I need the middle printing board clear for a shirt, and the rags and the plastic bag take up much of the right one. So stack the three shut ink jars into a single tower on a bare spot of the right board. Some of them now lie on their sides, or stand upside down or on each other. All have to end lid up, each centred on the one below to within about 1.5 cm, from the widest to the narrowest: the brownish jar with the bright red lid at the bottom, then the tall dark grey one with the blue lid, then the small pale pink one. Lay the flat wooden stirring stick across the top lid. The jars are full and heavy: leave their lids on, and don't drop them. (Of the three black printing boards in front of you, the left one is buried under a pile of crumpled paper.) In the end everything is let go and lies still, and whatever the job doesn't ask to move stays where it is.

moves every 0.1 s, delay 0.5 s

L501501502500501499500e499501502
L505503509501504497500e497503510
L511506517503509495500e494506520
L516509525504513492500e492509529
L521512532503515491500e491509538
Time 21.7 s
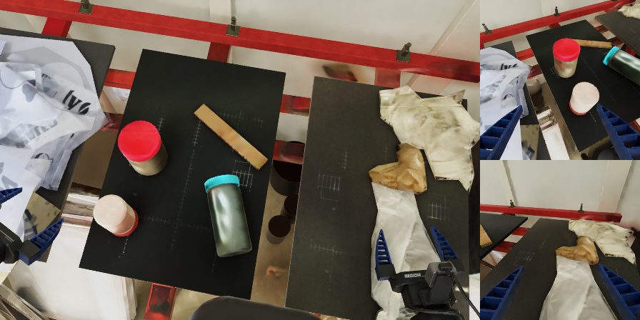C570 R586727290493525597600499508102e551714169 L405702296546559566583499444102e386695198

L525516536503517491500e490507545
L528520538503518492500e492505548
L528525538503517494500e494502550
L528527536502516497500e496498550
L524529533501515499500e497494549
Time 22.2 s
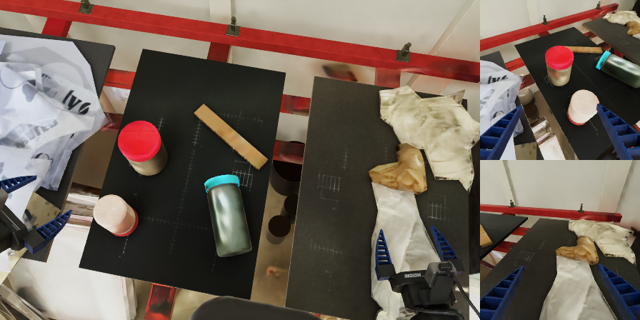C570 R586727290493525597600499508102e551714169 L410705304559553561574495433102e384698206

L519529530502513502500e498491546
L512528526501511504500e500489541
L506525521501509505500e501488535
L501520517501506505500e501489527
L498516513501504505500e501491519
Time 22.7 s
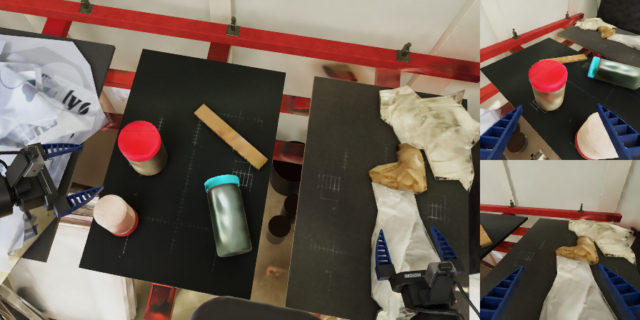C570 R586727290493525597600499508102e551714169 L423717322580544542550493413102e381699230

L498509508501502503500e500494511
L499503503e500497504
hold
hold
hold
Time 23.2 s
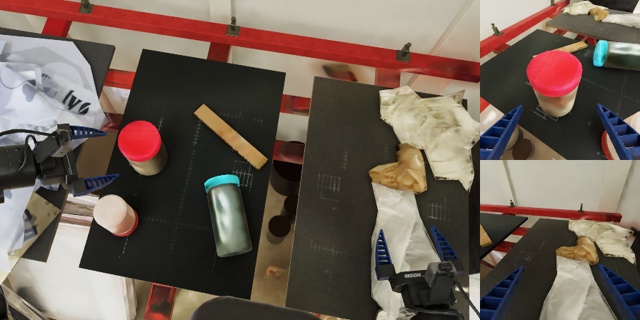C570 R586727290493525597600499508102e551714169 L427730333582549530535499406102e381694247

hold
L511508505e503502505
L534523516e510508513
L555533520e517513519
L551528514e515511517
L526513505e508505509
L507503501
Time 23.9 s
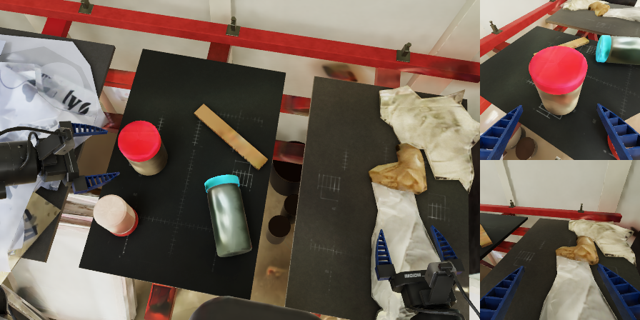C570 R586727290493525597600499508102e551714169 L427732334581550530534501406102e382693250

hold
hold
hold
hold
hold
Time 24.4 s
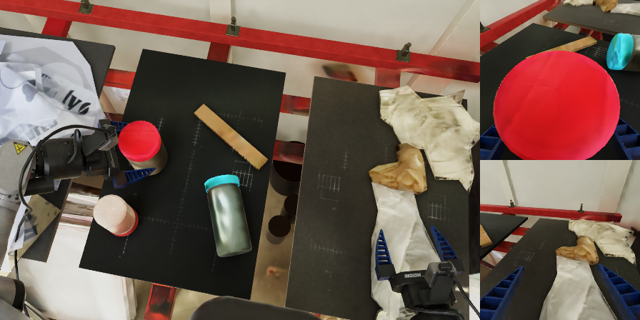C570 R586727290493525597600499508102e551714169 L444743341581550530534500406102e387696255

hold
hold
L500499500500500500460
L500499500500500500460
L500500500500500500460
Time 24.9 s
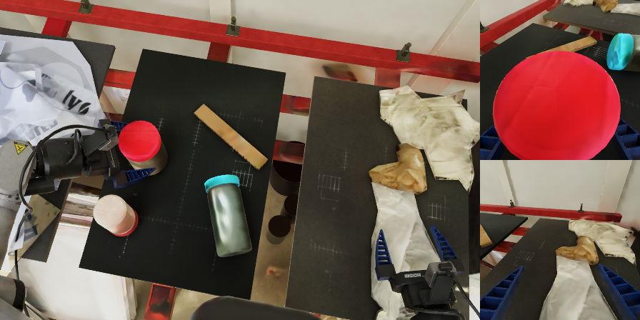C570 R586727290493525597600499508102e551714169 L444743341581550530534500406102e387696255

L500500500500500500460
L500500500500500500460
L502491500
L503482500
L511469501496499500490
L517460504492496500490
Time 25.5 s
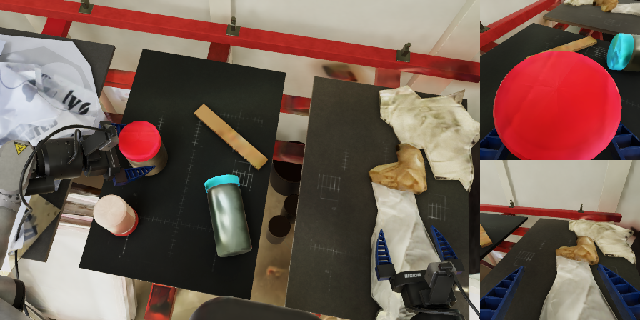C570 R586727290493525597600499508102e551714169 L444743341581550530534500406091e387696255

L528456504495497502490
L534456503497499504490
L540457502506503500490
L542457504515506496490
L542461502510504496490
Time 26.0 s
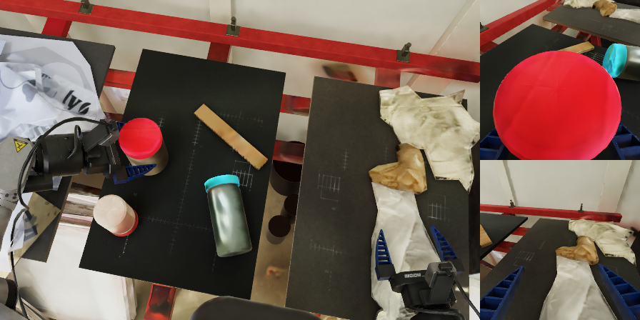C570 R586727290493525597600499508102e551714169 L447736340580553528536494407091e385693255

L543461503504501498490
L545461503
L546462503
L528474502
L511486502
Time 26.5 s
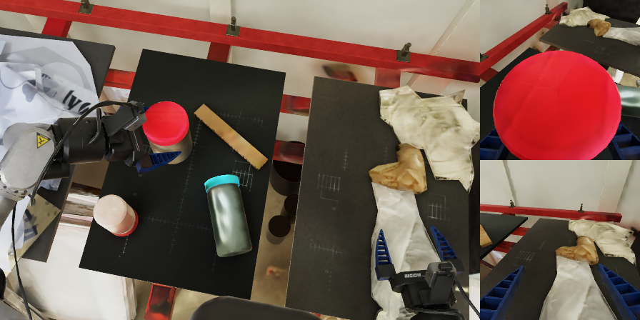C570 R586727290493525597600499508102e551714169 L464717340580552529535498406091e383685260

L501496502
L501496502
L501495502
L501495502
L501496502
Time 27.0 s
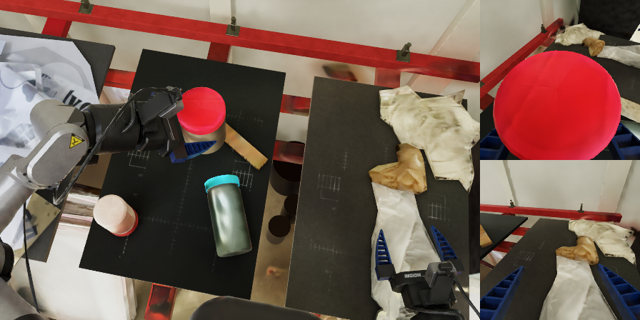C570 R586727290493525597600499508102e551714169 L482704340581551529534500406091e387681268

L500496502
L500497501
hold
hold
hold
L503502504e503503503
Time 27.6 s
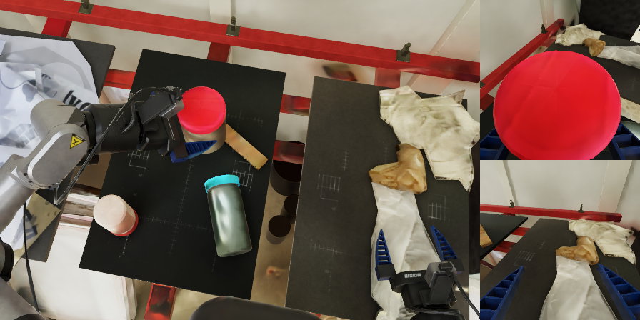C570 R586727290493525597600499508102e551714169 L482703340581551529534500406091e387681268

L511509512499498498490e511511508
L524521522497495496490e522521514
L539532527496494495490e535528519
L556540526496495495490e547530523
L573545519495497497490e558529524
L586546507496500499490e567525523
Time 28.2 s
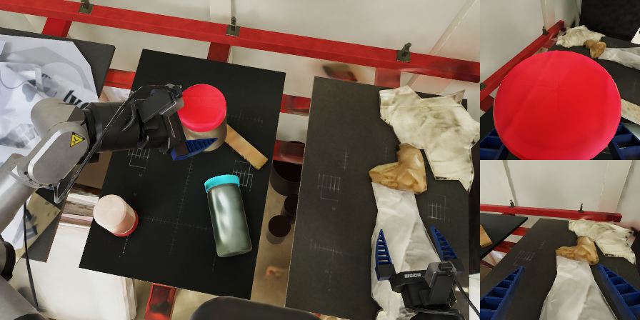C570 R586727290493525597600499508102e551714169 L483703342581550530535500406091e390683270

L597542494499503501490e571519518
L599537482502505503490e571512513
L594529473504507504490e567506507
L580521470505507504490e558502502
L562513472504506504490e544500499
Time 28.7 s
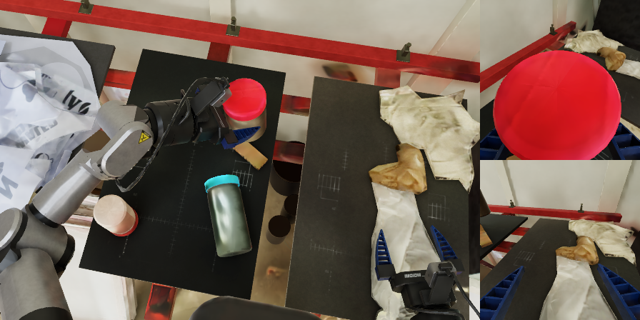C570 R586727290493525597600499508102e551714169 L508722354581547535544491410091e410695278

L538507481503505503490e527499499
L516502492502502501490e511499500
L503501498
L501501498
L501500498
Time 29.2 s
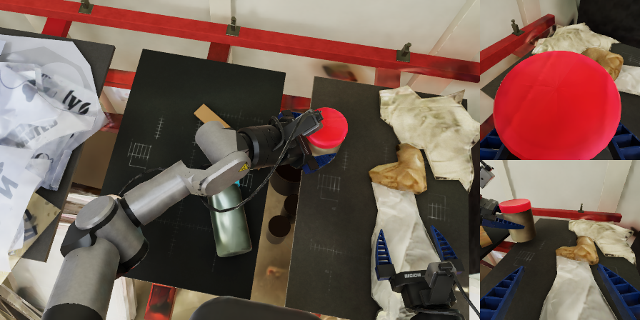C570 R586727290493525597600499508102e551714169 L552737344581550531537497407091e441700283

L501500498
L501500498
L501500498
hold
hold
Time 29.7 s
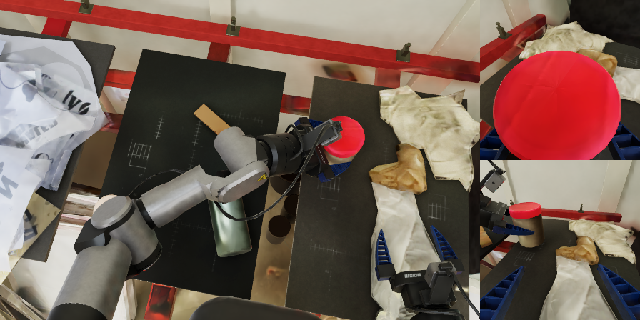C570 R586727290493525597600499508102e551714169 L558739341581550530535500406091e447700283

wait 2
L500505499499500502490
L499509499498500505490
L499510499499500504490
L500507500
L500507500
L500508500e500496503
L500506499499500500514e499495503
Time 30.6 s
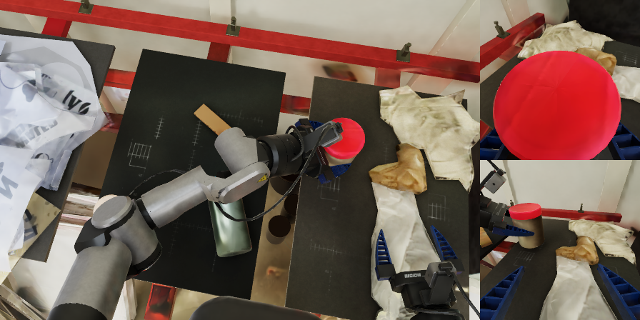C570 R586727290493525597600499508102e551714169 L558740341580552529534500406091e447700283

L498505500499501502511
L497505500499500502510
L496507500
L496508499
L496508499
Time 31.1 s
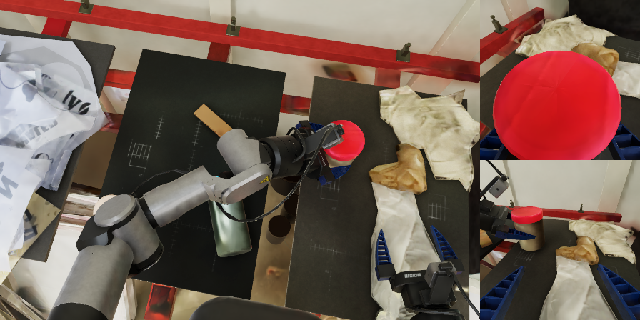C570 R586727290493525597600499508102e551714169 L559742341580552529534500406092e448699283

L497506500
L491497497
L485489494
L477479492
L471474489
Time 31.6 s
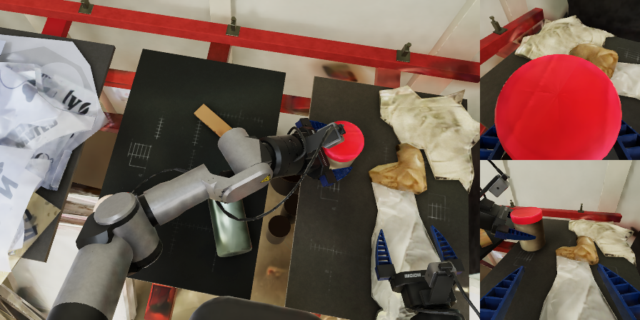C570 R586727290493525597600499508102e551714169 L559742341580553529534500406101e448698284

L466468488
L464464486
L463461487
L463461487
L464460487
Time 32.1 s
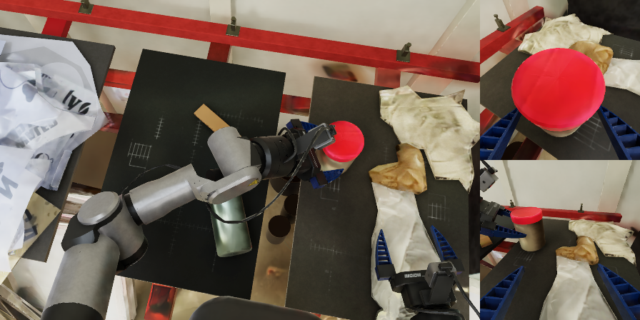C570 R586727290493525597600499508102e551714169 L551737338579554529534499406101e439698284

L465460487
L465459487
L465459487
L465459487
L465459487
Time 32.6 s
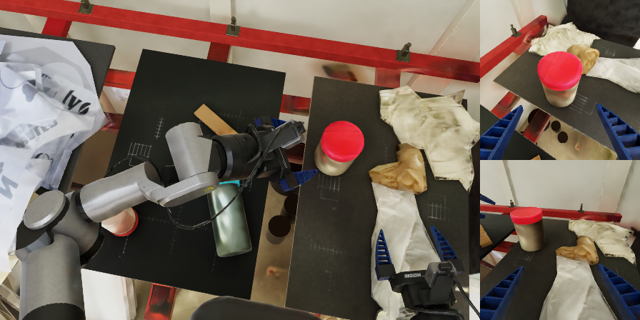C570 R586727290493525597600499508102e551714169 L533719331579554529534500406101e419693284

L480475493
L494491499
hold
hold
L501502498501501501500e500500500
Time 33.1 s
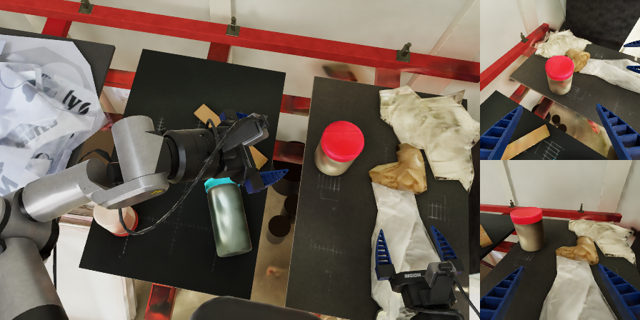C570 R586727290493525597600499508102e551714169 L515699324579554528534499406101e403683282

L502505494504505504500e500498501
L502511489508509508500e501495503
L502516484511512511500e502492504
L501521481514516515500e503490505
L499524479516519518500e504488507
L496527477518522519500e504486507
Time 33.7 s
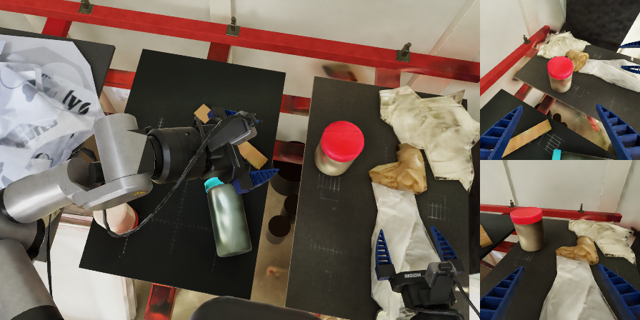C570 R586727290493525597600499508102e551714169 L511695323579555528533502406101e399679281

L493529476519525521500e503485506
L488531477519526522500e504484506
L484529479519527522500e503483505
L479529481518527522500e502483504
L477527484517527521500e502483504
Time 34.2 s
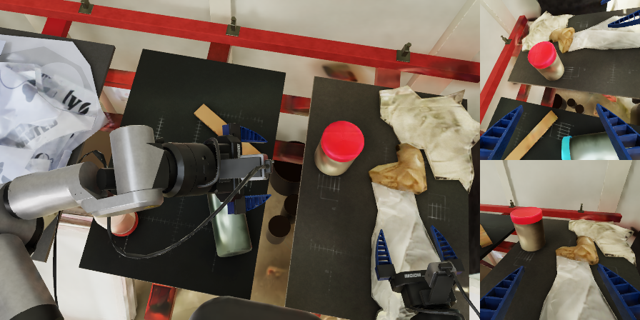C570 R586727290493525597600499508102e551714169 L511705314571567522502530405101e401675283

L475525486515527520500e502484503
L474521489513525519500e502485502
L474518492511522517500e502486502
L477514493509519515500e502488501
L480511495507516513500e502490501
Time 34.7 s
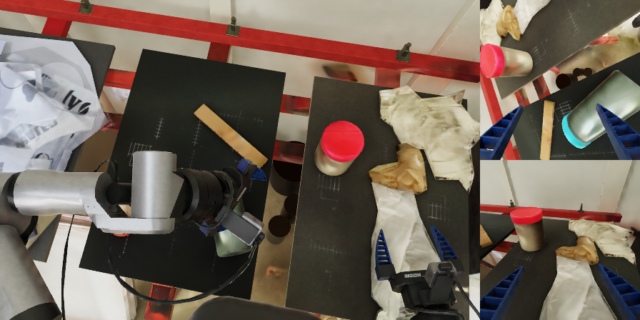C570 R586727290493525597600499508102e551714169 L503720303551584518444549433101e403667286

L486507497505512509500e501493501
L491504499503507505500e500495500
L496501500501503502500e500498500
hold
hold
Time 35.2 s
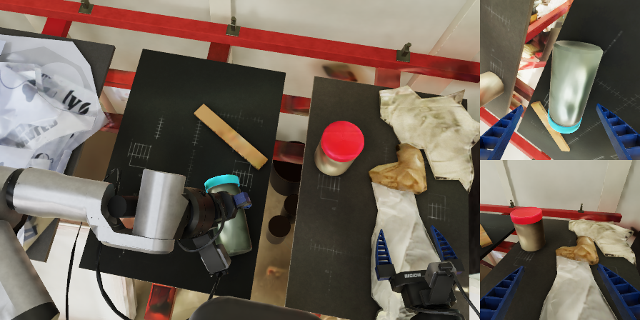C570 R586727290493525597600499508102e551714169 L491730298532593520411536473101e403660287

hold
hold
L502505502
L504511504
L505515503
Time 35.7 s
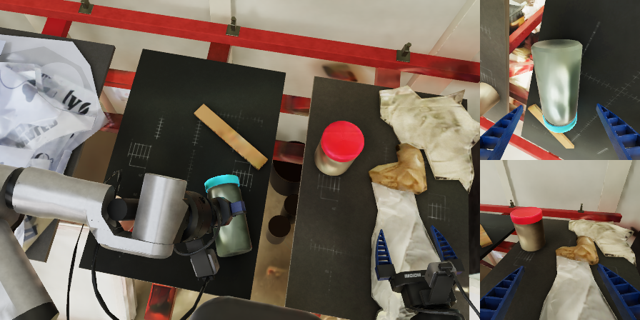C570 R586727290493525597600499508102e551714169 L487732298527594520407531482101e404659287

L505515502
L505513501501500500500
L505513502e506502503
L504514501e506501503
L504514503
L505514502
L504515502
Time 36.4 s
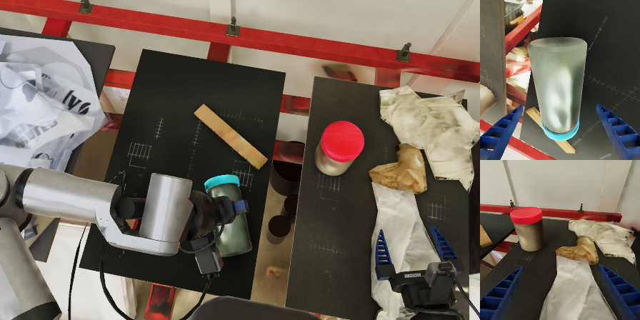C570 R586727290493525597600499508102e551714169 L489737300527594521407531482101e406662288

L504515502
L504512502
L504510501
L503509501
L502506499499500500460
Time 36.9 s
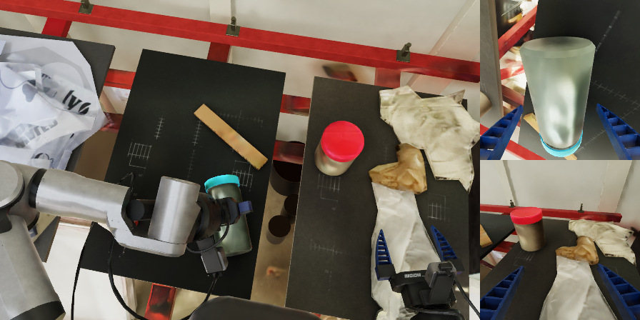C570 R586727290493525597600499508102e551714169 L491743301527594522407531482101e408664289

L501502499499500500460
L501501499500500500460
L501500499500500500460
L501500499500501500460
L501500499500501500460
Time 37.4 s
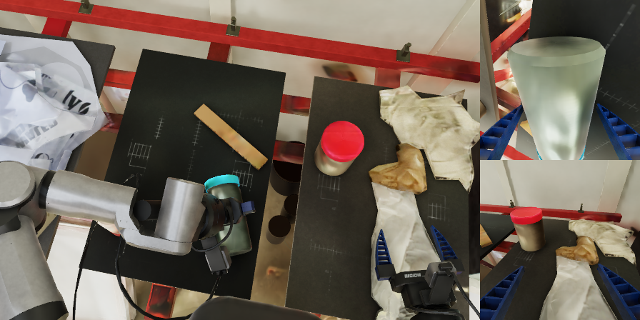C570 R586727290493525597600499508102e551714169 L493749302527594522407531482095e410668290

L502492500
L503483501
L512469507503503496490
L519460514505506492490
L527456518507509488490
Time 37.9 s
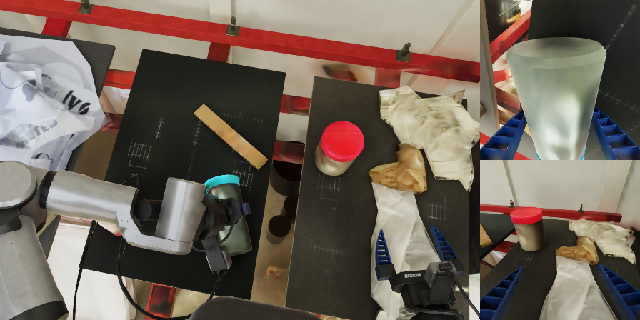C570 R586727290493525597600499508102e551714169 L493749302527594521407531482079e410667290

L532455521510511487490
L535456524511512486490
L537458525511511486490
L537460526512510487490
L539460525513511487490
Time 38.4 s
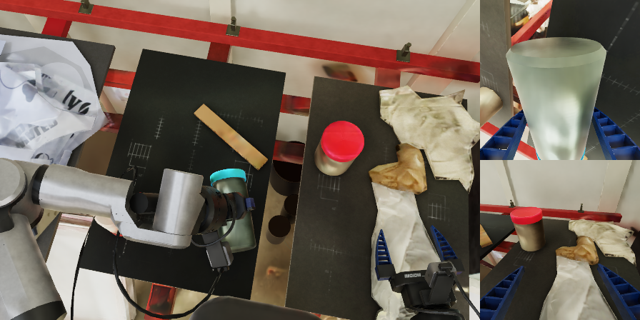C570 R586727290493525597600499508102e551714169 L497738304533592521407536488079e410663290

L541461525514510487490
L541461526514509488490
L525474516509506493490
L510486506504502496490
L503494502
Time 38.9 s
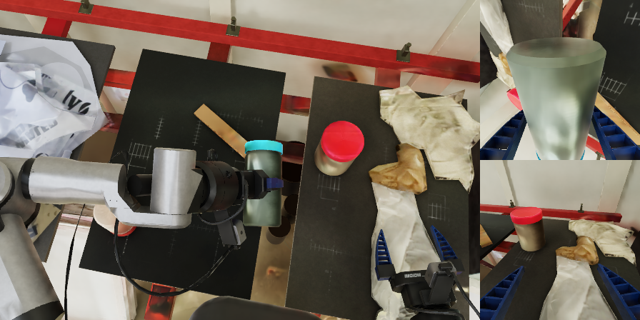C570 R586727290493525597600499508102e551714169 L512722313555579526416554512079e409660289

L503494501
L503493501
L502493501
L502494501
L501496501
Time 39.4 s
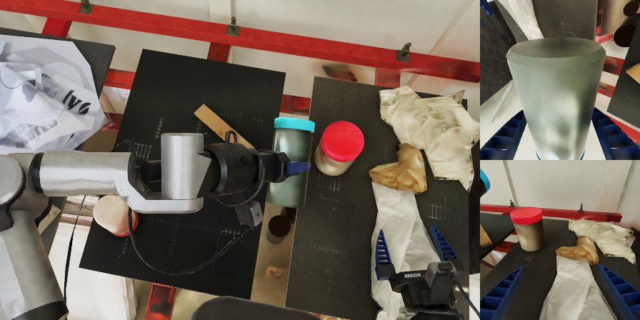C570 R586727290493525597600499508102e551714169 L526710321568566530427561530079e413660291

L501498500
hold
hold
hold
hold
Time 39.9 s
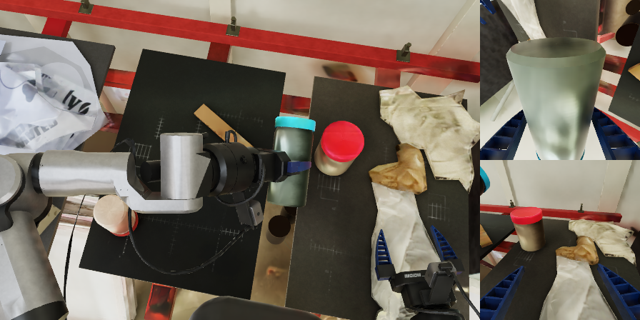C570 R586727290493525597600499508102e551714169 L526709322569565530428562531079e412660291

L504498502501501499490e502501501
L513494508505503496490e505506502
L525489515510506493490e510514503
L533485520514509490490e514522504
L538482524519510487490e517529503
L539481528523509486490e519534501
L536483526525509486490e522537499
L531485524527508487490e523539496
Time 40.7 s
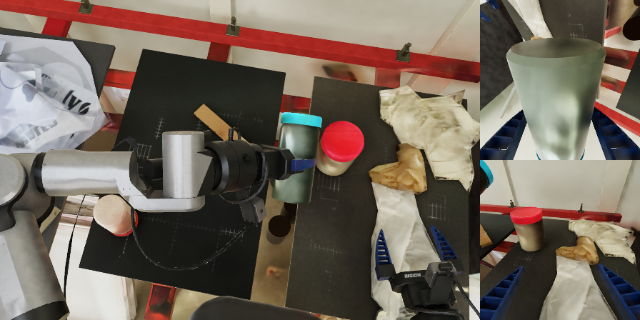C570 R586727290493525597600499508102e551714169 L530706324573560532432563538079e414662291

L525491521529505488490e523540492
L519498516528503490490e523540489
L515505508527502492490e522538487
L510509504524501493490e521534485
L508513500520500495490e519528486
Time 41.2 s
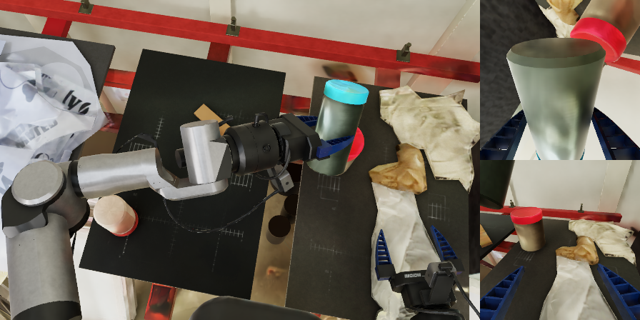C570 R586727290493525597600499508102e551714169 L549696336590527535456552573079e423677292

L506515496518500498490e516523487
L505513494513500498490e512517489
L503508495507500498490e507510493
L502503497e503505497
L501500498
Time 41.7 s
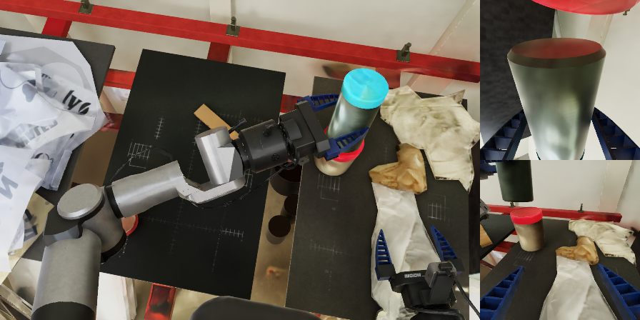C570 R586727290493525597600499508102e551714169 L557695342593494535466515593079e434695286

L501499498
L502500497
L502500497
L502499498
hold
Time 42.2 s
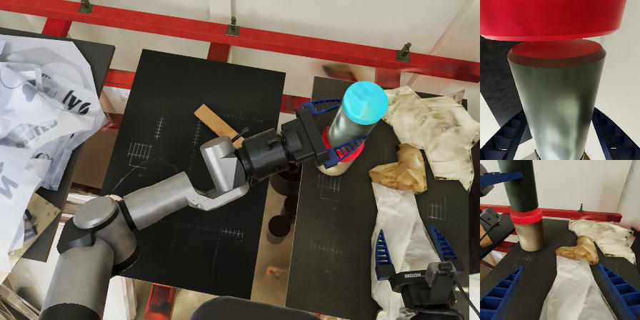C570 R586727290493525597600499508102e551714169 L559700341593486534465499594079e438701282

hold
L500501498
L499503498500500499490
L499506498
L500509500
L499509501
L499508500
L500505500500500500518
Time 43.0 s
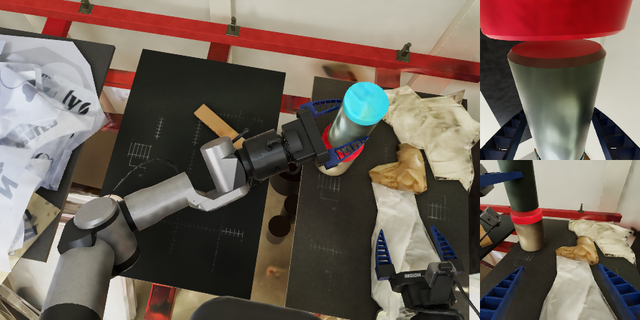C570 R586727290493525597600499508102e551714169 L559700340593486534466500594079e438702282

L500503500500500500518
L500504501500500501516
L499509502
L499510502
L498508502
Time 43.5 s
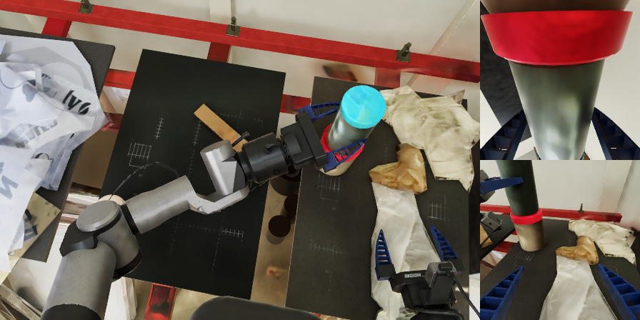C570 R586727290493525597600499508102e551714169 L558702340593485534466501594079e439703281

L499506501
L494495499500500500506
L490486496500500500506
L487471495
L487462495
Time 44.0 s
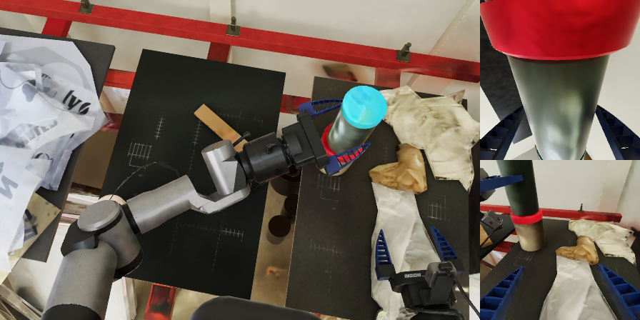C570 R586727290493525597600499508102e551714169 L559701340593484533466500594095e439703281

L489453496
L492448496
L494444496
L495444497
L497465498
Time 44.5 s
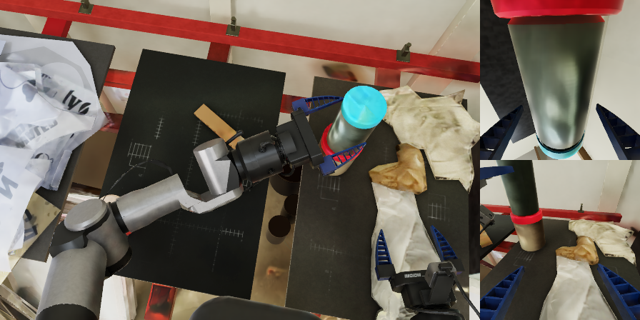C570 R586727290493525597600499508102e551714169 L555695339593485534466500594101e433701282

L499486498
hold
hold
hold
hold
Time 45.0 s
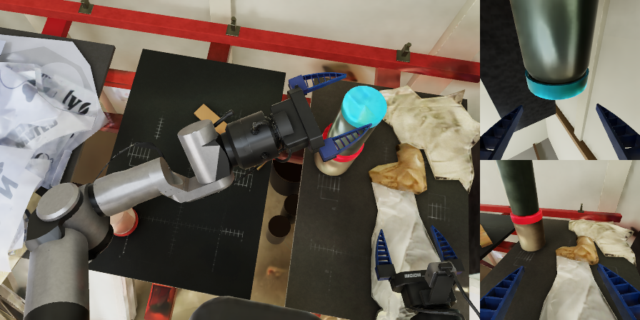C570 R586727290493525597600499508102e551714169 L551671338593484534466500594101e426692287

L499503498498501499500e499501499
L496509493494503497500e494505496
L490517485488506494500e487510491
L483524478481508491500e480515486
L477528472476509488500e475518480
L470530467471511485500e470520475
L463529465465511482500e466519469
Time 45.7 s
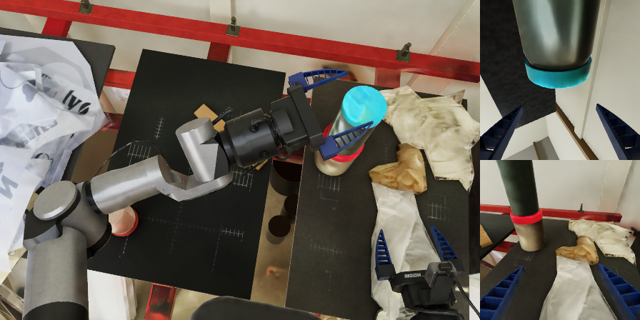C570 R586727290493525597600499508102e551714169 L550670337593484533467503594101e425691287

L455527465462510479500e463518463
L448523466458509476500e462516457
L440521471455506473500e461511452
L434519477453502471500e462506449
L428521483452499469500e464499447
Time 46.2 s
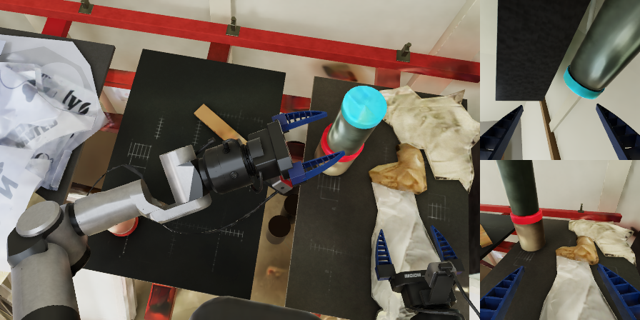C570 R586727290493525597600499508102e551714169 L539681324594476525488547587101e413699278

L422524489453495468500e466493447
L418530493454490468500e469487447
L415536493456486469500e473482450
L414541489458482471500e476477453
L415545484461479474500e480473458
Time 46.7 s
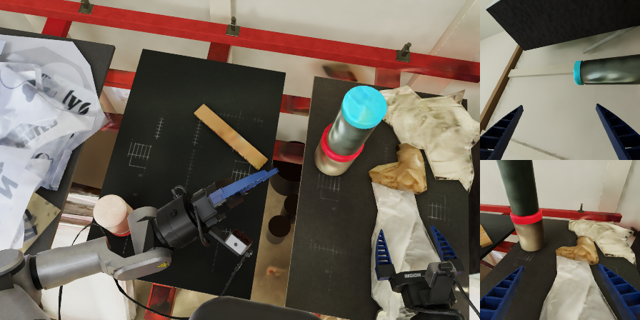C570 R586727290493525597600499508102e551714169 L509691310580458542533591527101e394704256

L419545478465478477500e483472464
L425544472469477481500e487471470
L433539467473477485500e490473475
L443533466477479489500e493476480
L454525469482483492500e494479486
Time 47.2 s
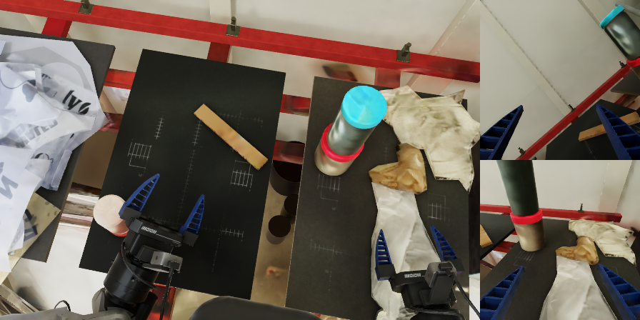C570 R586727290493525597600499508102e551714169 L466707307543475587579556477101e380696232

L466517475487487495500e496485491
L481510485493492498500e498492494
L493504494498497499500e500498497
L498501498
hold
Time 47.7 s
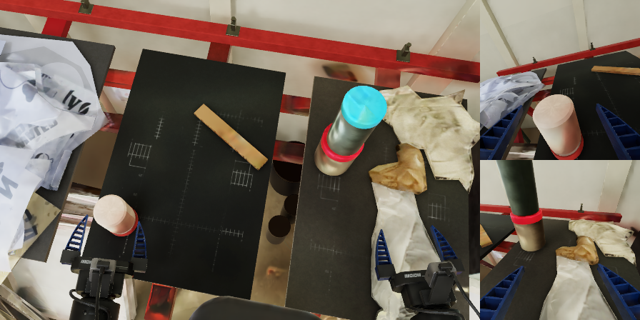C570 R586727290493525597600499508102e551714169 L431726293503515599597521494101e374683219

hold
hold
L502503504501501499500e501503502
L507513514504503495500e503512505
L512524526507505491500e507523509
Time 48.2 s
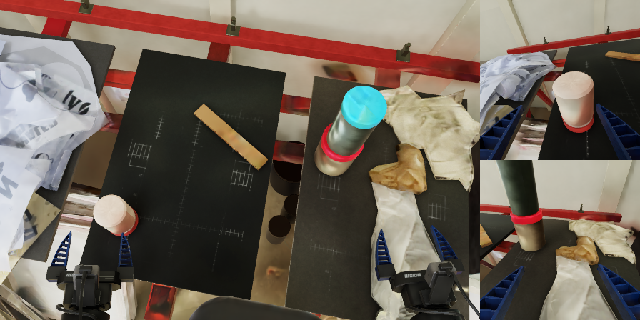C570 R586727290493525597600499508102e551714169 L424730288494524597598518502101e373680216

L512528535507505489500e509528513
L510526536506504490500e509525514
L507516527504503494500e507518511
L503506513502501498500e503508505
L501501504
hold
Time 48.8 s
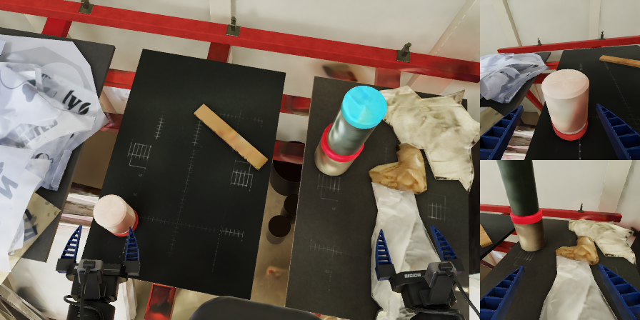C570 R586727290493525597600499508102e551714169 L427737294501519598600508497101e374685218

hold
hold
hold
L500500500500500500460
L499500500500500500460
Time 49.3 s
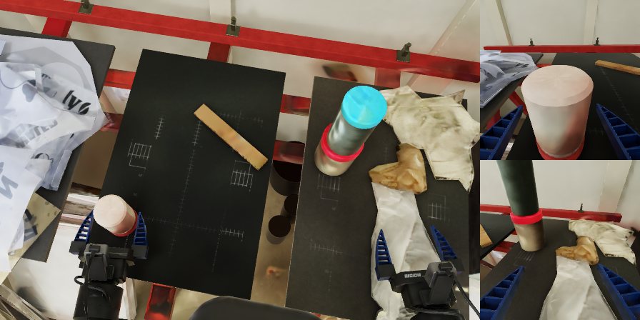C570 R586727290493525597600499508102e551714169 L430743302506514599600500494101e377691222

L499500500500500500460
L500500500500500500460
L500500500500500500460
L500500500500500500460
L500491501
L501483501
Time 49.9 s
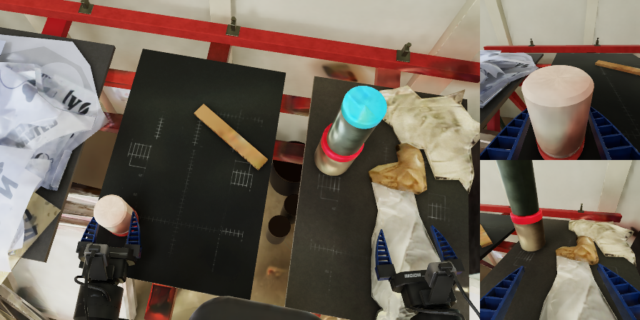C570 R586727290493525597600499508102e551714169 L430743302506514599600500494071e377691222

L506469504505501502490
L509461507509502505490
L514454511514504508490
L518451514516504510490
L523452517517504510490
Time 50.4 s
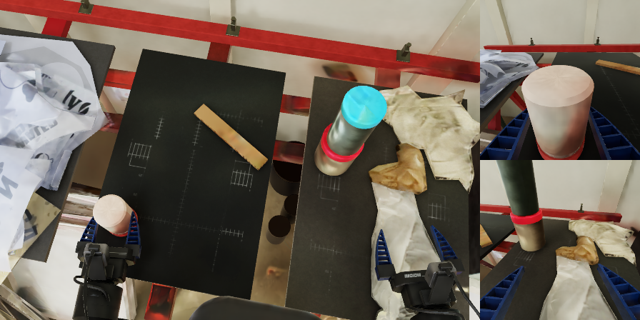C570 R586727290493525597600499508102e551714169 L429742302505515599600501494071e376691222

L525453518517505509490
L527455520518505510490
L529455520518504510490
L530457521517504510490
L530458521517505510490
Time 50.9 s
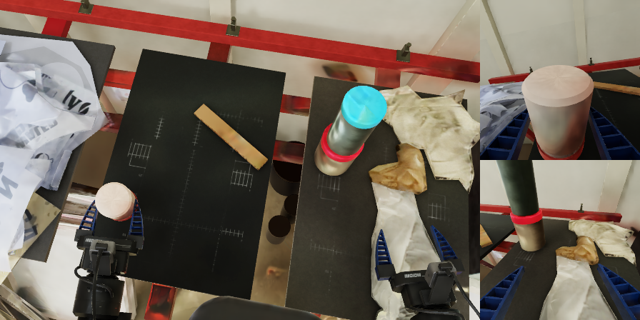C570 R586727290493525597600499508102e551714169 L436723307510498599598516491071e376689225

L530459522518505510490
L531460522518505510490
L532460522518504510490
L532461522518504511490
L533461522518505511490
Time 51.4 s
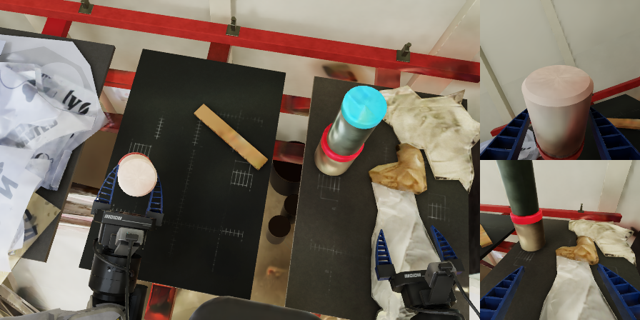C570 R586727290493525597600499508102e551714169 L448705315520475595593535490071e379695231

L533462522518505510490
L533462522518504510490
L533463522518504510490
L534463522518504511490
L534464522517504511490
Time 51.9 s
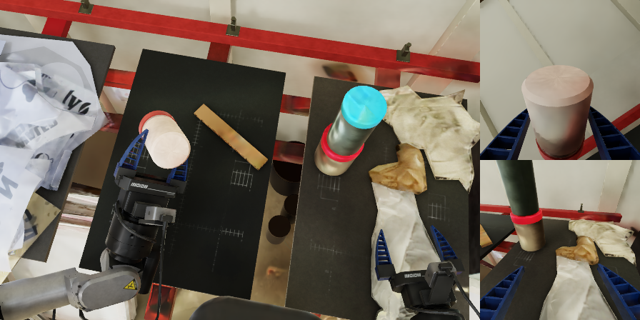C570 R586727290493525597600499508102e551714169 L466686328536453580582557497071e385698246

L534464522517505510490
L535465522517505510490
L536466522518504511490
L536466522518504511490
L521477512511503506490
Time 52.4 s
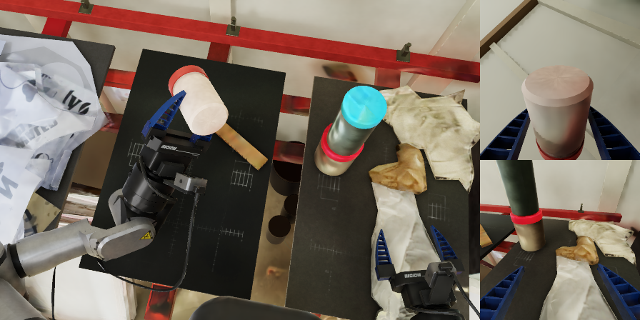C570 R586727290493525597600499508102e551714169 L483670339553441561569571510071e393696263

L507489502504501501490
L501498498
L501498499
L501497499
L501497498
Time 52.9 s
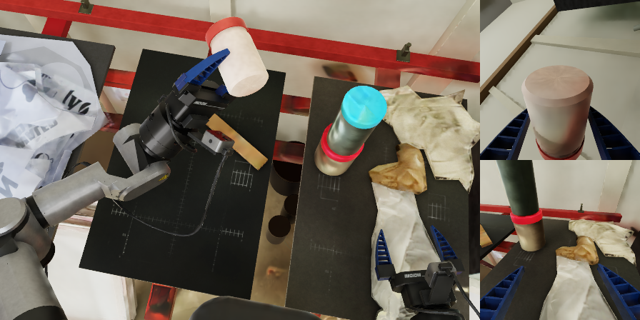C570 R586727290493525597600499508102e551714169 L500655350568438539557578526071e404688280

L500497498
L500497499
hold
hold
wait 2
L508500499503499503490e503499503
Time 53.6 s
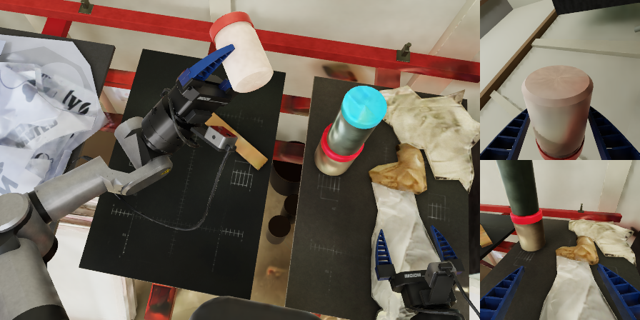C570 R586727290493525597600499508102e551714169 L501654350568437538557578527071e405687281

L529502495512497511490e513495510
L556505489524495521490e526489519
L577508484535494528490e537482525
L587510482544492532490e546475527
L588513483550491533490e549469524
L579513486552492532490e549465519
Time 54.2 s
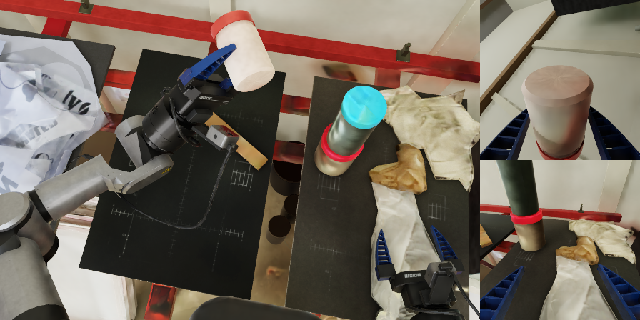C570 R586727290493525597600499508102e551714169 L503654350570438536553578532071e407686283

L565511491549493528490e544466513
L547507497541495520490e535471507
L528504500526497512490e523481503
L511502501510498505490e508492501
L502501502
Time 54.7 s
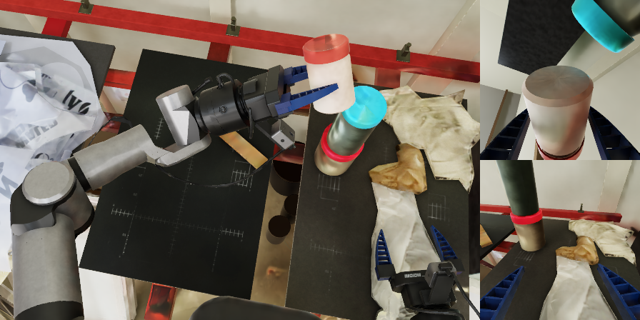C570 R586727290493525597600499508102e551714169 L542660341593465510509548587071e426676293

L499502501
L499502502
L499501502
L499501502
L499501502
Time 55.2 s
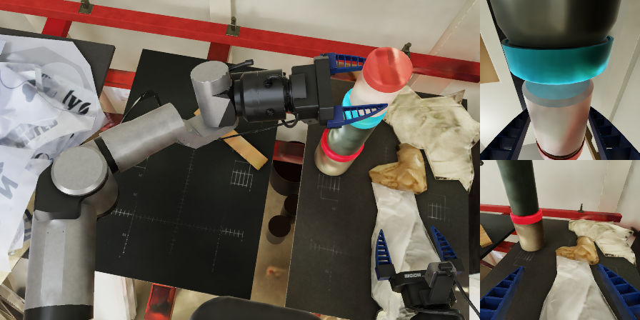C570 R586727290493525597600499508102e551714169 L559662339599485504496500600071e439665296

hold
hold
hold
hold
L500505500
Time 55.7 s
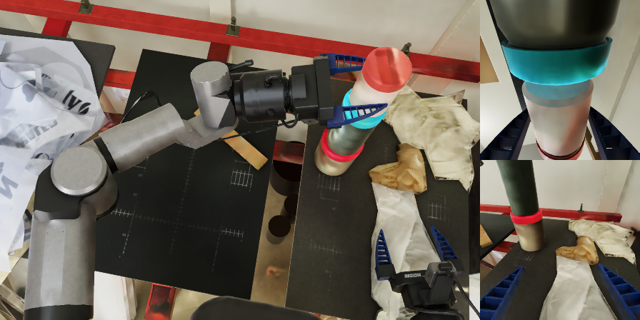C570 R586727290493525597600499508102e551714169 L559663339599486504496500600071e439666296

L500510500
L500510500
L501508499
L501506499
L501506499
L501503499500501500518
L501502499500500501518
L502502499500500501516
L501503499
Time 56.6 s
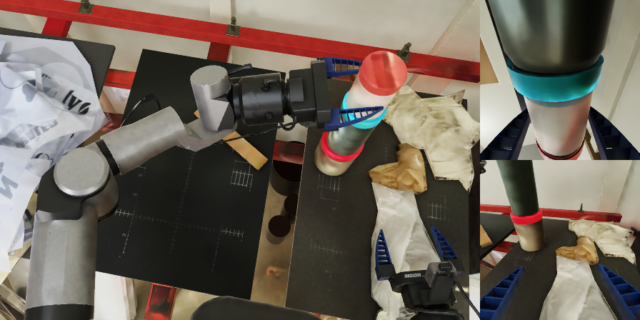C570 R586727290493525597600499508102e551714169 L559666340599486504496500600071e439668296

L501503499
L501503499
L501503499
L495500499500500501514
L490497499500500500514
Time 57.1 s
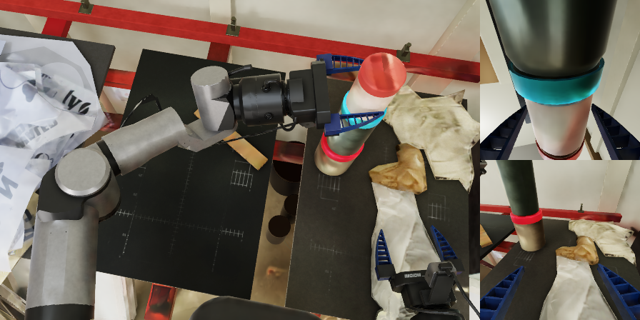C570 R586727290493525597600499508102e551714169 L559667340599485504496500600088e439668296

L486494501500500500508
L489496500
L489495500
L487495499
L485495500
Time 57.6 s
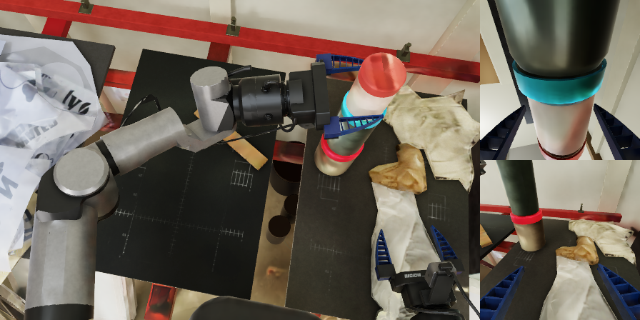C570 R586727290493525597600499508102e551714169 L558667339599486504496500600097e438668296

L485495500
L485494500
L485494500
L490496500
L490496500
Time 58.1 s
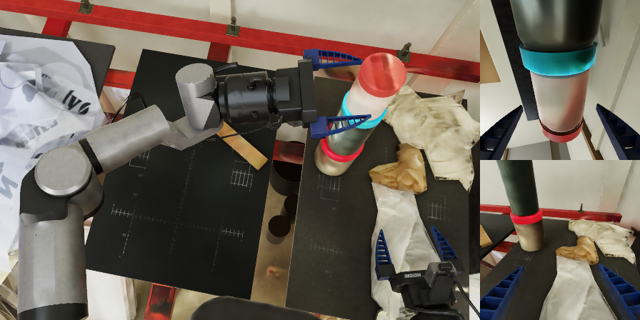C570 R586727290493525597600499508102e551714169 L552665339599486503497500600101e432666296

L487495500
L485494500
L485493500
L485493499
L485494500
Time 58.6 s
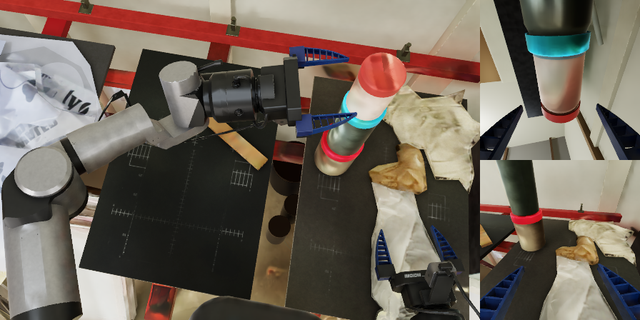C570 R586727290493525597600499508102e551714169 L546663339599486504496500600101e426664295

L486494499
L487494500
L487494500
L486493500
L485493499
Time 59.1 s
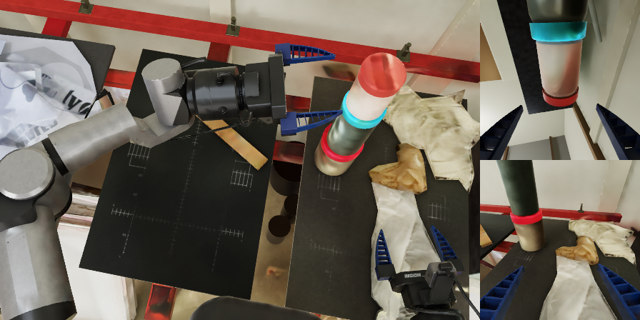C570 R586727290493525597600499508102e551714169 L540660339599486504496500600101e421662294

L486493499
L486493499
L486493500
L486493500
L487493499
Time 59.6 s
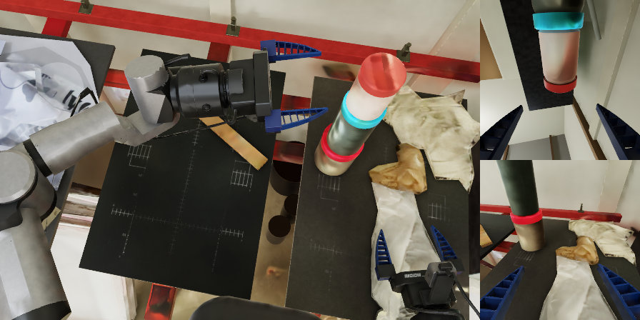C570 R586727290493525597600499508102e551714169 L532657338599486504496500600101e415660292

L487493499
L487493499
L486492500
L486492499
L487492499
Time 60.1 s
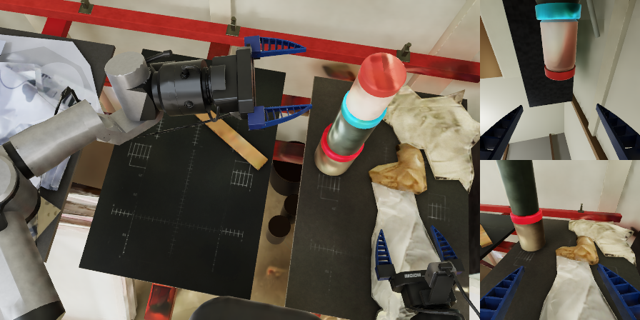C570 R586727290493525597600499508102e551714169 L526654338599486504496500600101e410657290

L487493499
L487493499
L488493499
L473483498
L458473498
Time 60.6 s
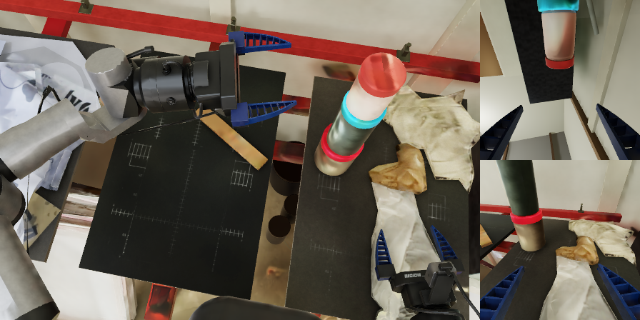C570 R586727290493525597600499508102e551714169 L519650338599486504496500600101e405654287

L452466499
L455465499
L457461499
L458459499
L475474500
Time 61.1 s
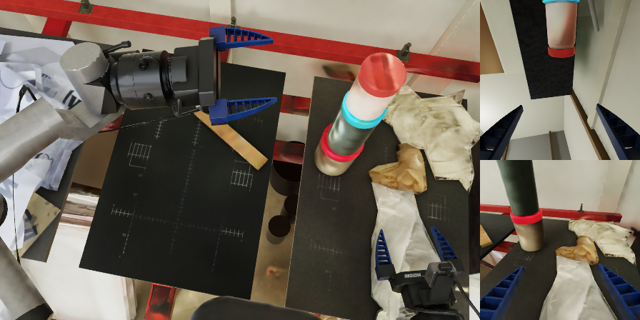C570 R586727290493525597600499508102e551714169 L509645337599486503497501600101e400651284

L492491501
hold
hold
hold
R487501508500496500500e503504506
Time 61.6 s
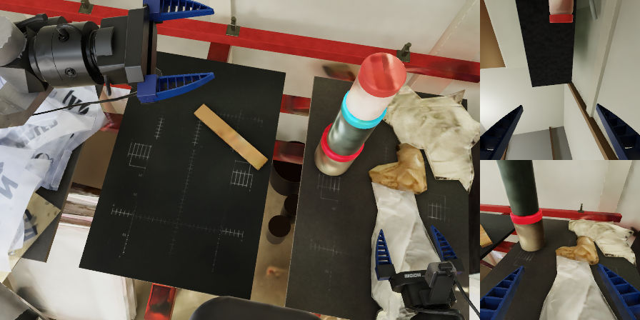C570 R586727290493525597600499508102e551714169 L488627336599486503497501600101e392643275

R452504527500484500500e510512521
R410505545500470499500e518520541
R383502548501462495500e522522556
R379499537502460491500e520518561
R397499521501465489500e516512555
R435500509501477492500e511506538
R473499504501490497500e505502517
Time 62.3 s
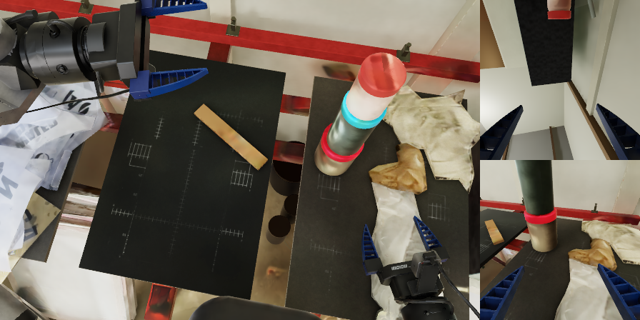C570 R573729297478526594597498523102e554716174 L487625336599486504496500600101e392642275

R495501501
hold
hold
hold
R496500503e501500504
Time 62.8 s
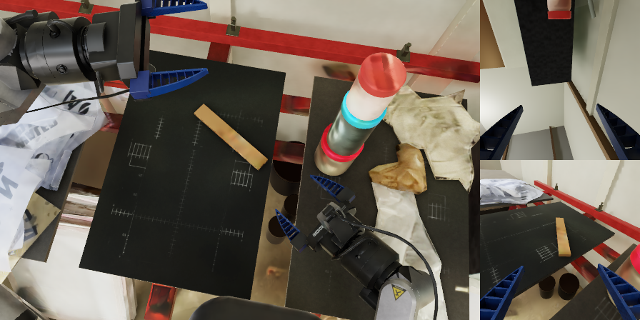C570 R528730310437531571571487569102e562723197 L487625336599486504496500600101e392642275

R485500512499498503500e505500514
R468501523497496507500e509500528
R455503532495494508500e512498541
R446508535494493506500e514494551
R445516536493493504500e514489556
R450524535492494500500e513484559
R462530535491497496500e512478558
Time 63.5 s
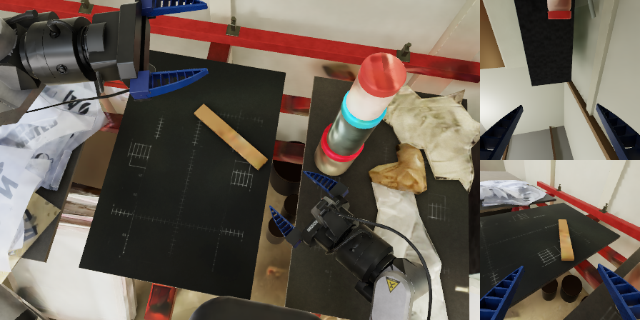C570 R525730312435531570570488570102e563723200 L487625336599486504496500600101e392642275

R477532536493499492500e510474554
R492531536496502490500e508473547
R505525534498504490500e506474538
R510518527499503491500e504479528
R510510518500502494500e502486517
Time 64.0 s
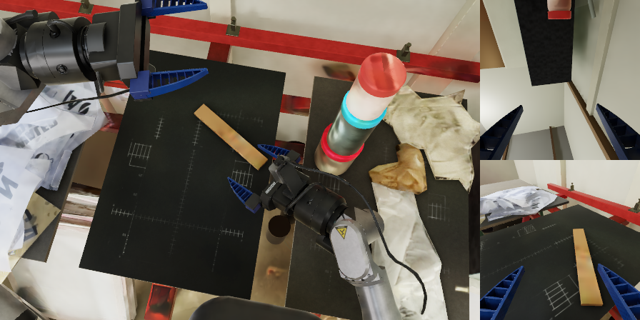C570 R500737332426533559564505577102e570718226 L487625336599486504496500600101e392642275

R504504508e501494507
R501501502
hold
hold
hold
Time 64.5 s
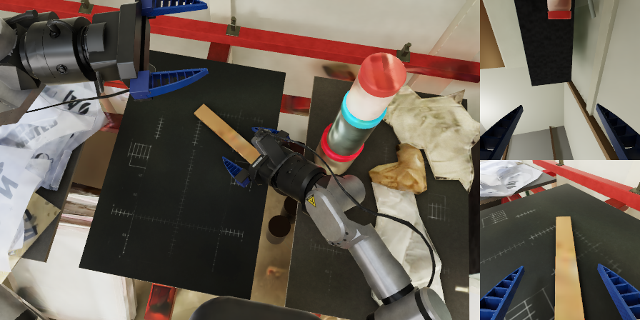C570 R499749348435546560568501573102e574707246 L487625336599486504496500600101e392642275

hold
R493505505500500500460
R486510511500500500460
R483511512500500500473
R485510512500500500492
R489507510
R492505507
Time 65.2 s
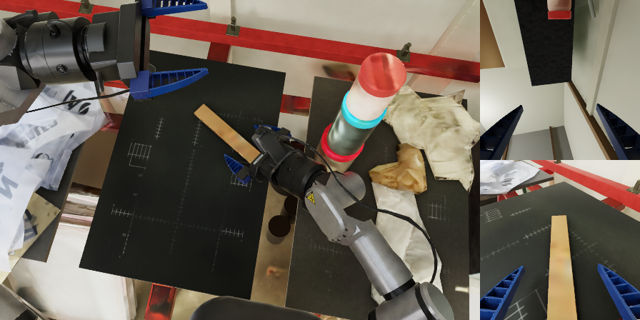C570 R499750349436547560568500573095e573706248 L487625336599486504496500600101e392642275

R496502503500500500460
R498500501500500500460
R499500501500500500460
R499500500500500500465
R499500500500500500465
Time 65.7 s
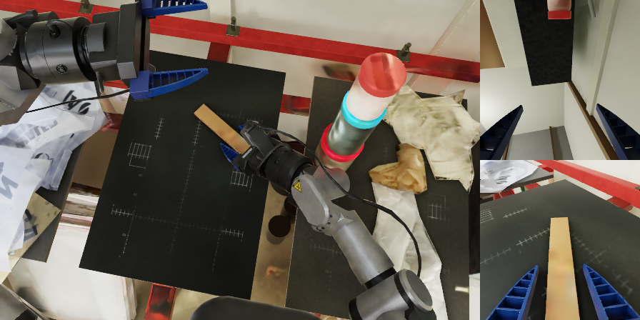C570 R493755355436547560568500573061e566705253 L487625336599486504496500600101e392642275

R499500500500500500465
R499490499
R500480499
R501464499
R502455499503500500490
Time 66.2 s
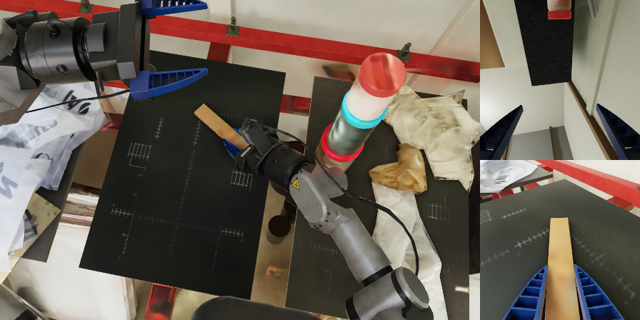C570 R492755355436547560568500573035e565705253 L487625336599486504496500600101e392642275

R504443498505500500490
R506440494504500500490
R508438493505501500490
R508438493505501501490
R510439491505500501490
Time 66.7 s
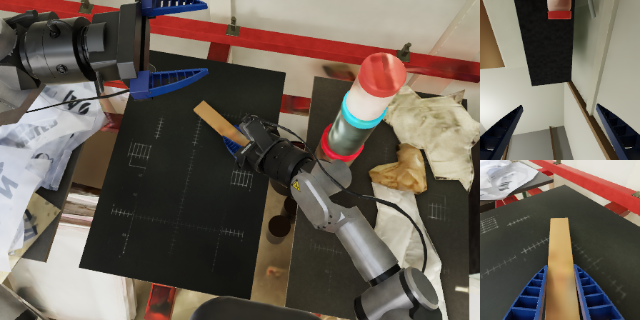C570 R493746355436548560569501572035e569703253 L487625336599486504496500600101e392642275

R512438490505500500490
R513439489505501500490
R513439488505501500490
R514440487505501500490
R514440487505501500490
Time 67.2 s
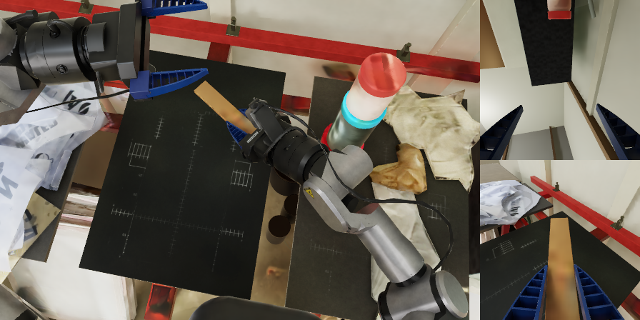C570 R496718351437544564570497571035e578698253 L487625336599486504496500600101e392642275

R515441486505501500490
R516440486505501500490
R517441485505501500490
R517441485505501500490
R518442484505501500490
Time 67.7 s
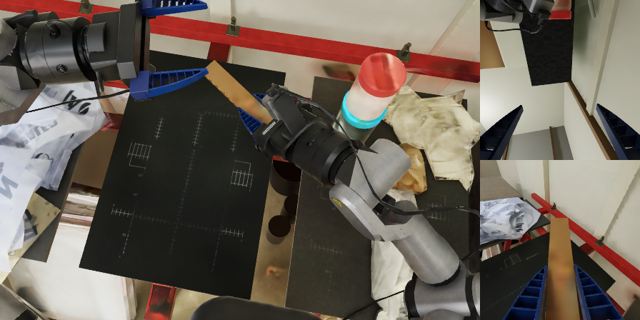C570 R503689345438540568571492570035e587688254 L487625336599486504496500600101e392642275

R518441484505501500490
R519442483505501500490e515462495
R519441483505501500490e515460492
R514464492504502499490
R506486498
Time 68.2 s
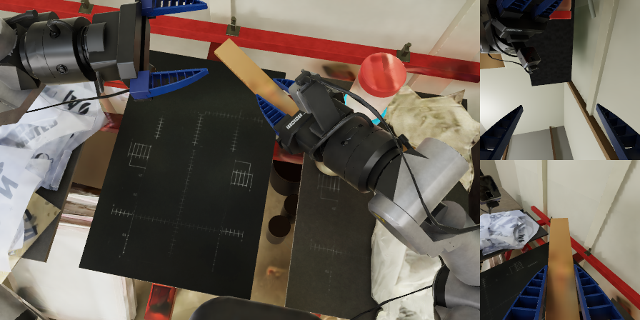C570 R511661337439536571572488568035e594675254 L487625336599486504496500600101e392642275

R501500500
hold
hold
R522507511495505501490e506496493
R573521529486517502490e519487477
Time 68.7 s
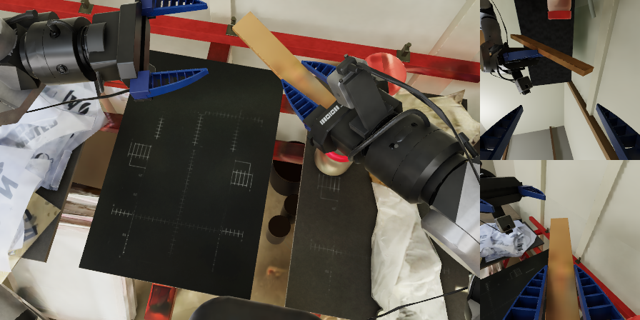C570 R518638330440531574573483566035e599661252 L487625336599486504496500600101e392642275

R617529538479528503490e527480463
R606523526483525503490e521481467
R553510510493512502490e510491483
R513504502498503501490
hold
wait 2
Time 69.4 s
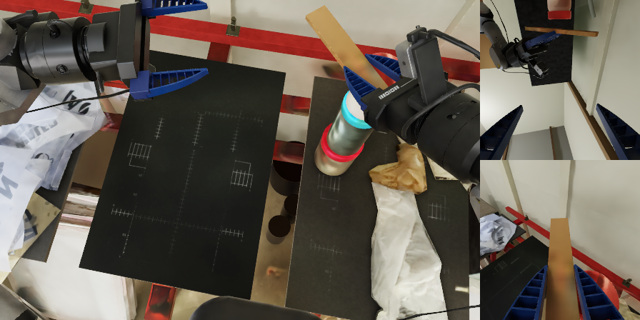C570 R548646339458544579587497548035e606656244 L487625336599486504496500600101e392642275

hold
R501504500
R501509500
R500510500
R500508500
R500505500e503498494
R500504499e503497494
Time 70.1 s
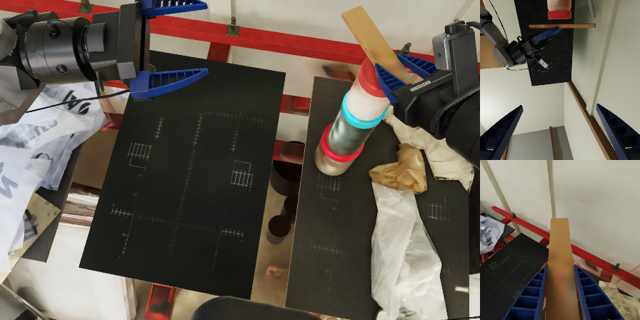C570 R556648340462547580590500543035e608654240 L487626336599486504496500600101e392642275

R500503499500500499518
R499503500500500500518
R500502500500500500516
hold
hold
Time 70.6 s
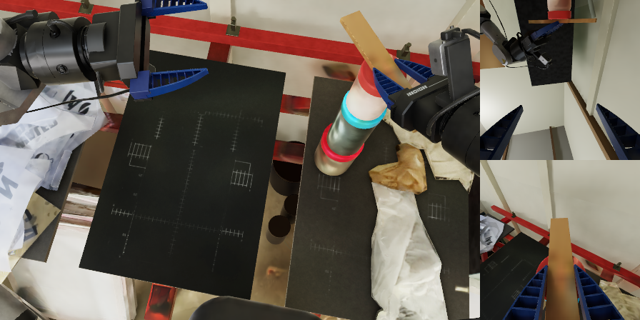C570 R556651340462547580591500543035e609655238 L487626336599486504496500600101e392642275

hold
hold
R502492495500500500540
R504484491500500500540
R509474483501500500536
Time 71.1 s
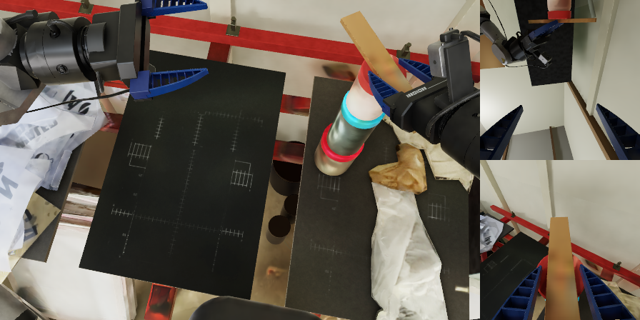C570 R556652340462547580591500542052e609654237 L487626336599486504496500600101e392642275

R513470476501500500517
R518466468501501500506
R520466464e508472465
R521466462e507470460
R524467462
R515481478
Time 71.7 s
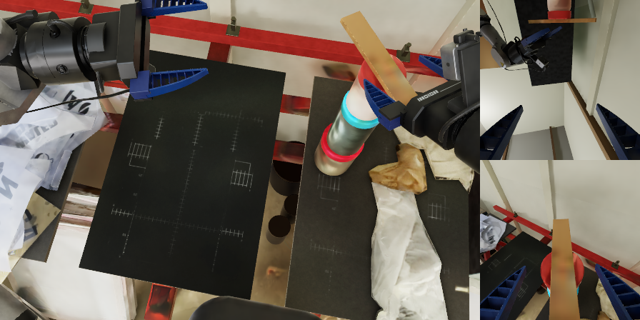C570 R558646335462547580590500543098e610651234 L487626336599486504496500600101e392642275

R507493495
R502502501
hold
Re499496497
Re499496498
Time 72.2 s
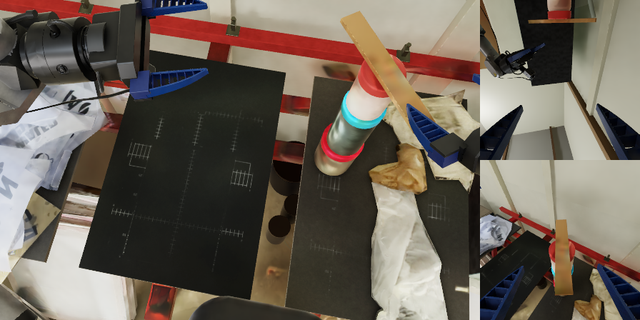C570 R567630317462547580590500543101e613641219 L487626336599486504496500600101e392642275

hold
hold
hold
hold
hold
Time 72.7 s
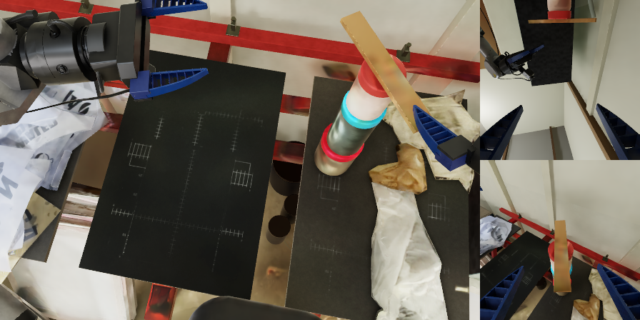C570 R567629316462546580590500543101e613640217 L487626336599486504496500600101e392642275

hold
hold
hold
hold
hold
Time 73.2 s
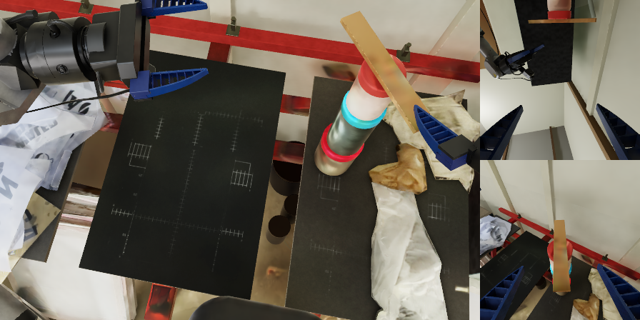C570 R568629316463547580591500542101e613639217 L487626336599486504496500600101e392642275

hold
hold
hold
hold
hold
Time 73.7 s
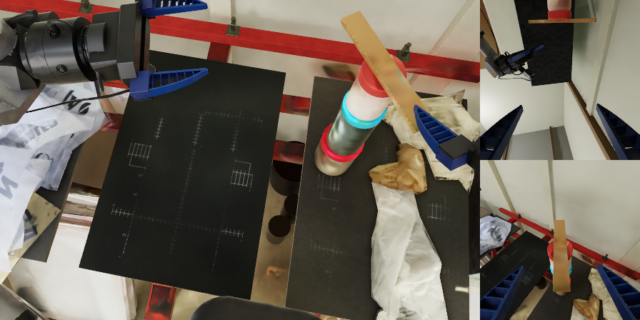C570 R568629316463547580591500542101e613639217 L487626336599486504496500600101e392642275

done
